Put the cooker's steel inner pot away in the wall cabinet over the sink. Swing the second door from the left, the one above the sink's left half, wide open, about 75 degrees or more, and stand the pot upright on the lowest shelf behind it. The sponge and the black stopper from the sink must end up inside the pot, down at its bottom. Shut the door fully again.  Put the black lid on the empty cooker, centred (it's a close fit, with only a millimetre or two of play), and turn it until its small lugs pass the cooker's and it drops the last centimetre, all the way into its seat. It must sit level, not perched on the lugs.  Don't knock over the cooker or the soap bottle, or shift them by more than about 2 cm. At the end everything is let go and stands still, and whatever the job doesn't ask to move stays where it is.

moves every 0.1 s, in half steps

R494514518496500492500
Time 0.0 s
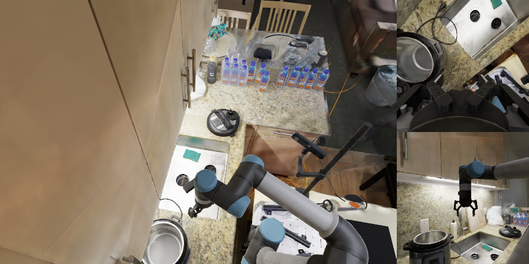C554 R506764336500600499579501562085

R492528536493498485500
R486552568487496476500
R481574597484494471500
R479594627481490472500
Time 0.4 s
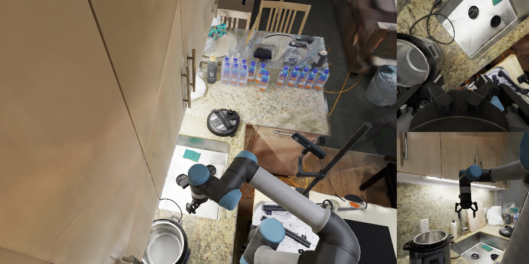C554 R504768341506600496578498563085

R478608651480488473500
R481616668481486482500
R483620679485484490500
R487620684488482499500
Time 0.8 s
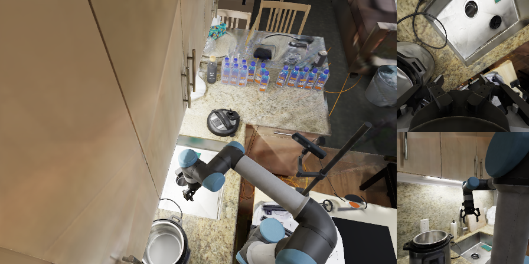C554 R501780359516598489574496567085

R487622687492482504500
R492622688495480511500
R493622689497478515500
R495622690500478517500
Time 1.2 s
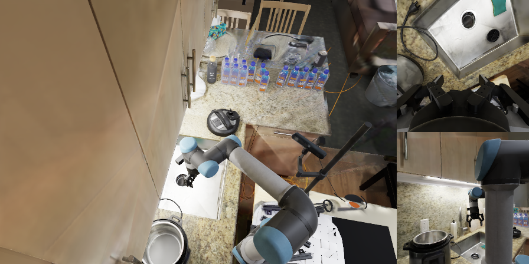C554 R499794382514598487569499573085

R497622691502476521500
R500622691505474523500
R500622691509474526500
R501622689510472527500
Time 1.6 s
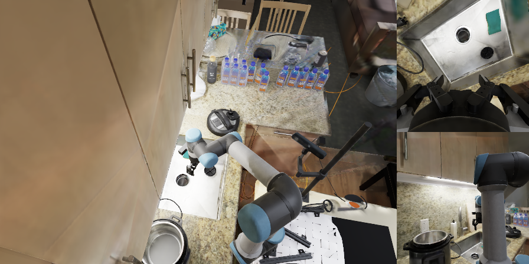C554 R498810408505599491560505580085

R501622689514472529500
R502622688515470530500
R502624688517470532500
R503628683520468531500
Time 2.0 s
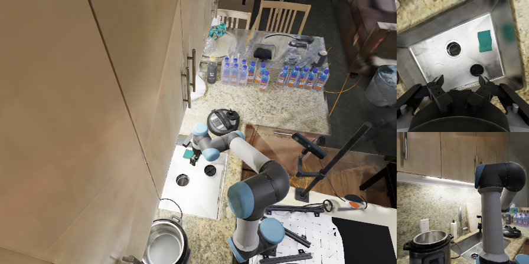C554 R498824431493600497549506587085

R500630679522468531500
R498626658522470528500
R497622640523474523500
R493612603517480517500
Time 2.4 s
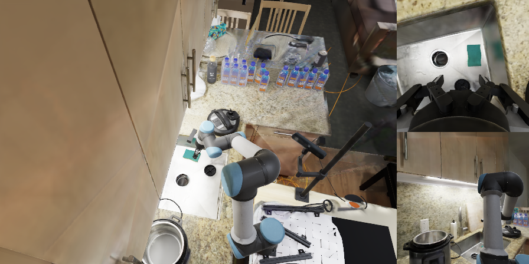C554 R497839451481598504537503593085

R491606575512486511500
R486598547507492507500
R485592528502496504500
R488568516
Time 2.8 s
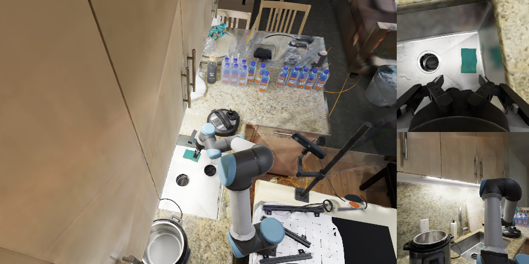C554 R496849458477597507533500594085

R493548507
R496528502
R497516500
R497510498
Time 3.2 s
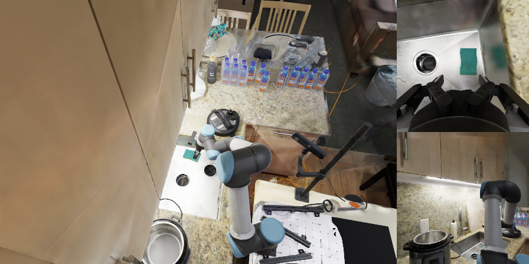C554 R495854459477597507533501594085

R497506498
R498504496
hold
hold
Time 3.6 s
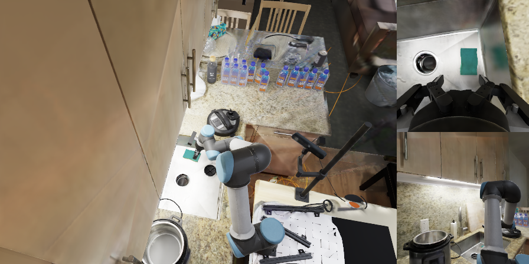C554 R495855459477597507533501595085

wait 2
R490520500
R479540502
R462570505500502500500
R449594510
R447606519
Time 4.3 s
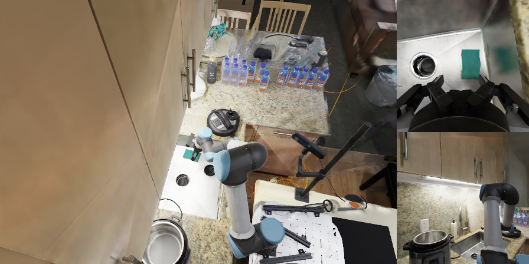C554 R491862459477597507533501594085

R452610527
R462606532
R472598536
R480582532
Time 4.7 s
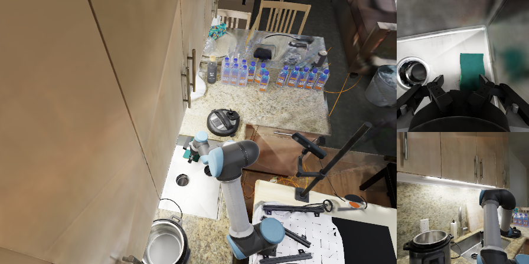C554 R486875462477597507533501594085

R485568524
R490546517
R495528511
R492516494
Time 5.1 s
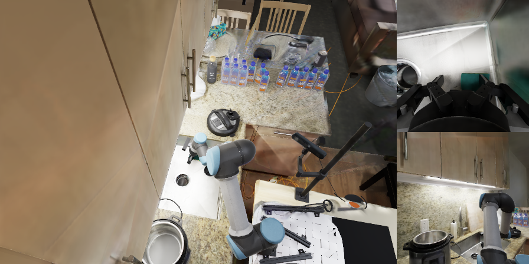C554 R485882464477597507533501594085

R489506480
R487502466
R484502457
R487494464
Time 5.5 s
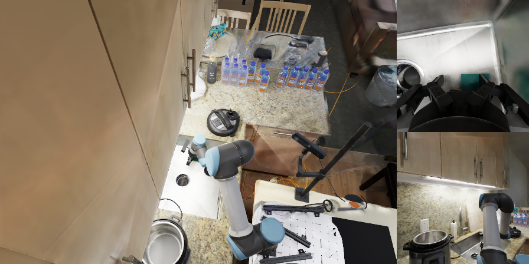C554 R483882461477597507533501594085

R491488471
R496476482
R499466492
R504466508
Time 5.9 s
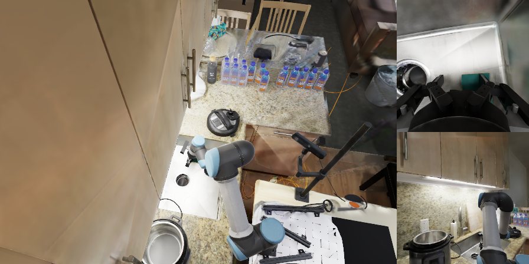C554 R482881459477597507533501594085

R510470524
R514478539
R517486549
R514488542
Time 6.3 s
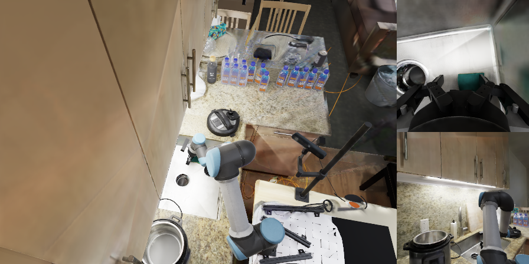C554 R483878462477597507533501594085

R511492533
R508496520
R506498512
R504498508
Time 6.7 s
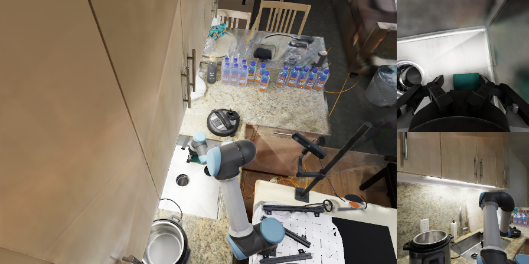C554 R484878464477597507533501594085

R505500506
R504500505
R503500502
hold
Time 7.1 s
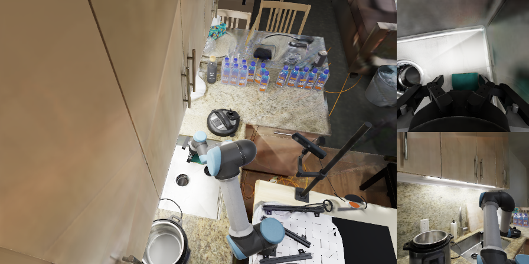C554 R484878465477597507533501594085

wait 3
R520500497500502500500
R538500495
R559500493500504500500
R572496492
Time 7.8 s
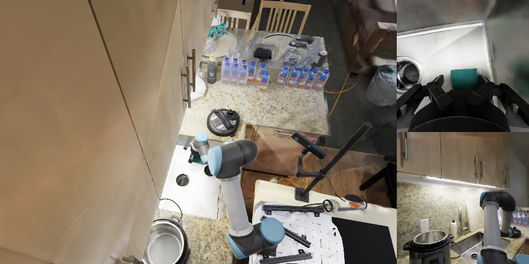C554 R488879464477597507534501594085

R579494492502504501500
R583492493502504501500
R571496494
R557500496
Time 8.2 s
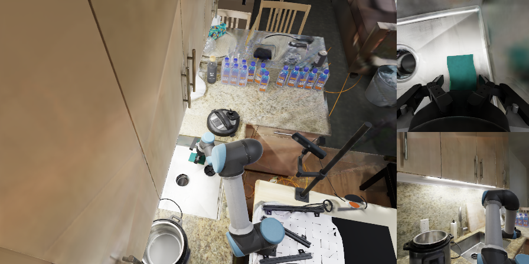C554 R498879463477597507536502593085

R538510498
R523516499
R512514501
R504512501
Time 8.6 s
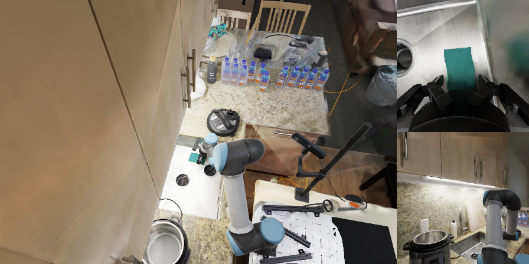C554 R501880463477597508536501593085

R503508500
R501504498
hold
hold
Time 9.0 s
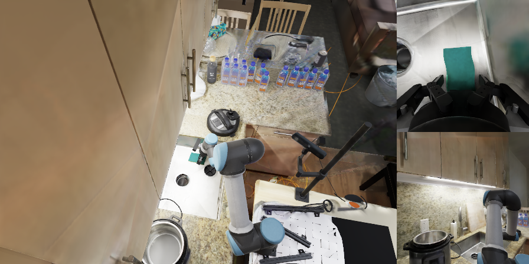C554 R502881463477597508536501593085

hold
hold
hold
R500498500500502500460
R500498500500502500460
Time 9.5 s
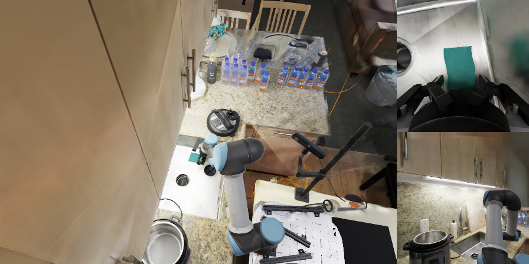C554 R502881463477597508536501593085

R499498502500502500460
hold
R499498502501500498460
R499498502501500498460
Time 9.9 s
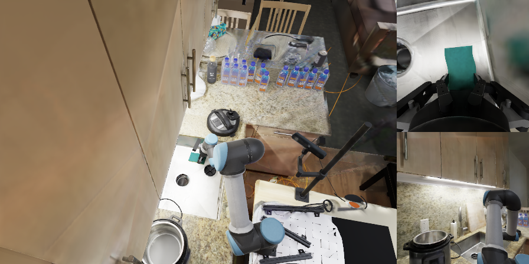C554 R502881463477597508537501593058

R504478498501500498460
R507460493500500500460
R513430485500500500460
R518408478
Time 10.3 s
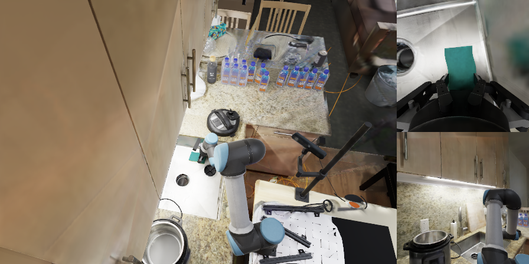C554 R502877462477597508537501593058

R523390477
R525378479
R523384477
R520392475
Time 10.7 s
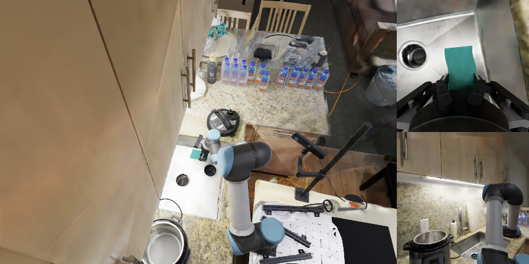C554 R505864460478597508537501593058

R511394456498500496490
R502394438495500494490
R489384404493500490490
R479376377489498487490
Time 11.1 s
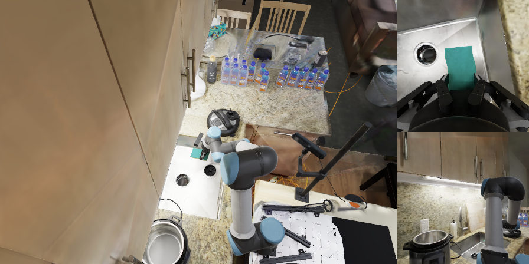C554 R506853455479598507537501593058

R469372350490498486490
R463370334490498483490
R458372323493498483490
R456374317494498484490
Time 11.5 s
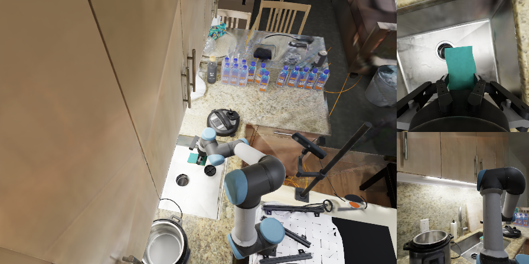C554 R501836435486599502537503593058

R454378313496498485490
R453380310499498487490
R452382309500498490490
R452382309503498492490
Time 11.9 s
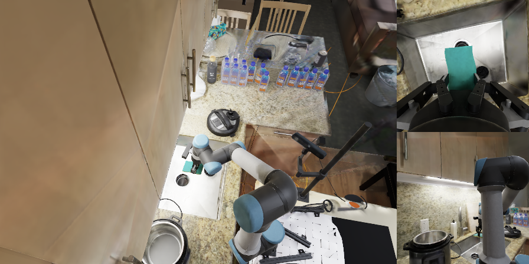C554 R495821413492600502537502593058

R452384309503498495490
R450384308507498497490
R447384308507500500490
R444386309508500503490
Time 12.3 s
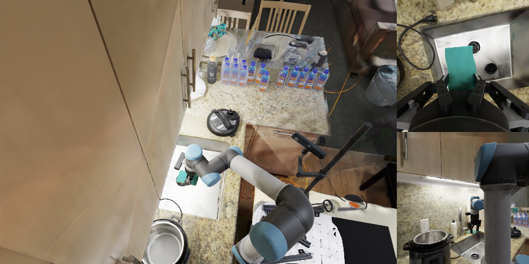C554 R489807390493600504536499593058

R440386311508502506490
R438386311509504509490
R436390310507504510490
R434394309506504512490
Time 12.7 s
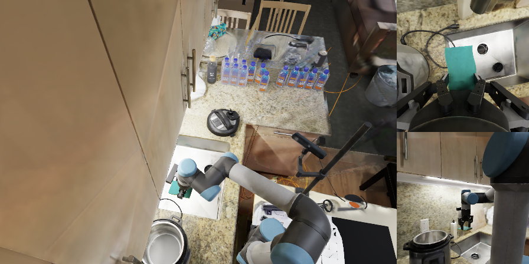C554 R482796371491599507537497593058

R436404307505502513490
R437414306504500515490
R437430301502496514490
R438442294501494513490
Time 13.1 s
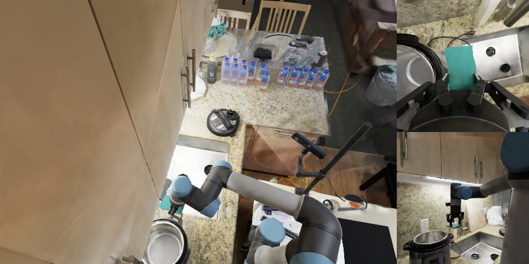C554 R473784345485598509538497592058

R440460294499492509490
R442476295497492508490
R450498318497492505490
R454514340496494502490
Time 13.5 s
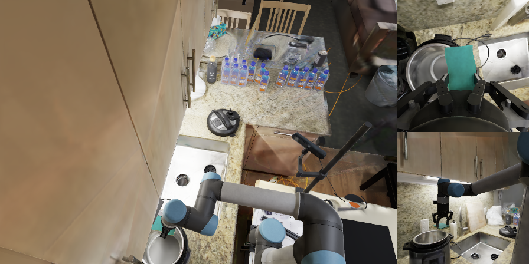C554 R467781324482598508536499593058

R461530375
R467540401497498498490
R473554432
R479564453496502495490
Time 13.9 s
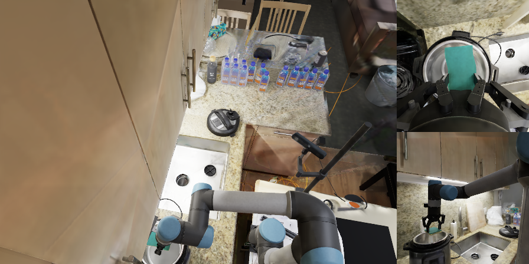C554 R462785308482598507534500594058

R485590472
R492612484
R496638492
R499658494
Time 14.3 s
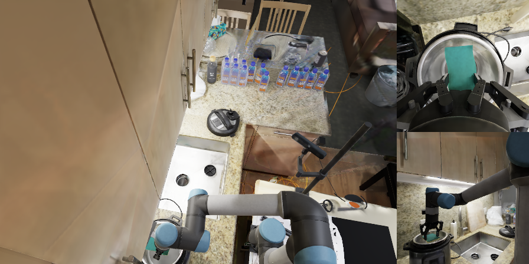C554 R460797306483598506535500594058

R501652496
R502640497
R502618497
R504600498
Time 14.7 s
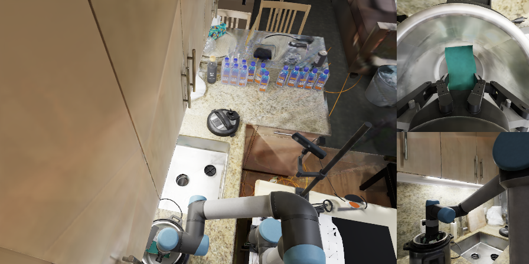C554 R460814306483598506535500593058

R502570497
R502546497
R502528497
R502516497
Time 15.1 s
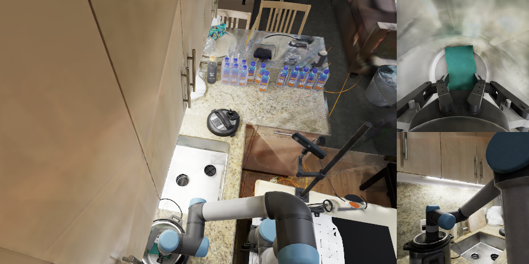C554 R460820306483598506535500593058

R502508497
R502506497
hold
hold
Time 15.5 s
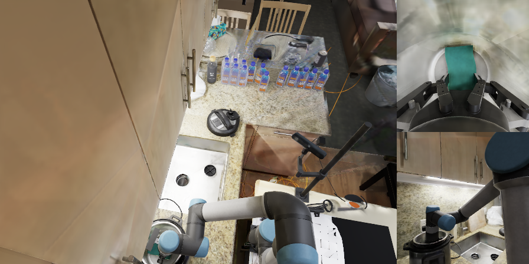C554 R461821306484599506535501594058

hold
hold
hold
R499496502502500501520
R499496502502500501520
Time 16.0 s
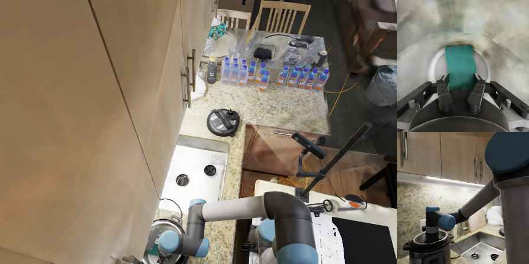C554 R461822305484599505535501594058

R500488503502500501520
R502482501500500500520
R502458501500500500520
R500436500499500502507
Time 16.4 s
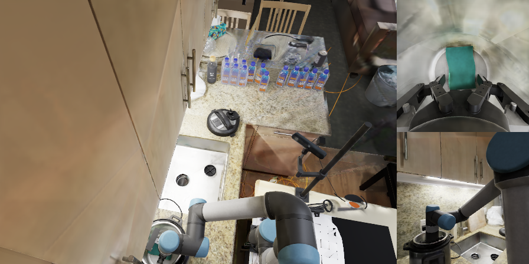C554 R461820306484599506535500594078

R499402502
R499374502
R499362502
R499360502
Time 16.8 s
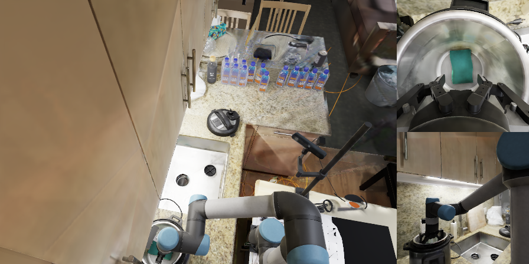C554 R461807305484598505535501594078

R502372511502498501500
R504386522
R512400545504496501500
R518410564506494499500
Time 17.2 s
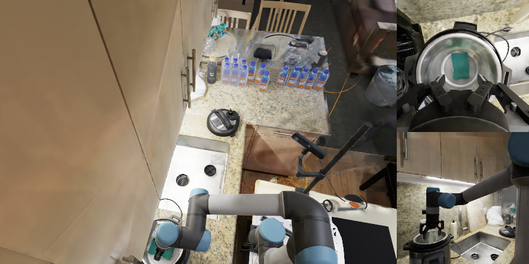C554 R461795307483598506534500594078

R527424590507494497500
R535434610508494496500
R545452640507494493500
R557464665507496490500
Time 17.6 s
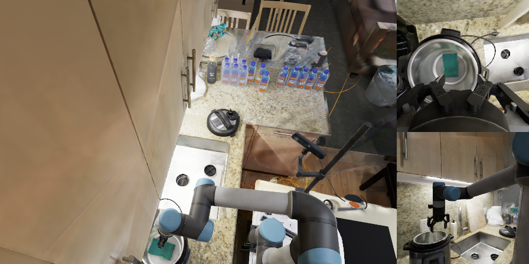C554 R465786320485599508531497595078

R566486687505498486500
R576502701504498483500
R582526705503500482500
R587542706501500481500
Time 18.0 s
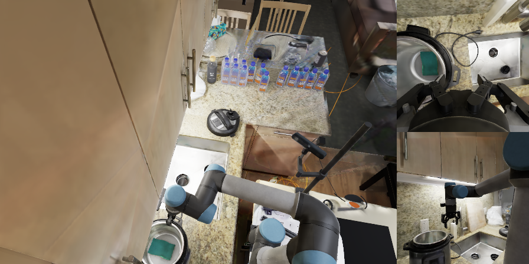C554 R473785343491599510530493595078

R589560703497500480500
R591572700495500479500
R592584695494498481500
R592592692491496481500
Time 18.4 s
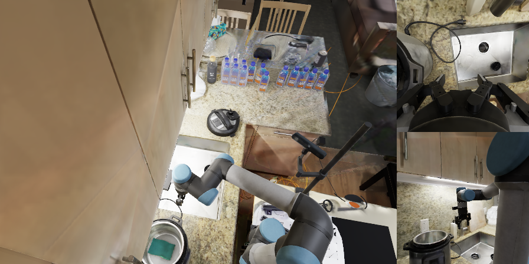C554 R483793367499600509529492595078

R590598691492494484500
R589602688490492486500
R589606688488492489500
R591608687489490492500
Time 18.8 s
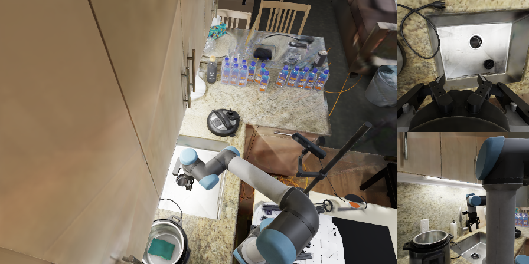C554 R494805389505600505525494597078

R590612684489490495500
R590614684488488499500
R590618681490488503500
R591620680492488504500
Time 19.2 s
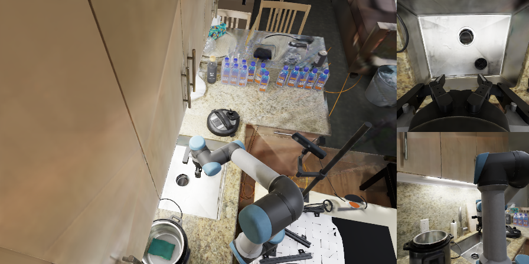C554 R504818411506600501520498598078

R588624673494488508500
R587626667496488509500
R576620645497488510500
R564614624500490510500
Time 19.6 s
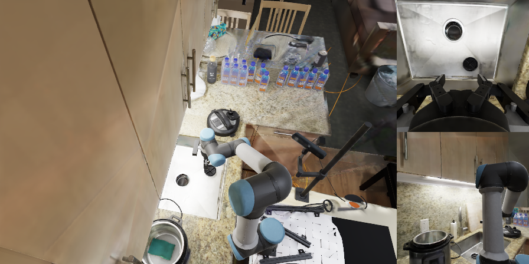C554 R514833431503600499515501599078

R548604591501492508500
R534596563501496506500
R521590539
R512588521
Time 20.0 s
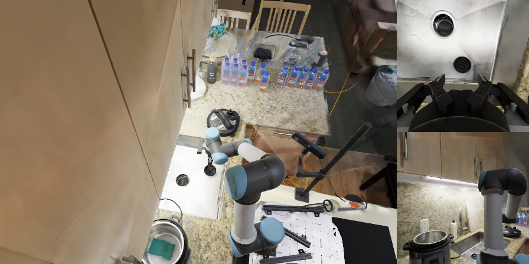C554 R518845440500600499512501599078

R507566510
R504546505
R503528502
R503514502
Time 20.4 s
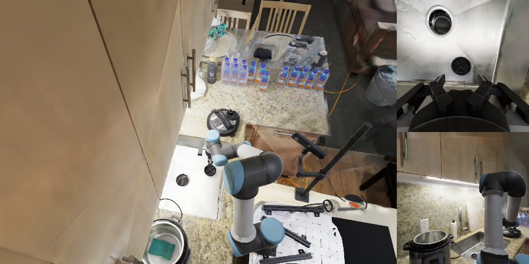C554 R518851440500600499512501599078

R504508501
R504506501
R503504500
hold
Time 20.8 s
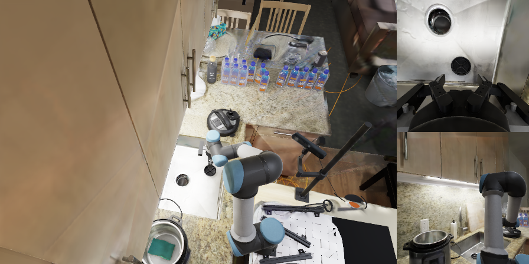C554 R519851440500600499512501599078

hold
hold
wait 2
R498518499500500500464
R498538499500502500464
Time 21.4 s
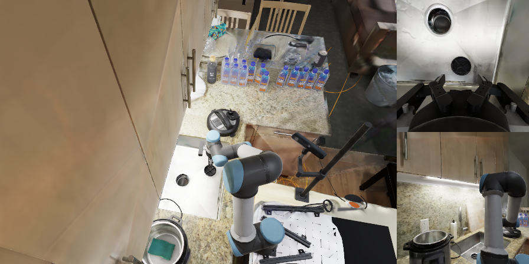C554 R519852440500600499513501599078

R497568498500502500464
R495592497
R495604497500504500472
R495608497500502500486
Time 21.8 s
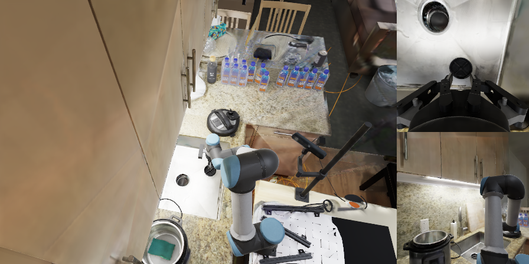C554 R519862440500600499514501599042

R495604497
R495598497
R497580498
R497566498
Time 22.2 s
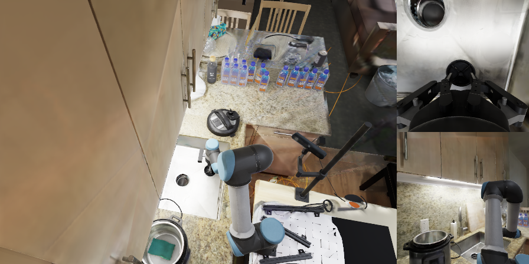C554 R519872440500600499514501599042

R497544498
R497526498
R497514498
R497506498
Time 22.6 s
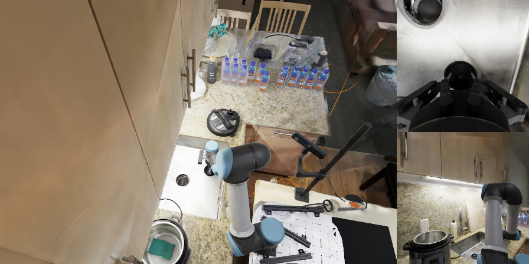C554 R519877440500600499514501599042

R497504498
hold
hold
hold
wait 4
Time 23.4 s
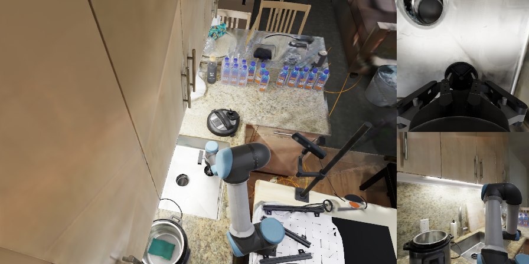C554 R518878440500600499514501599042

R502498501500502500460
R502498501500502500460
R502498501500500500460
hold
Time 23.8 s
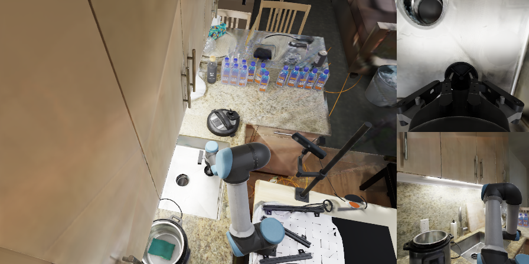C554 R518878440500600499515501599033

R502476501500500500467
R502456501500500500474
R502424501500500500474
R500398503502500501474
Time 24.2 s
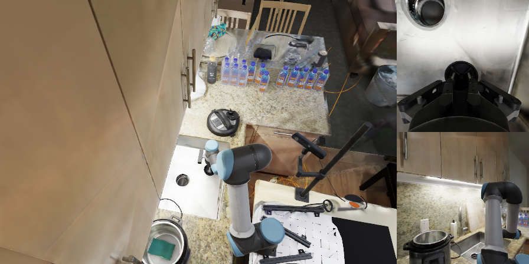C554 R518874440500600499514501599026

R500380503
R500370503
R495374497
R493382490500500500490
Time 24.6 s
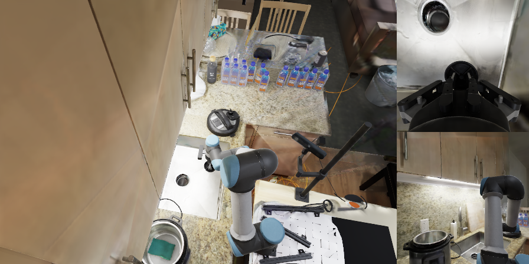C554 R518860439500600499514501599026

R480380466498500499490
R469374446497502498490
R452364415
R438354390495502497490
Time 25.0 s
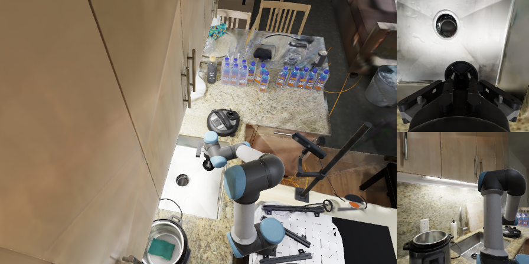C554 R515846433500600497515503599026

R429350369
R422350354
R419352345
R418354339
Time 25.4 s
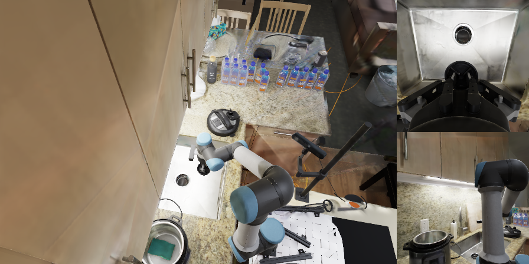C554 R506828417501600495516504599026

R417358333503502502490
R418360332505502503490
R418362329507502507490
R419364327509500509490
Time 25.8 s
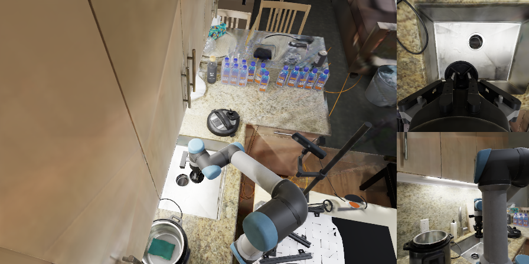C554 R496812397500600497516503599026

R418366325511500513490
R420368323511498515490
R420370318512498518490
R420374316511496520490
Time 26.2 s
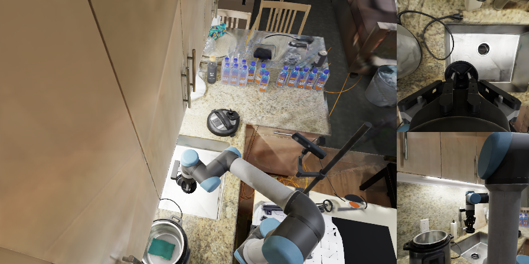C554 R487799378496600500516500599026

R419382313511496523490
R420388308511494523490
R421404307508494523490
R424416306505494523490
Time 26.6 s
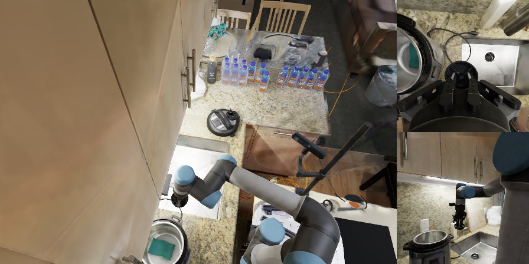C554 R478785356488599505514497599026

R426438308502496521490
R427456309500496517490
R434480321498498513490
R439500334497498510490
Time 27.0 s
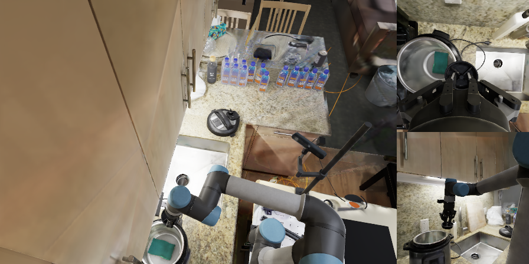C554 R468779330479598505513498599026

R446526351495500504490
R451544365496502499490
R459562385495502494490
R465574401495502489490
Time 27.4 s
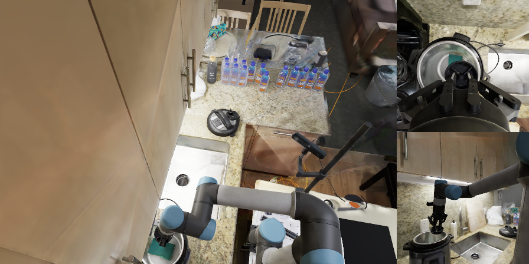C554 R462784314479598503513500599026

R475582428496502485490
R481584450498502482490
R489602470496502475490
R494618484496500470490
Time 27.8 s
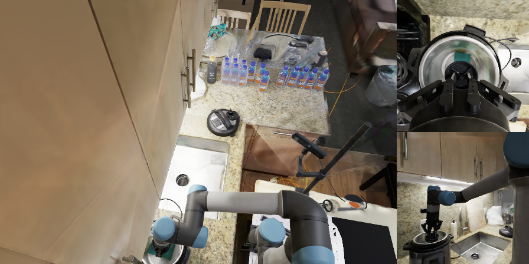C554 R460794307487599501514501599026

R499622492496500470490
R499620494496500475490
R500608497498500482490
R500594497498500489490
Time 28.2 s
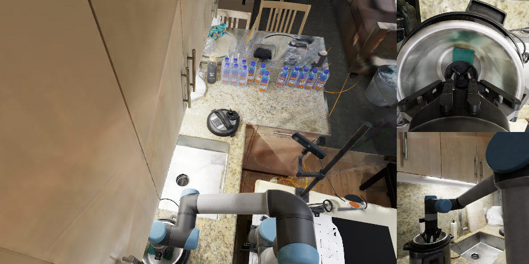C554 R460808306498600500515501599026

R501568498499500494490
R501544498
R501524498
R498512499
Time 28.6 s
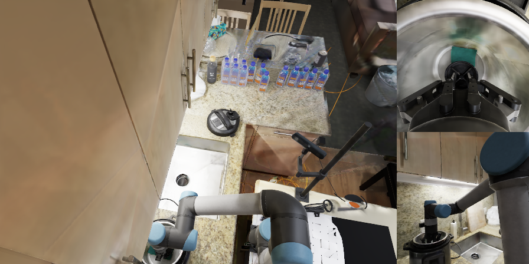C554 R460815306500600499515501599026

R498506499
hold
hold
hold
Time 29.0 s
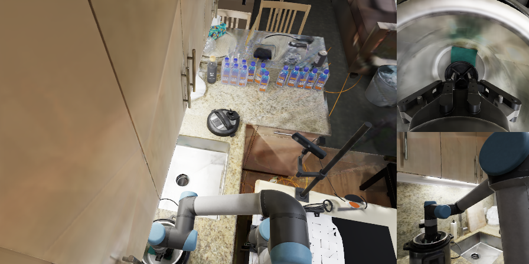C554 R460815306500600499515501599026

hold
hold
R500498500500500500516
R500498500500500500516
R500502500500500500516
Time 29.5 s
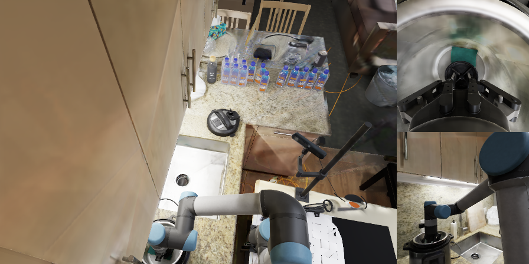C554 R460815306500600499515501599026

R500508500500500500516
R500492500500500500516
R500476500
R500448500501500506500
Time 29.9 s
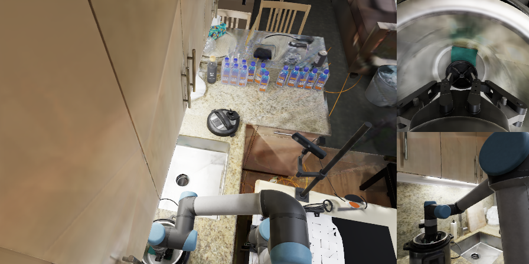C554 R460815306500600499515501599042

R500422500502500511500
R499398502504500522500
R497382500504500530500
R492376511508500540500
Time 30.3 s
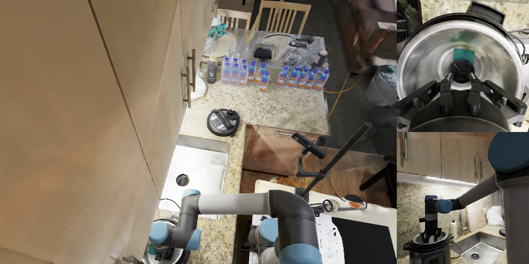C554 R460805306493600500514501599042

R484374523511502550500
R470368545518506564500
R460362567523510578500
R452356589530516590500
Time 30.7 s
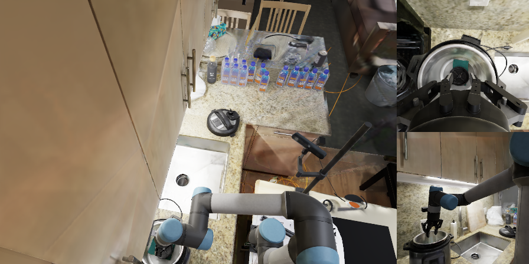C554 R457792309473596505516499599042

R450352605531520598500
R455350612532522601500
R461350617532524601500
R473352618530526600500
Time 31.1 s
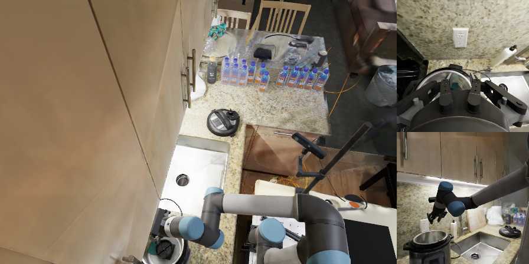C554 R450773323435573522526495596042

R480354618531526598500
R491356616529526597500
R499356615529524594500
R511358613530524592500
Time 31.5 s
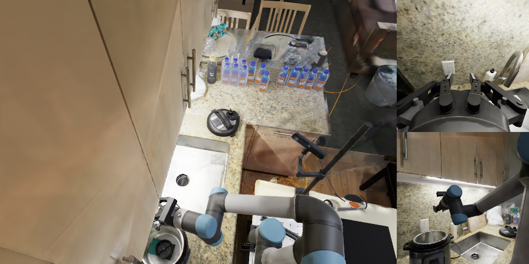C554 R447755336415538536538496593042

R518358613530522592500
R526358612533522592500
R535358610537522593500
R543358609542520593500
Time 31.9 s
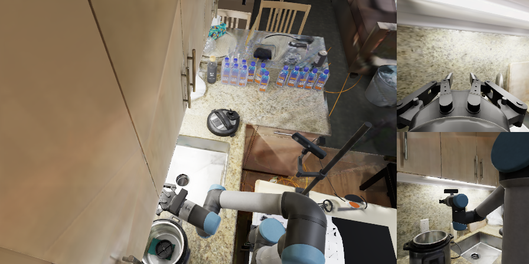C554 R449738350411499547547501589042

R551358607546520594500
R561358607554520597500
R568360605560520599500
R572374595562520593500
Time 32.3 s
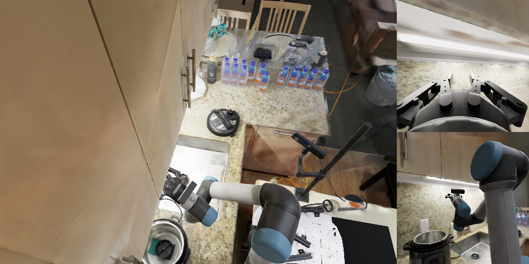C554 R453722361422461549552503585042

R573388584562520586500
R565414568556518569500
R555432554548516556500
R539458535534510539500
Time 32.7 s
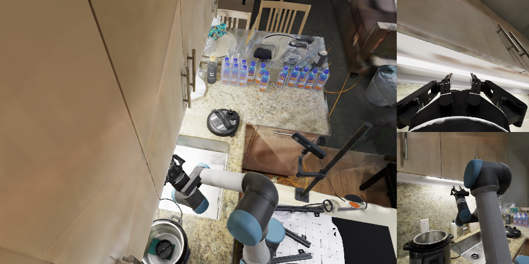C554 R461709370445427540558501582042

R525474523523508523500
R515488513512504514500
R507494507505502506500
R504498505
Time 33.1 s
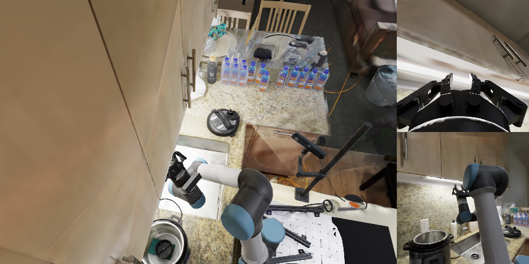C554 R464706373454418534560500580042

R502498504
R502500504
hold
hold
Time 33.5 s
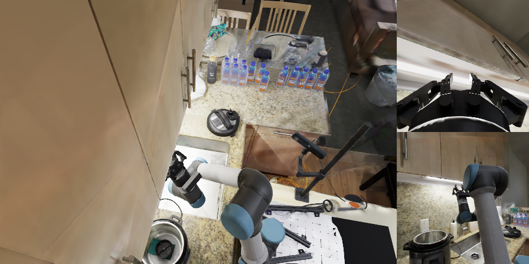C554 R464706373454418534560500580042

hold
hold
hold
R498484499500500500460
R500470500500500500460
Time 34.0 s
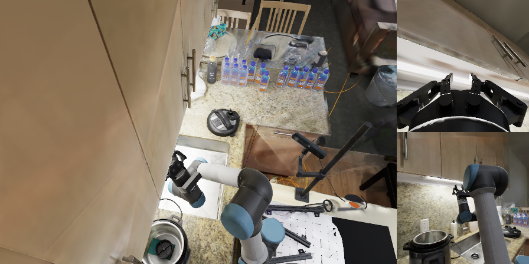C554 R464706374454418534560500580042

R503454500500500500460
R507440497
R515446496500500500467
R522456496500500500481
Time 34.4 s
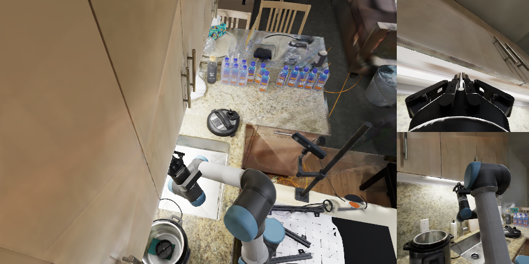C554 R465701374454418534560500580004

R532470496500500500494
R540482496
R558490494
R576494493
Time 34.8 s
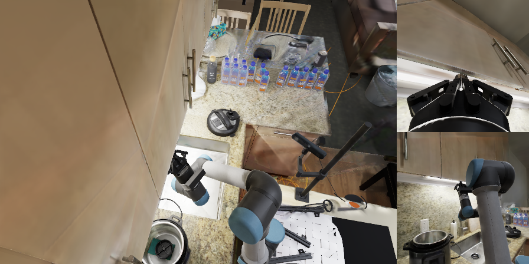C554 R469698373454418535560500580001

R594494485
R605494479
R611496471
R613496462
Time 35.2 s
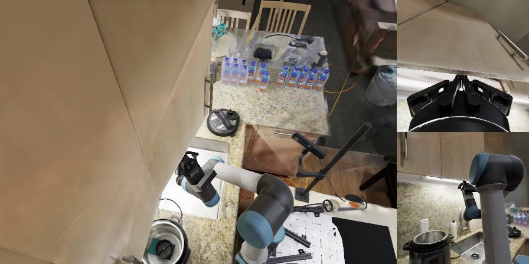C554 R480698372453419535560500580001

R611496454
R609496447
R604496439
R601498434
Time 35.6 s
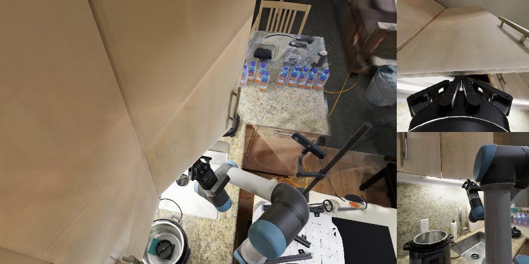C554 R491698367453419535560500580001

R595498425
R589498419
R581498413
R576498407
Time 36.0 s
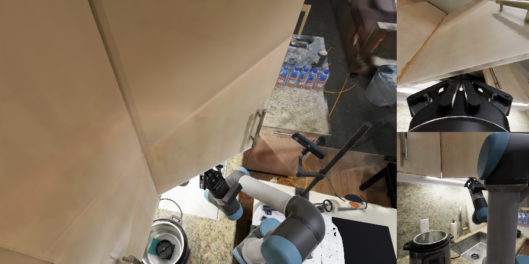C554 R503698357454418535560500580001

R565500404
R558500404
R547500413
R538500422
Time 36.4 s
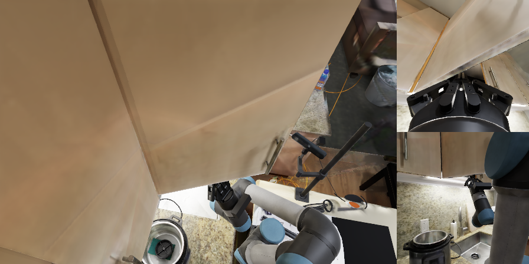C554 R510698346454418535560500580001

R530498430
R525498437
R520498438
R518500439
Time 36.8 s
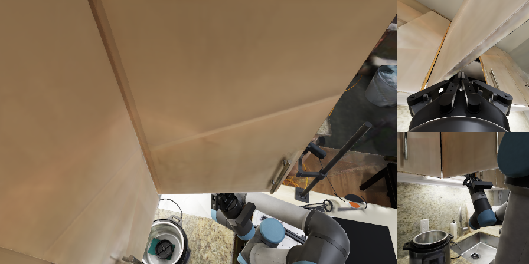C554 R513698340454418534560500580001

R514502446
R512506455
R510520473
R505532489
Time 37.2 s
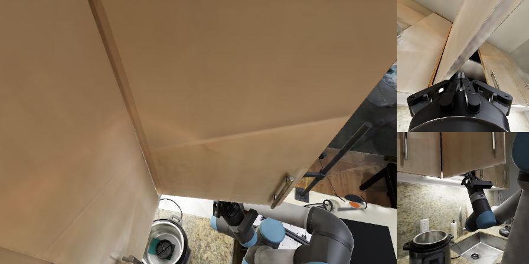C554 R514698333454418534560500580001

R504548501
R504558505
R504548505
R502534504
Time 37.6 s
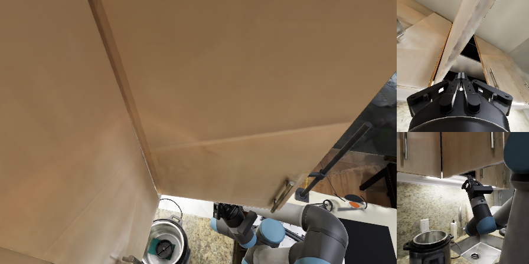C554 R515703334454418534560500580001

R502520501
R500510500
R500504500
hold
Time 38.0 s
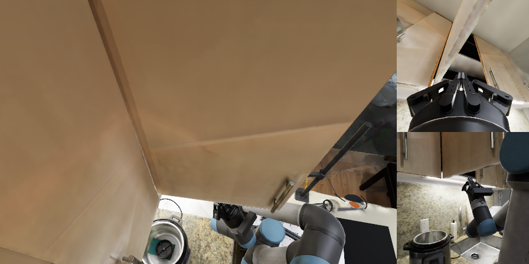C554 R515706334454418534560500580001

hold
hold
R500516500500500500516
R500532500501500498516
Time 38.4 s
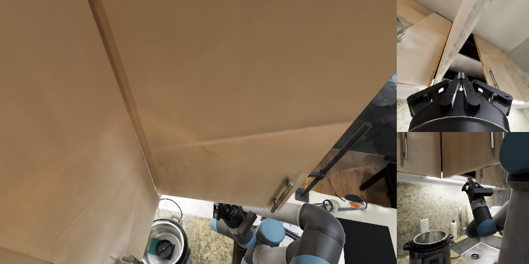C554 R515706334454418534560500580001

R491540499501508488516
R483546500501514478516
R467554501502524460509
R454562499503534443500
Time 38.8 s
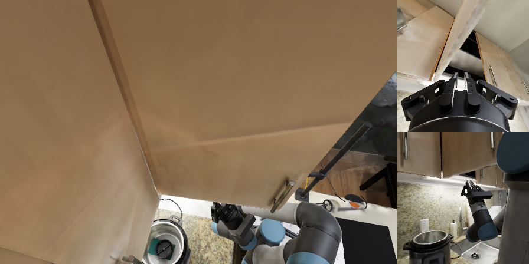C554 R514711334451421536563496578017

R441576500509542425500
R432586496515548413500
R429592494525548402500
R427596492531548397500
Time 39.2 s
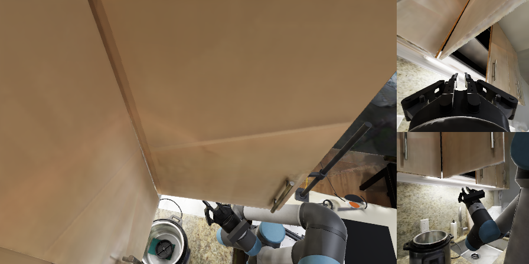C554 R505721334433440545571468563017

R429598489540544396500
R432598489545540395500
R436596487551534394500
R439594486555530394500
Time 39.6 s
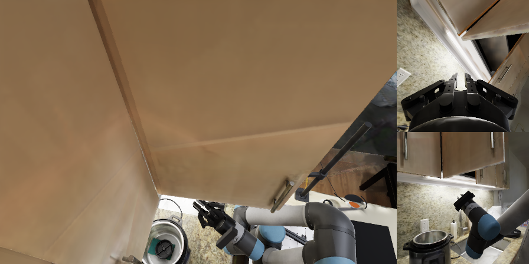C554 R497733333421465549558430542017

R443592484561526394500
R446592483562520395500
R448588483566516397500
R451586483568512397500
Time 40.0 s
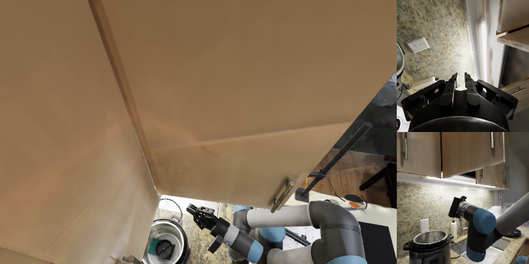C554 R490745331415489552523404517017

R455582480570506398500
R458580480570502398500
R462578481572496399500
R464576482571494400500
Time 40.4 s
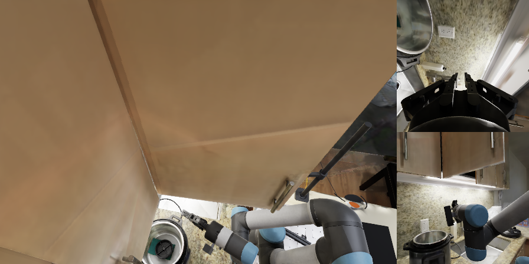C554 R485754330416508553485401492017

R467576481571488400500
R469574481571486400500
R472574480568482401500
R473572479568478401500
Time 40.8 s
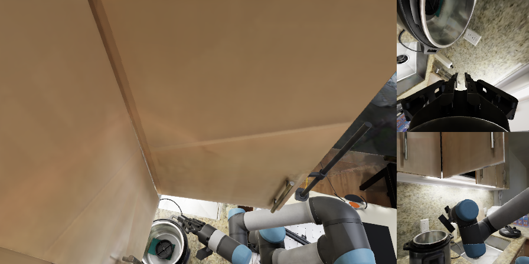C554 R481764327422529555445426461017

R478566479562478409500
R481562482556476417500
R486556485543480435500
R488552489533484450500
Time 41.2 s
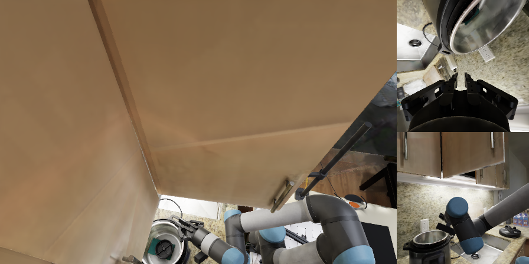C554 R478772325429543556429460441017

R493556493520490468500
R496560495513494482500
R497548498507496490500
R500534497503498495500
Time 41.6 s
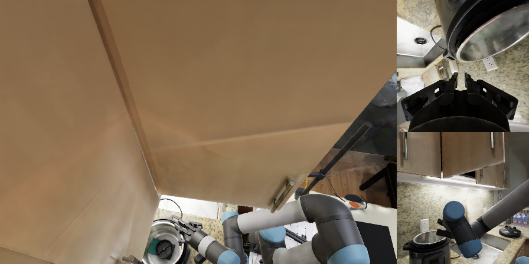C554 R478779325432546557428472437017

R498520499
R500508497
R498504499
R501500498
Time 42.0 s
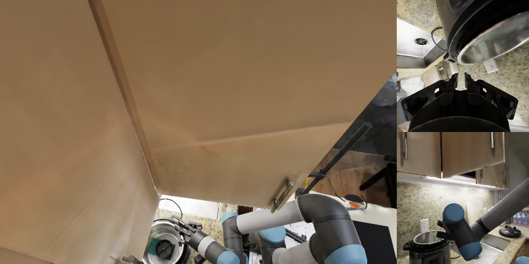C554 R478781324432546557428473436017

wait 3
R498518499
R497536498
R495550497
R495560497
R495548497
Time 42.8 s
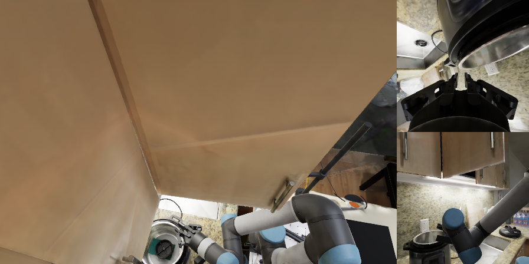C554 R477786324432546557428473436017

R495536497
R490522493
R487512491
R483506486
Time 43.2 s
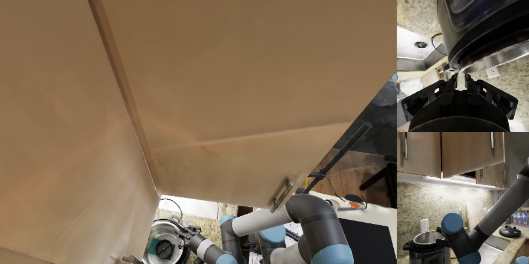C554 R476789323432546557428473436017

R480502483
R477500481
R477500481
R480500486
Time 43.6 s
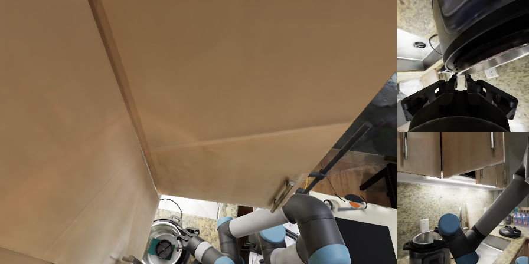C554 R474789321432546557428473436017

R485500490
R489494492
R492488494
R493482493
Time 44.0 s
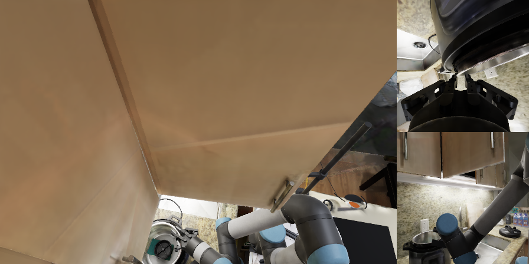C554 R473789321433546558427473437017

R493476493
R493472493
R495470494
R493476495
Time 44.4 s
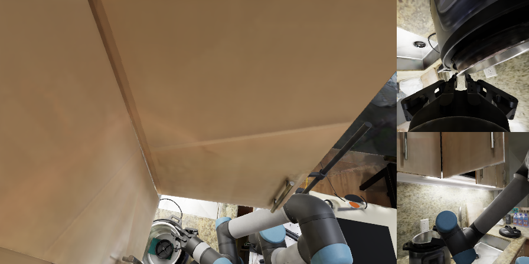C554 R473787320433546558427474436017

R493480495
R495492497
R497502498
R497510498
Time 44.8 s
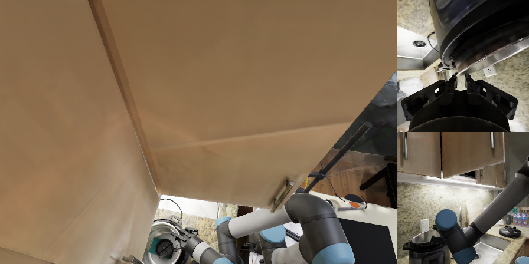C554 R473786320433546558427474436017

R498516499
R498524499
R498528499
R498528499
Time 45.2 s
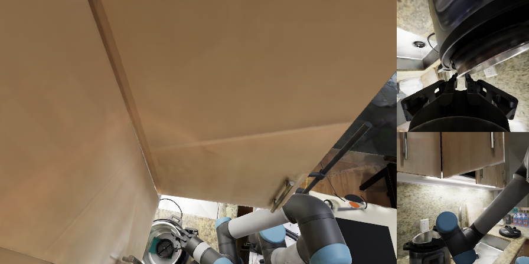C554 R473788321432546558428473437017

R498524499
R498518499
R498512499
R498508499
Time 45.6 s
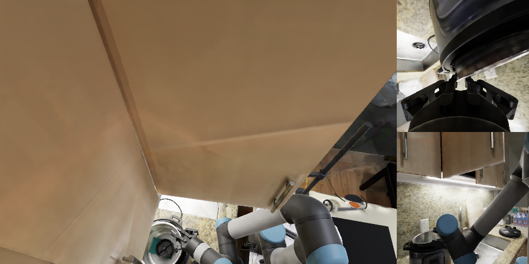C554 R473790320432546557428473436017

R497506500
R499504502
hold
hold
R498502499500500500483
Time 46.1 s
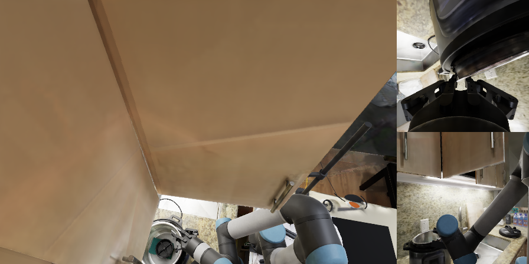C554 R473790320432546557428473436017

R498500499500500500483
R498500499500500500483
hold
R502490501495502504488
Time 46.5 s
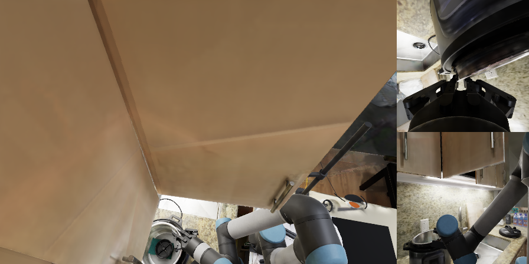C554 R473790321432546558428473436012

R504480505491504506488
R509466509487508511488
R512456511484510513490
R510460510486510512490
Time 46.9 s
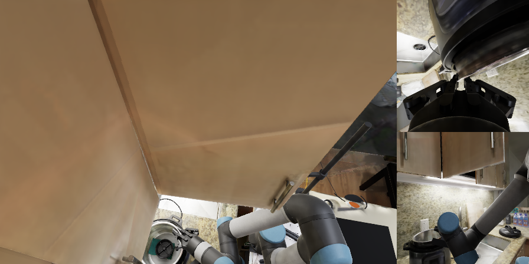C554 R474788321432547557427469439011

R506468509490506510490
R503478507494504505490
R499486504
R498488503
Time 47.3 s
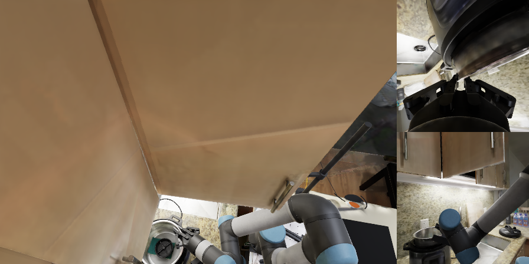C554 R475786322433547557427465442011

R499490502
R499492502
R499494502
R499496502
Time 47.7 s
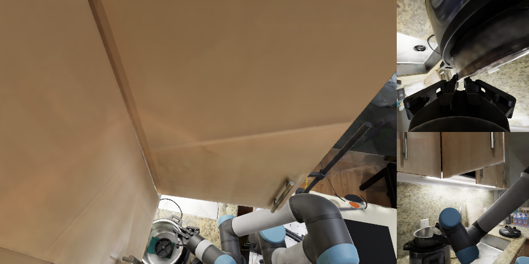C554 R475785322432547557427464442011

hold
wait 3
R500488500
R499474502502498497490
R499448502
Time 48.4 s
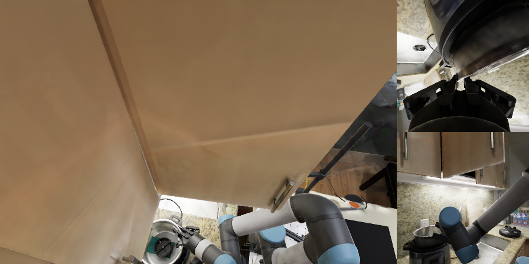C554 R475783322432547557427464442011

R499428502
R500404500
R500386500
R500376500
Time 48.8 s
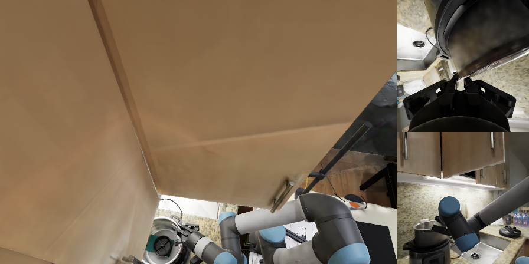C554 R475775322433547557427465441011

R500370500
R507378505499504502490
R511388508499506502490
R525402523499514502490
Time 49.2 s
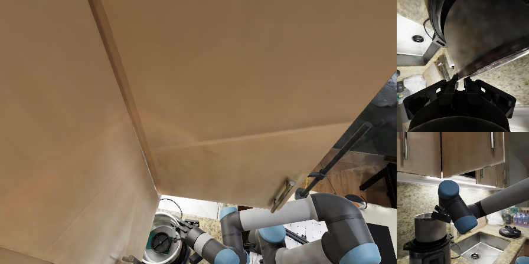C554 R475758323433547557426465442011

R536412535499522502490
R553426557499534502490
R567438575499544502490
R587454598500558500490
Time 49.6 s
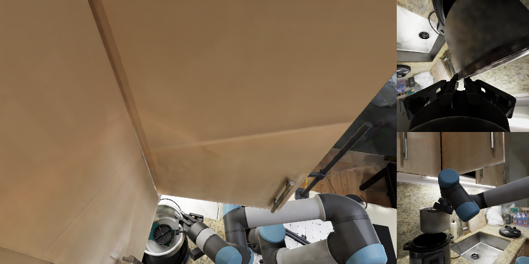C554 R480749329440547565420464452011

R603468617500572500490
R619486636500584500490
R629498650500594500490
R634512661502602501490
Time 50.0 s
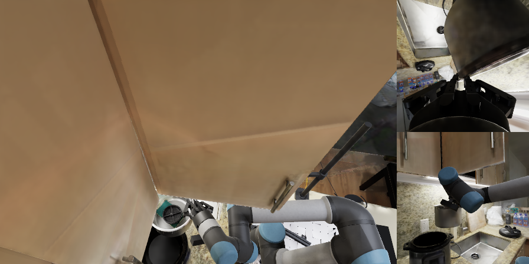C554 R494747344465548580409464481011

R635522666502606501490
R620526666503602500490
R608526662503598500490
R587522665503590500490
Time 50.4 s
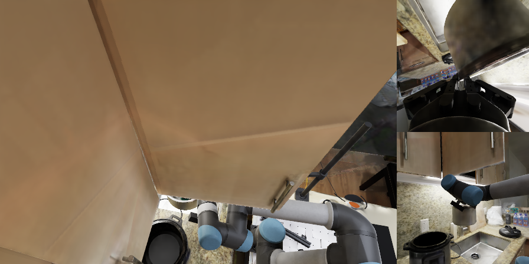C554 R507749362497547588408464516011

R570518667501584498490
R559506659501570498490
R553496650501560498490
R555478637501546498490
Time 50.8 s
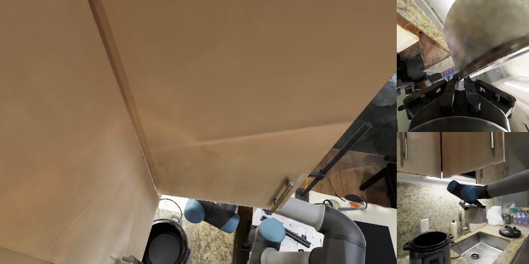C554 R516751383528547584420464547011

R557462627500536500490
R564442614500526500490
R566424603500520500490
R574402596500512500490
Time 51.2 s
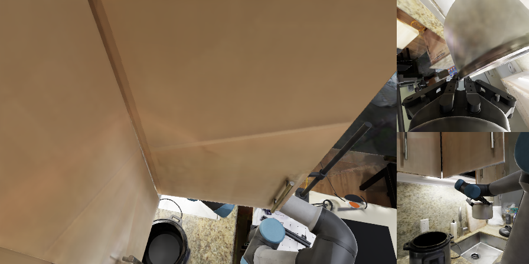C554 R523745397538547579426464557011

R581382589
R589358582501498498490
R593342576501492498490
R595326567501486498490
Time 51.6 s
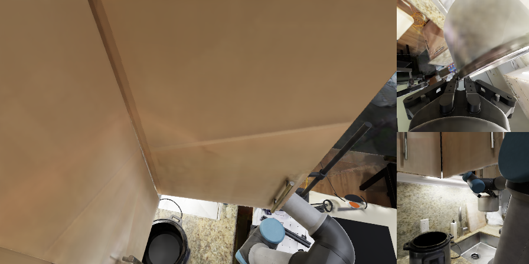C554 R533729408539547579427464558011

R592318560501480498490
R586310549501474498490
R577306540503468500490
R564306528503464500490
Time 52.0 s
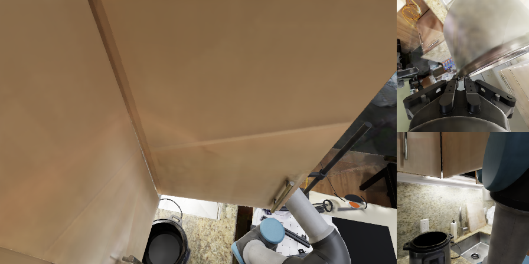C554 R543708414531548582421465550011

R551308519503462500490
R533308506503456500490
R520308497501452498490
R498310486501446498490
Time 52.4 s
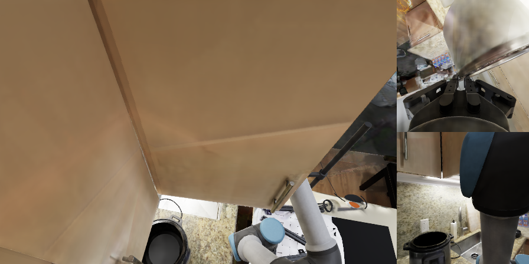C554 R548685416516547587414464536011

R482312477501442498490
R459324471500438500490
R443334467500436500490
R422354464500434500490
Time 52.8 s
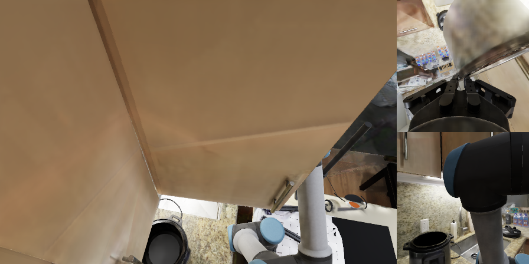C554 R544663413494547588408464513011

R406368463500434500490
R391390460500434500490
R381406457500434500490
R369424456500434500490
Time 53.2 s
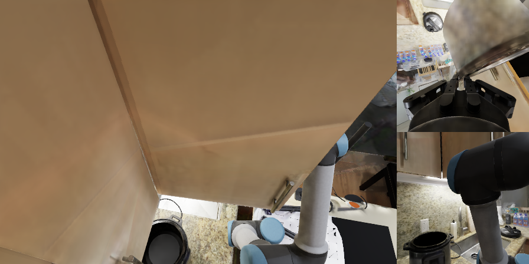C554 R532648408471547583407464487011

R361438453500434500490
R346454447500434500490
R335466442500434500490
R320480432499434502490
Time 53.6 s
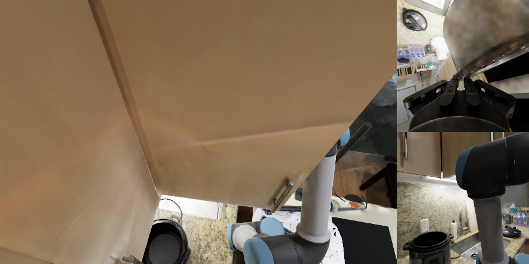C554 R515642402449546573414465463011

R312492423499436502490
R308506415497442500490
R306514411498450499490
R322522416498460499490
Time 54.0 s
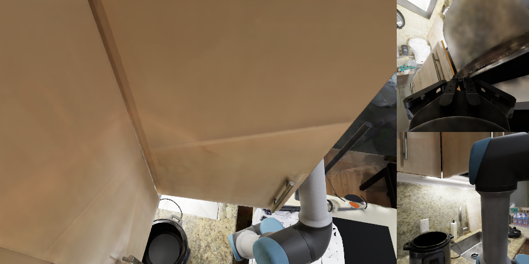C554 R492641393433547558426464443011

R338526424500470500490
R356526440500478500490
R371524453500484500490
R375522465498488499490
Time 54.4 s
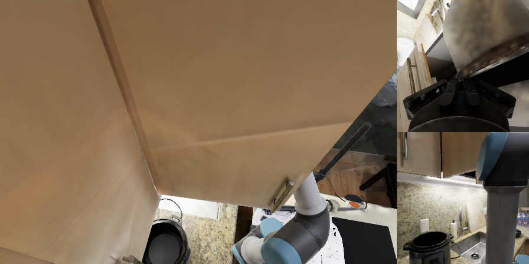C554 R477643386428546551432464436011

R375520473498490499490
R391522481498492499490
R406524487500494500490
R434520493
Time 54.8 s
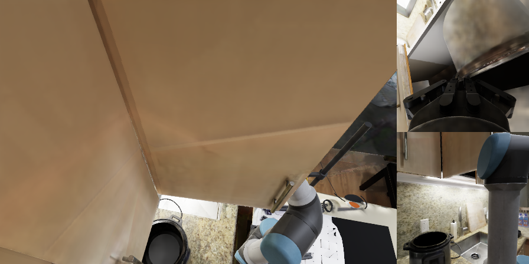C554 R463646383426547548434464434011

R457516494
R475512497
R484510498
R490508500
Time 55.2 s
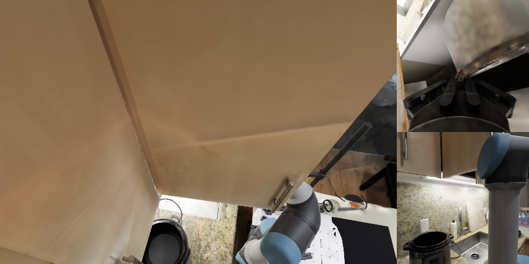C554 R459647382425546548435464433011

R492508501
R494506501
R494506501
hold
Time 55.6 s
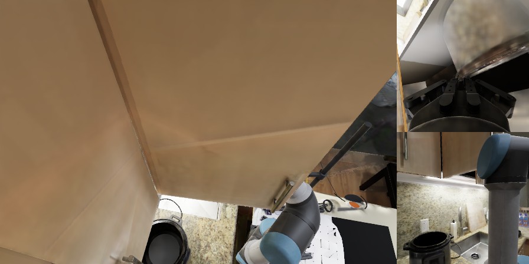C554 R458647382425547548435464433011

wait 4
R503500500
R503502500
R503504500
R503504500
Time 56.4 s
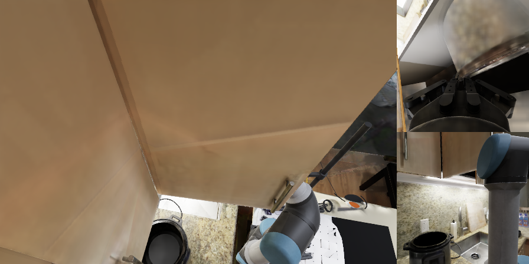C554 R457648382426547547435464433011

R503504500
R504504498
R504506498
R503506500
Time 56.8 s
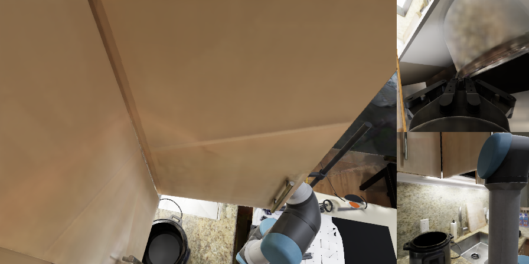C554 R457649382425547548435464433011

R503508500
R503508500
R503510500
R503510500
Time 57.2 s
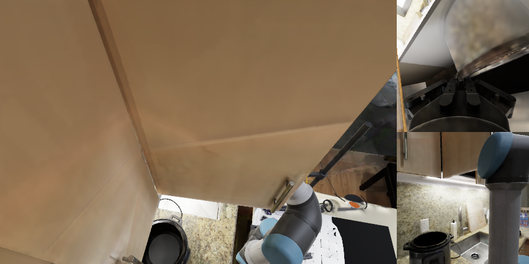C554 R458650382425546548435464433011

R502510501
R502510501
R500500500
hold
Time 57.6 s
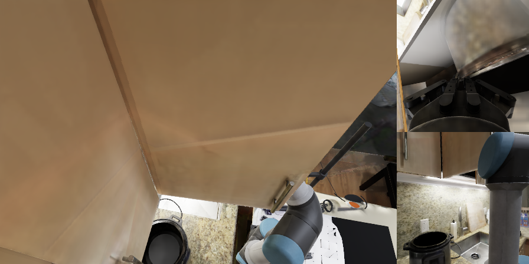C554 R458650382425546548435464433011

R500498500
hold
hold
hold
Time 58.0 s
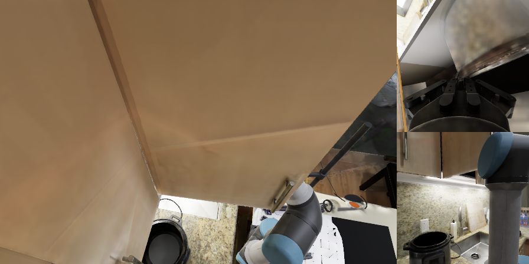C554 R458649382425546548435464433011

hold
hold
hold
hold
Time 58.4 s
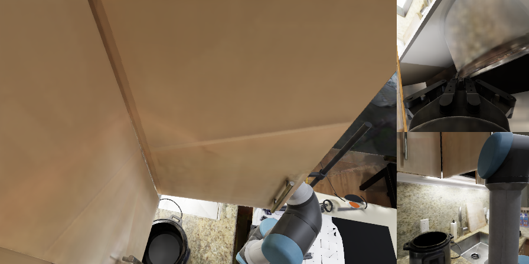C554 R458649382425547548435464433011

hold
R499500502502500501525
R499500502502500501525
R499500502502500501525
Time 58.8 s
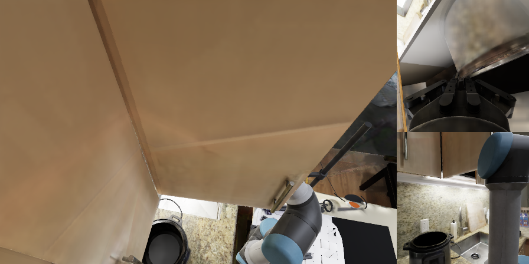C554 R458649382425546548435464433011

R500500500502500501525
R514490498500500500521
R526480494500500500507
R543470491
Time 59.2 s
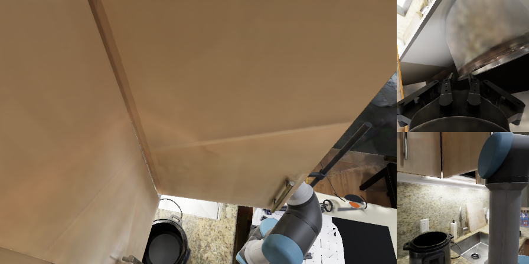C554 R458649382425546548435465433036

R557460489
R557454492499500504500
R556450498496500509500
R550446509492498521500
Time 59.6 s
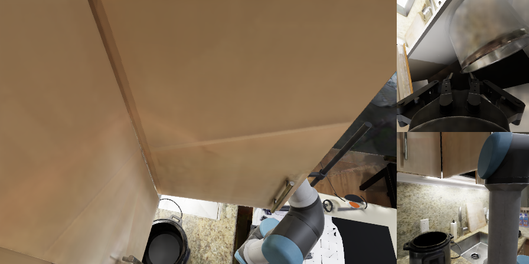C554 R465644381425545547436463433036

R549444517490496532500
R551458524490494545500
R552472527492494553500
R551500521500494559500
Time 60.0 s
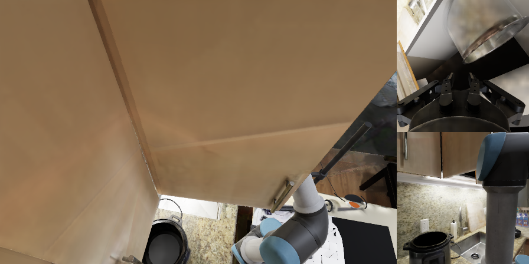C554 R470639384418536545442453433036

R548526515507494559500
R542552503515496555500
R537570492523498551500
R530584482527500548500
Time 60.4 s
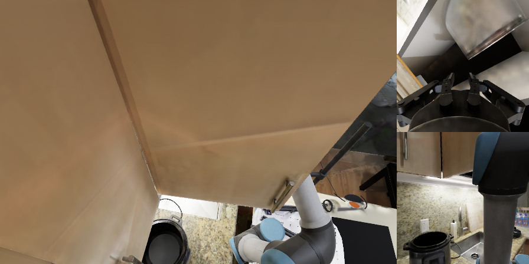C554 R475643386411511544458443430036

R526592474529502545500
R523600467529502545500
R521606463529502545500
R523612457528502547500
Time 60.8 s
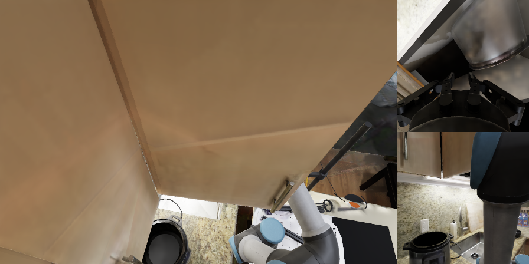C554 R478655383411488545468445423036

R522618452525500547500
R526626442521498549500
R528632436517496552500
R533644425511492554500
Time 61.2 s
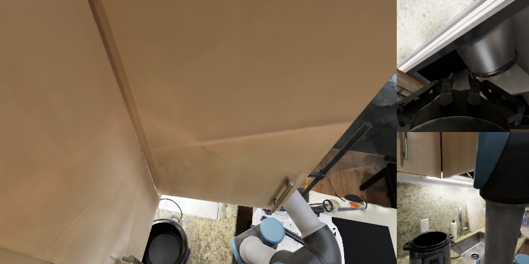C554 R480667378415469543477447418036

R535652417505488555500
R541662401498482558500
R544666386492478556500
R550662371489472554500
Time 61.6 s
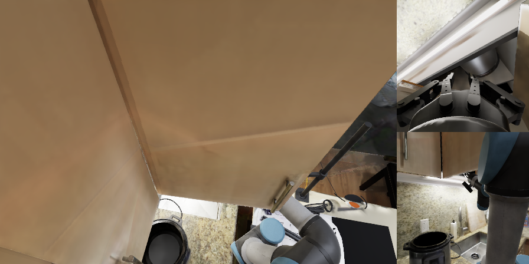C554 R485688366424447537497445416036

R553654359487468550500
R560640346488464545500
R566626338487462542500
R567600339488460538500
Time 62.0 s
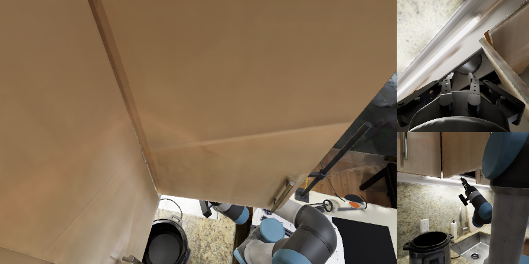C554 R492705348431434530519443420036

R568580345489460536500
R570550356490458535500
R570528366492458536500
R571504379489458539500
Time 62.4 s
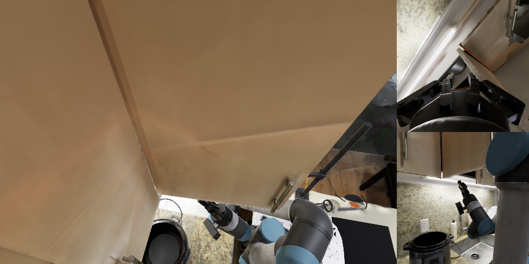C554 R500712330437425521541445427036

R572486392490456542500
R572466409486456547500
R573452422484454550500
R565448443484458547500
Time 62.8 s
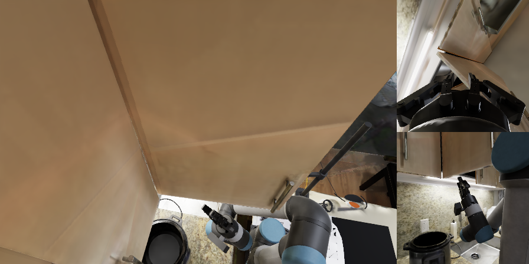C554 R509709318449415515563452439036

R557448457482462543500
R540460475486472530500
R525474486491482520500
R512484494495488511500
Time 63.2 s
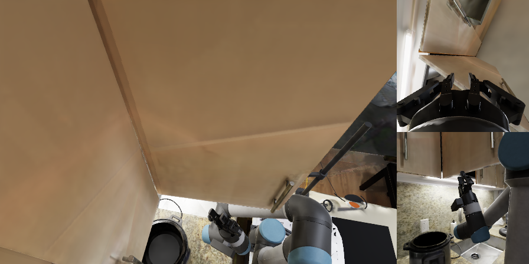C554 R515704314460409514576459451036

R504492498498494506500
R500496500
hold
hold
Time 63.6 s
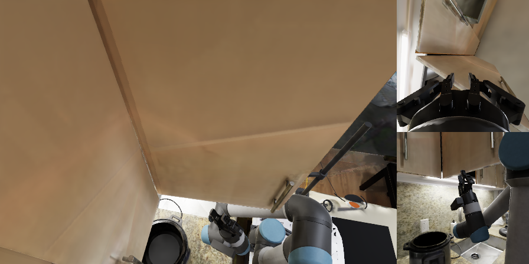C554 R516704313462409514578460453036

hold
hold
hold
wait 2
R499486502498500499464
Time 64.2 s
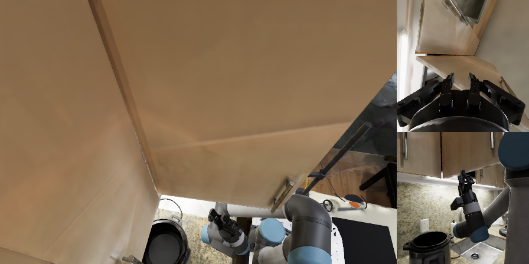C554 R515704314462409514578460453036

R499470504498500499464
R500458510498500499464
R502448514
R504456522500500500473
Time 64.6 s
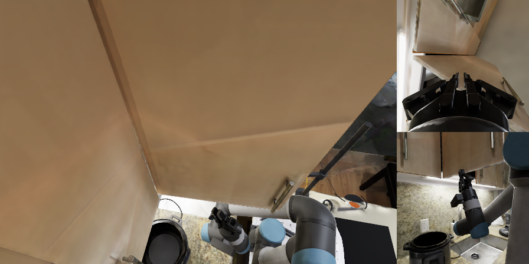C554 R515699315461409515578459453007

R506466529500500500486
R508478533
R509486536502502501500
R510492551500506500500
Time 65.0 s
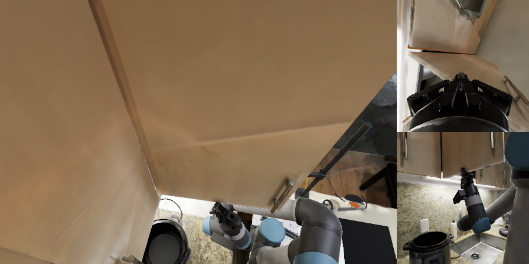C554 R515696319461409515578459452001

R510496566500510500499
R507498583500512500499
R506500595500514500499
R499500602500514500499
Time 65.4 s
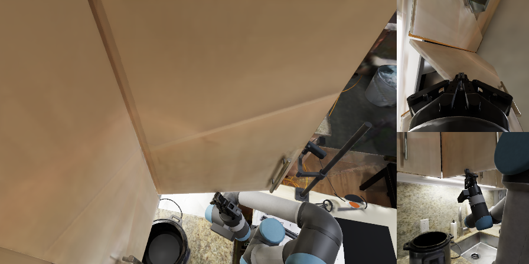C554 R516696328462409516576459449001

R494500606500514500499
R485500607500514500499
R478500607500514500499
R469500606500514500499
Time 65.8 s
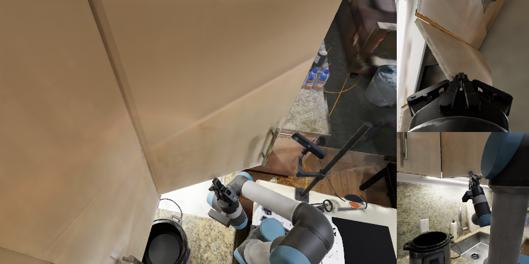C554 R515696339462409518573459445001

R462500603500514500499
R454500600499516502499
R446500597500516503499
R440500592500516503499
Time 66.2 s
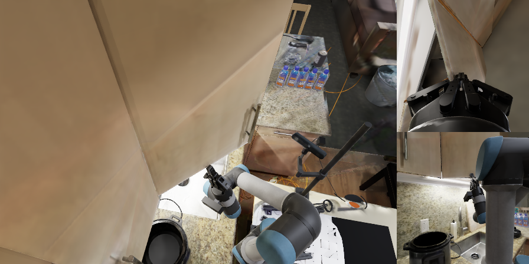C554 R510696351464409520569459441001

R433500587502516501499
R428500581500514500499
R421502577500514500499
R417502569500514500499
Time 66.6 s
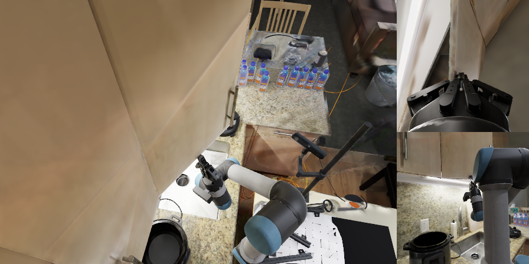C554 R500696363466409523565459436001

R413502564500516500499
R420502551500514500499
R427500541500512500499
R435500533499510502499
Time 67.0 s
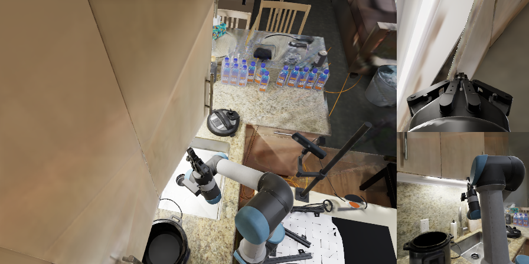C554 R491696370467409524561460432001

R441500524499508502499
R446500521499508502499
R448500517500508500499
R456502513498506499499
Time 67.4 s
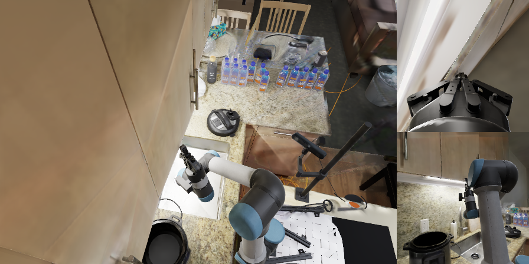C554 R485696372468409526559460430001

R464502509
R475502504
R484500501
R507508497
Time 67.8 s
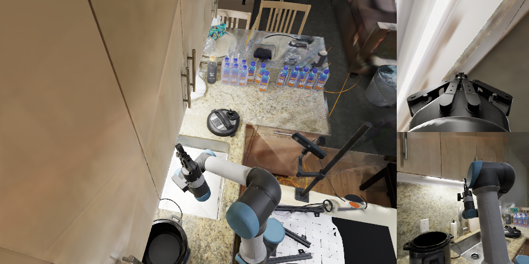C554 R481696374468409526557459429001

R529516494
R529516494
R526512494
R519506494
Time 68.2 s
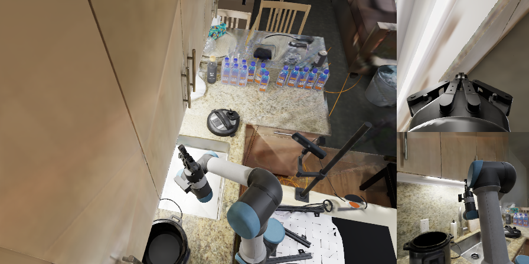C554 R484698373468409527557459429001

R511502495
R506500495
R502498497
hold
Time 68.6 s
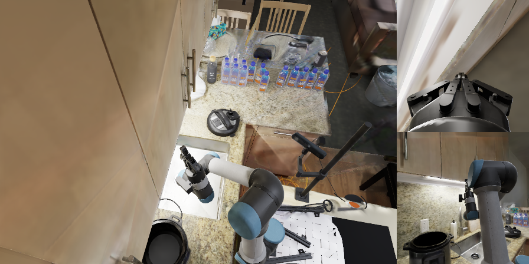C554 R485698373468409527557459429001

hold
hold
hold
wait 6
R513518499500500500540
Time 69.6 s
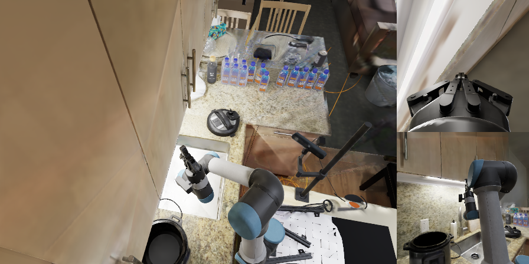C554 R485698373468409527557459429001

R528532495500500500540
R535542503496500499540
R540546509494500498540
R541554539480502493540
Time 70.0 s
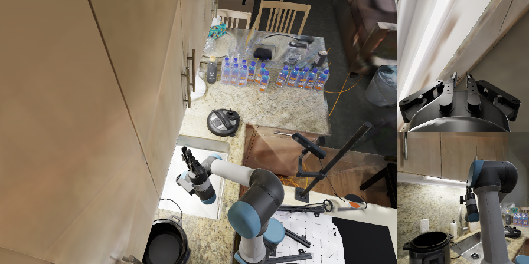C554 R488702373468410528557458430030

R540560565469502488537
R541574605450504484523
R542584638435506481519
R544596663423508480514
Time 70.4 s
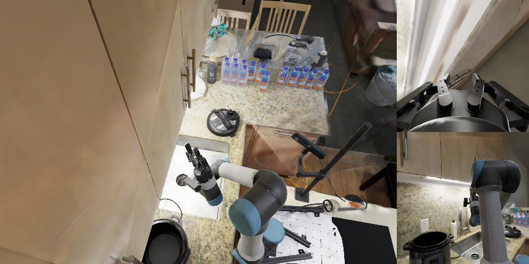C554 R492711384463418544553442438058

R548604678418510481500
R551610688413512485500
R554614690413514488500
R557616690413516492500
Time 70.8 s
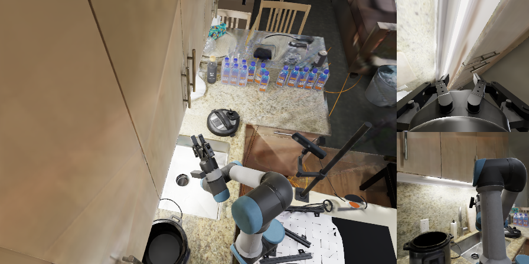C554 R497723406460442571546420461060

R558618688413516495500
R562620686414518498500
R564622683413518502500
R569624679413520505500
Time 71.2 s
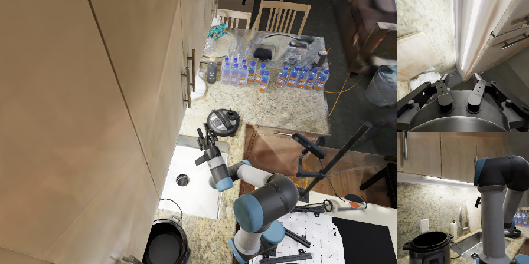C554 R503738429464472589542410489060

R572626676414520508500
R575628674413522512500
R578628670414522515500
R582628668413524519500
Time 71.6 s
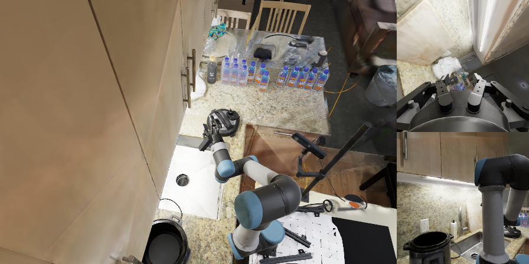C554 R510752448471501596545412515060

R584628665411524522500
R588628660408526526500
R593632656406528529500
R596634651404532535500
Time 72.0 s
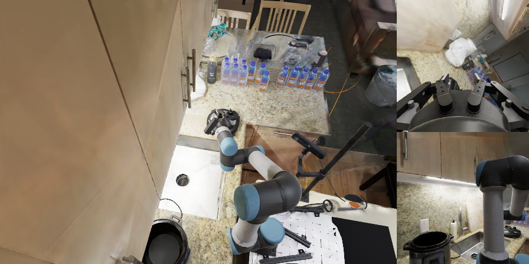C554 R521769470480539590557430543060

R601636648402536538500
R604636640401540543500
R606634634399542546500
R602624619406542546500
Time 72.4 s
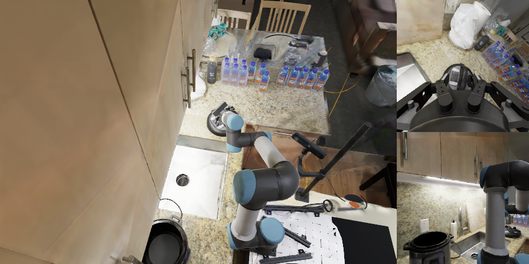C554 R533786488483570570574462556060

R597612605412542545500
R582592585428536540500
R569574566441532532500
R548550544459522523500
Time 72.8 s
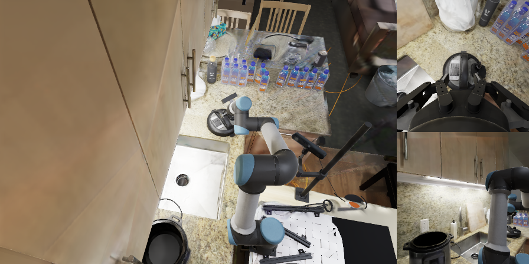C554 R542797498480585549585490552060

R532530528475514514500
R518516516487508508500
R511508508495504504500
R507504505
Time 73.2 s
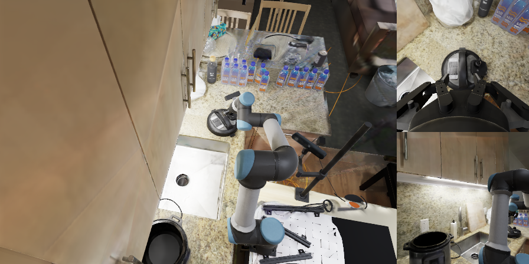C554 R545800501477588541588500548060

R506502502
R504500501
hold
hold
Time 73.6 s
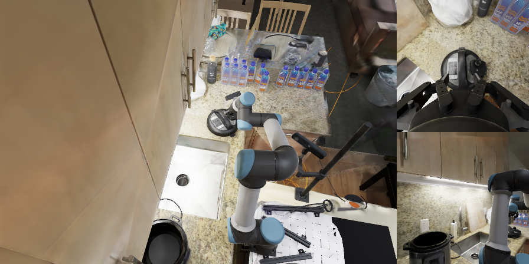C554 R546800501477588541588500547060

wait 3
R492520511
R487542525
R477574543500498500500
R470600560500496500500
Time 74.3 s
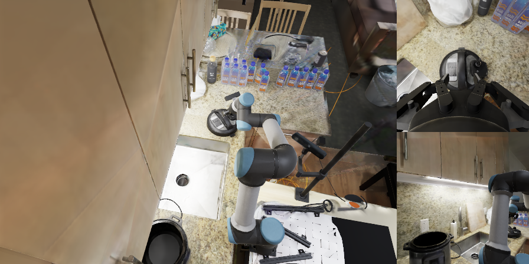C554 R545805504477588542588501547060

R466610562
R466614562
R470600552
R473588545
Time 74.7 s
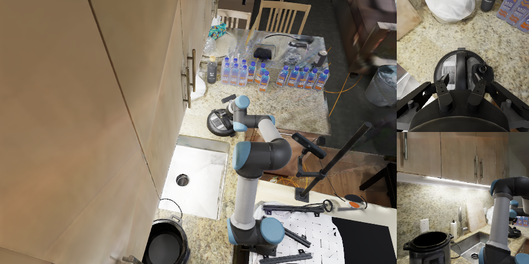C554 R541818511477588541588501548060

R481562531
R486540520
R490522510
R494512505
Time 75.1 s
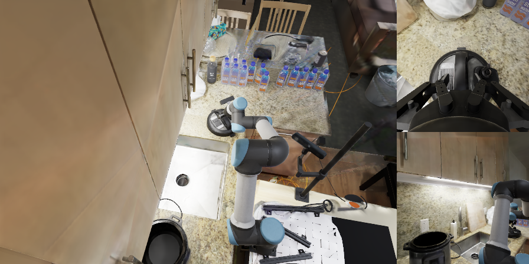C554 R540823514477588541587501549060

R495506504
R496502502
hold
hold
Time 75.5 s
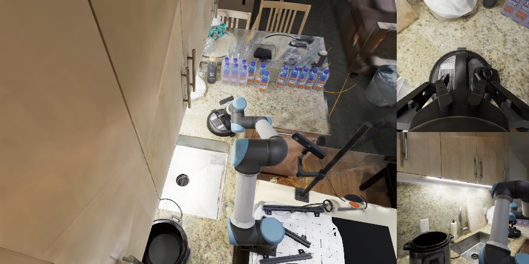C554 R539824514477588541587500549060

hold
hold
hold
R501498498500500500460
R501498498500500500460
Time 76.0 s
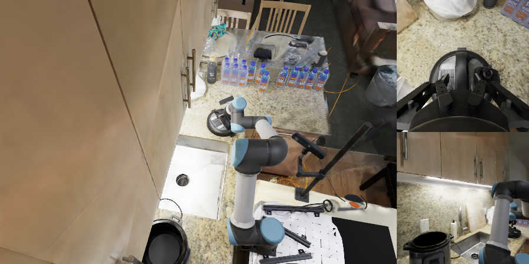C554 R539824514477588541587500549060

R501498498500500500460
hold
R501498498500500500460
R500498500500500500462
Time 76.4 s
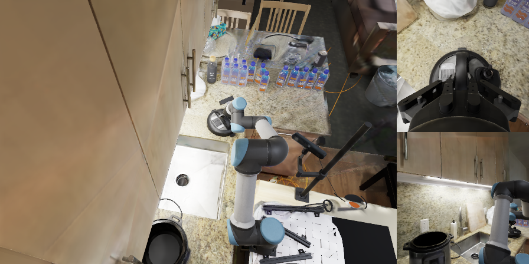C554 R539824514477588541587500549025

R500480500500500500475
R500460500500500500475
R498440499500500500474
R498424499
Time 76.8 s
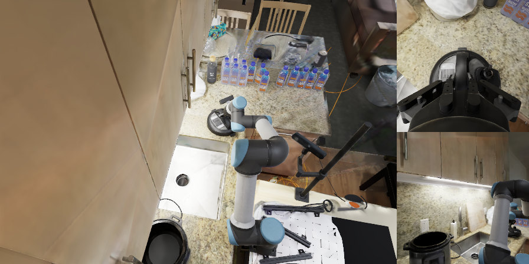C554 R539822514477589540587501549026

R490410486502504501490
R484402471503508500490
R470390439503516500490
R456380410503524500490
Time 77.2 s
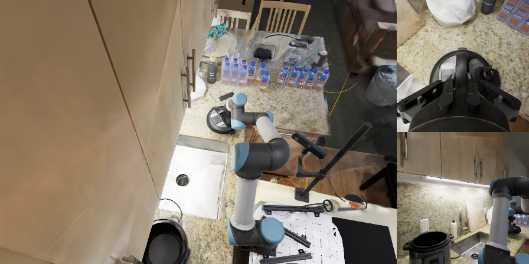C554 R538811510478589541589501546026

R445376377503532500490
R436374354502538501490
R430378335502540501490
R430382323502542501490
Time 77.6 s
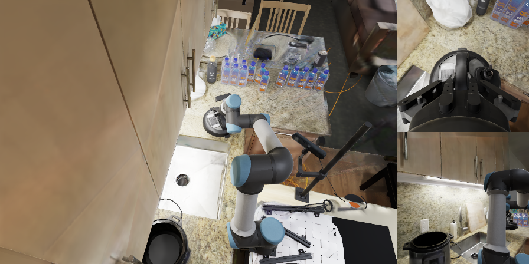C554 R532799496483589543594501535026

R431390314503542500490
R432396309503542500490
R435402304503540500490
R436406300503540500490
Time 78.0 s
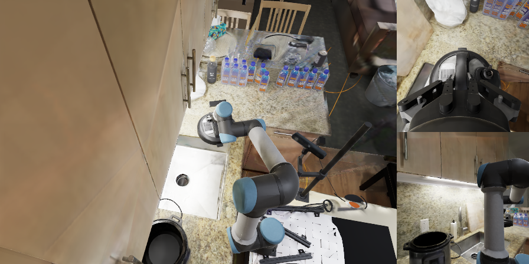C554 R522785471492589546599500516026

R438412297502536501490
R441416296502534501490
R443422293502530501490
R444424291503526500490
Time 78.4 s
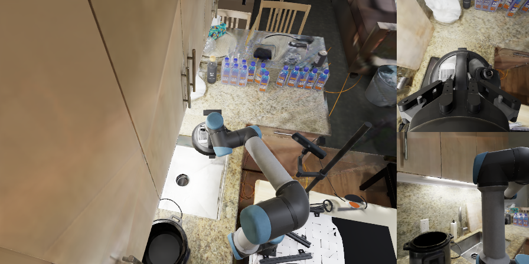C554 R515776450498589546600500503026

R446428290503522500490
R447432288503516500490
R447436288502510501490
R448438287
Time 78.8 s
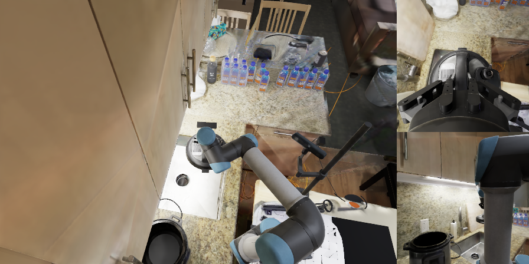C554 R508767421503588547600500494026

R447442288502496501490
R445444287502490501490
R441448286502476501490
R437452288502468501490
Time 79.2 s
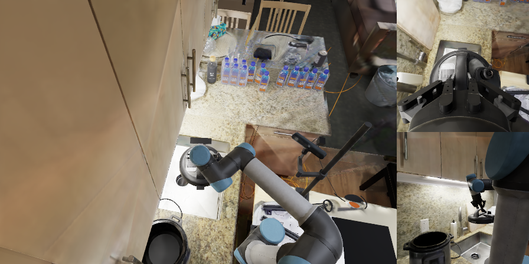C554 R502762399502588547600500496026

R427454291502452501490
R421458297502442501490
R409464300502426501490
R399468301502412501490
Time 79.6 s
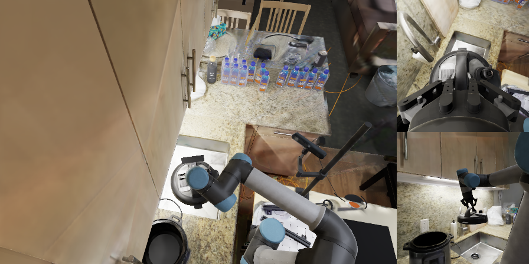C554 R492757371490588546598500520026

R390476302502398501490
R385480303502388501490
R380488307500382503490
R378496308500378503490
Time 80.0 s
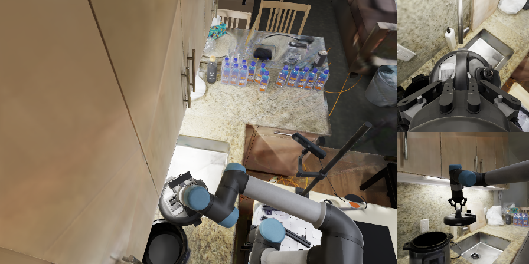C554 R479755347472589537580500561026

R379508314500380503490
R380516317500382503490
R394524334500398503490
R406530350500412500490
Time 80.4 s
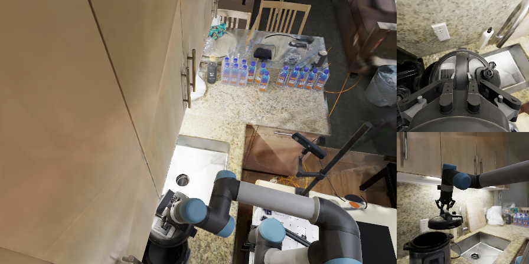C554 R467757328459589521547500588026

R423540370500434497490
R436546383499452494490
R449546403498470496490
R457544418500482497490
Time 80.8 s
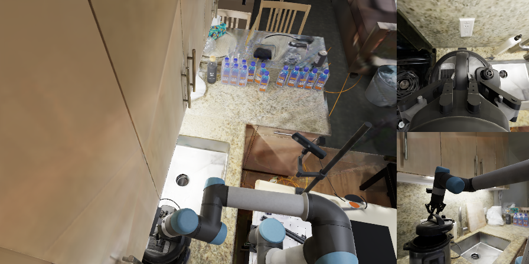C554 R458763312457590509521500598026

R469532444498490499490
R479518463
R485508480
R490502490
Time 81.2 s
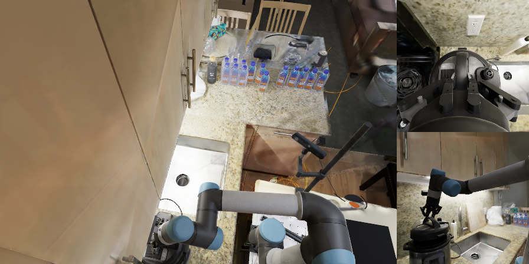C554 R456767307457590507518501598026

R492500494
R492498497
R494496498
R496496499
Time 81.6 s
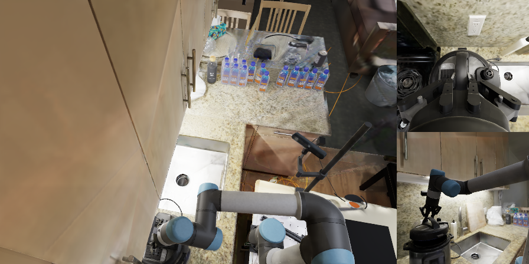C554 R455767306457590507518501598026

R497496500
hold
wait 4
R500512500
R499524502501500496490
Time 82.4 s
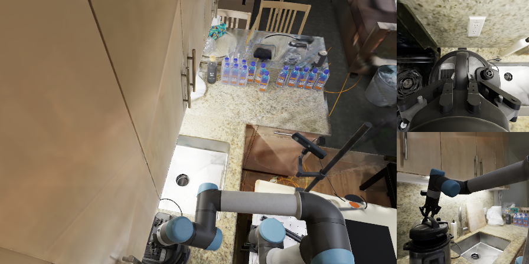C554 R454766306456590507518501598026

R497532500499500494490
R497540500500500493490
R497538500500500493490
R500536500
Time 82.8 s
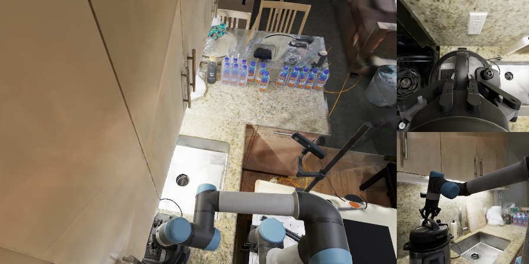C554 R454770306458591507518500598026

R500528500
R503522500
R506516499
R511512498
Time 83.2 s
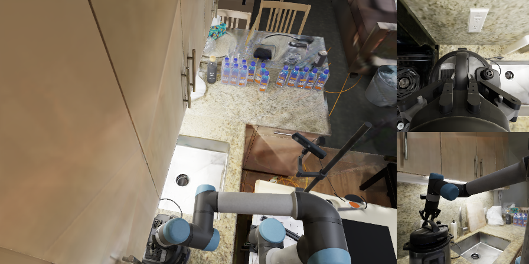C554 R454772306459591507518500598026

R514510498
R518506496
R520504497500500503490
R521504495
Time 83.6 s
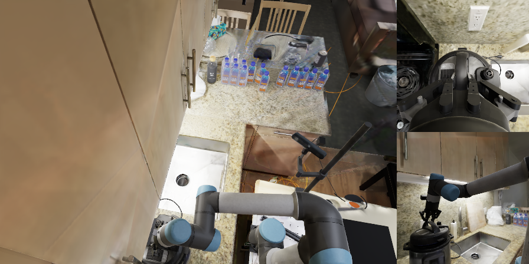C554 R455773306460591507518500598026

R520506497501500506490
R517508497501500508490
R514512498502500511490
R511514498504500512490
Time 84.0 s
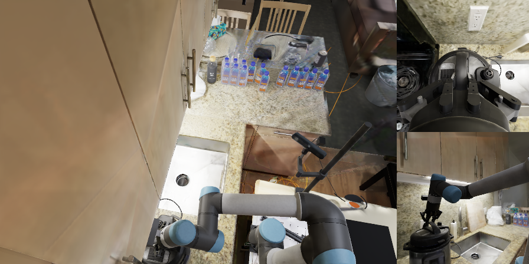C554 R457774306457590507518500598026

R508516499503500510490
R504516498503500507490
R503518500
R500518500
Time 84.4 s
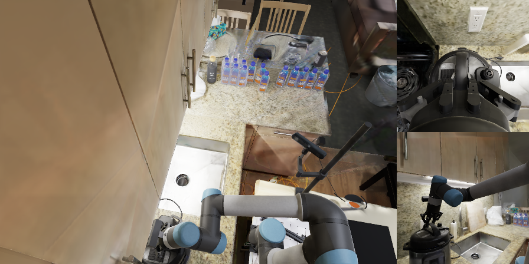C554 R457776305454588508518500598026

R502514501
R502510501
R502508501
R502506501
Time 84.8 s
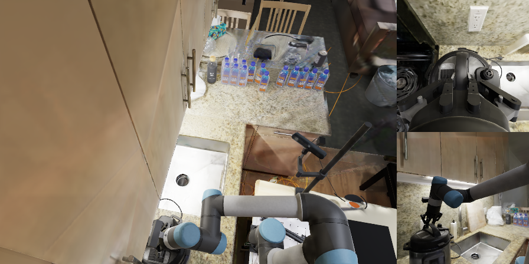C554 R457777306453588508518500598026

R502506501
R500504500
R500504500
hold
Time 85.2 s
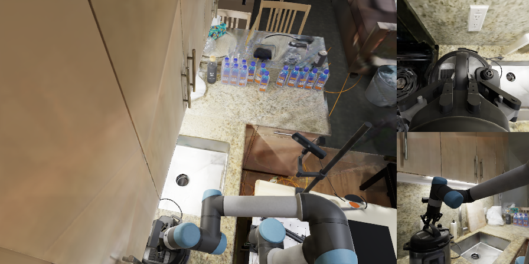C554 R458777306453588509518500598026

hold
hold
hold
R500500500498500499536
R501498498498500499536
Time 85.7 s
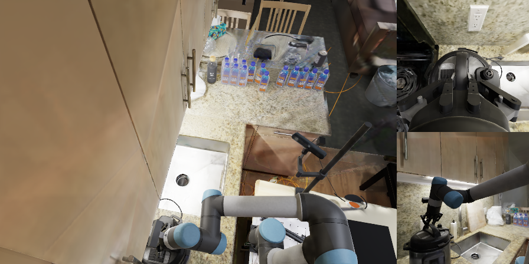C554 R458777306453588509518500598026

R501498498498500499536
R500498500500500500536
R508484499500500500534
R517470497500500500520
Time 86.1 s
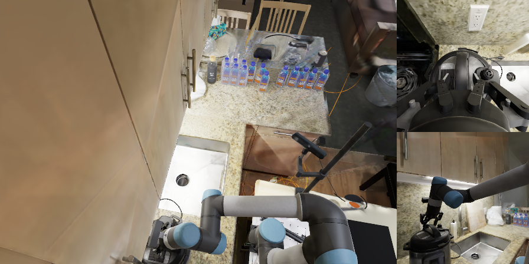C554 R458777305454588508518500598059

R536442494500500500506
R553416491
R574402486
R590396483
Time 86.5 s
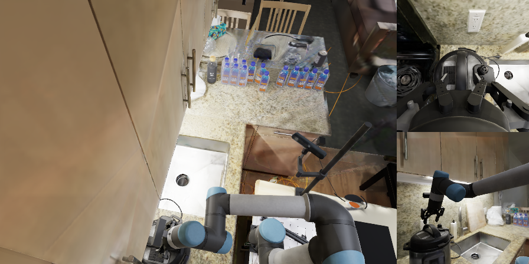C554 R462770305454588508518500598062

R588408484
R579422485
R557446489
R537466492
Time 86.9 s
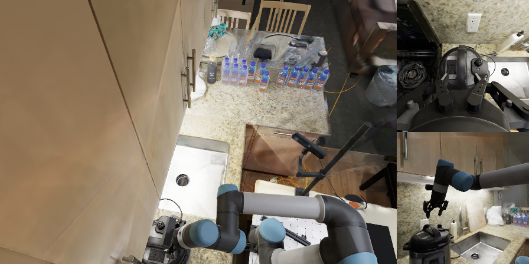C554 R472759303454588508518500598062

R522480496
R512490496
R506494499
hold
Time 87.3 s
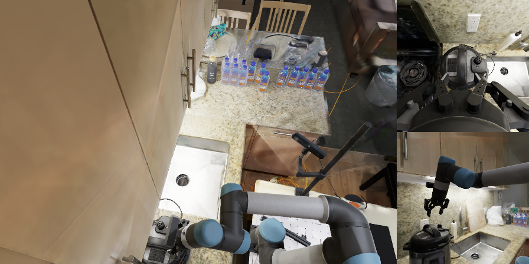C554 R475757302454588508518500598062

hold
R497502500
R497504500
R497504500
R497504500
R497504500
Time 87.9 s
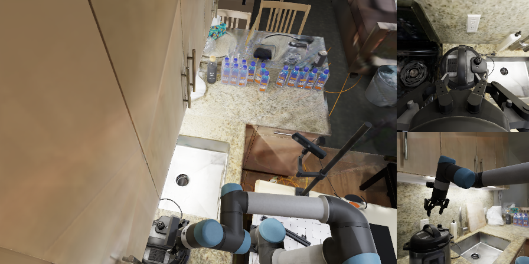C554 R474757302453588508518500598062

R497504500
hold
hold
hold
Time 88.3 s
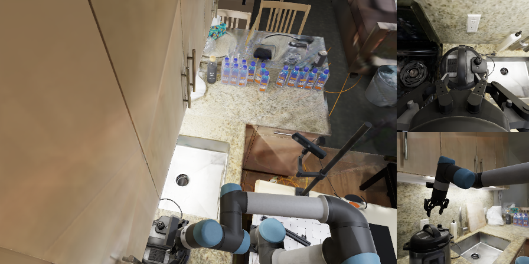C554 R474757302453588508518500598062

hold
hold
hold
hold
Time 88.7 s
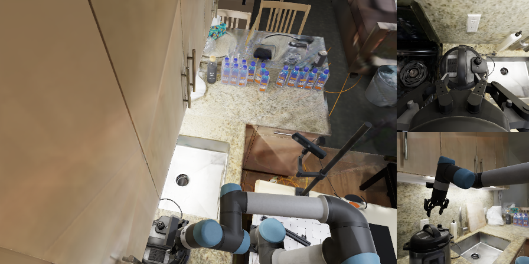C554 R474757302454588508518500598062

hold
hold
hold
hold
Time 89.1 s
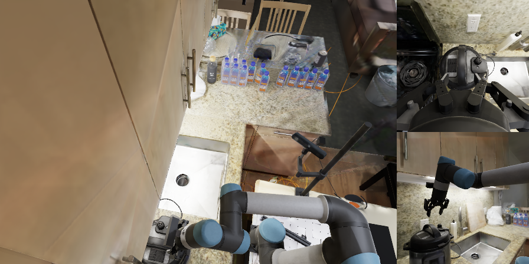C554 R474757302454588508518500598062

done
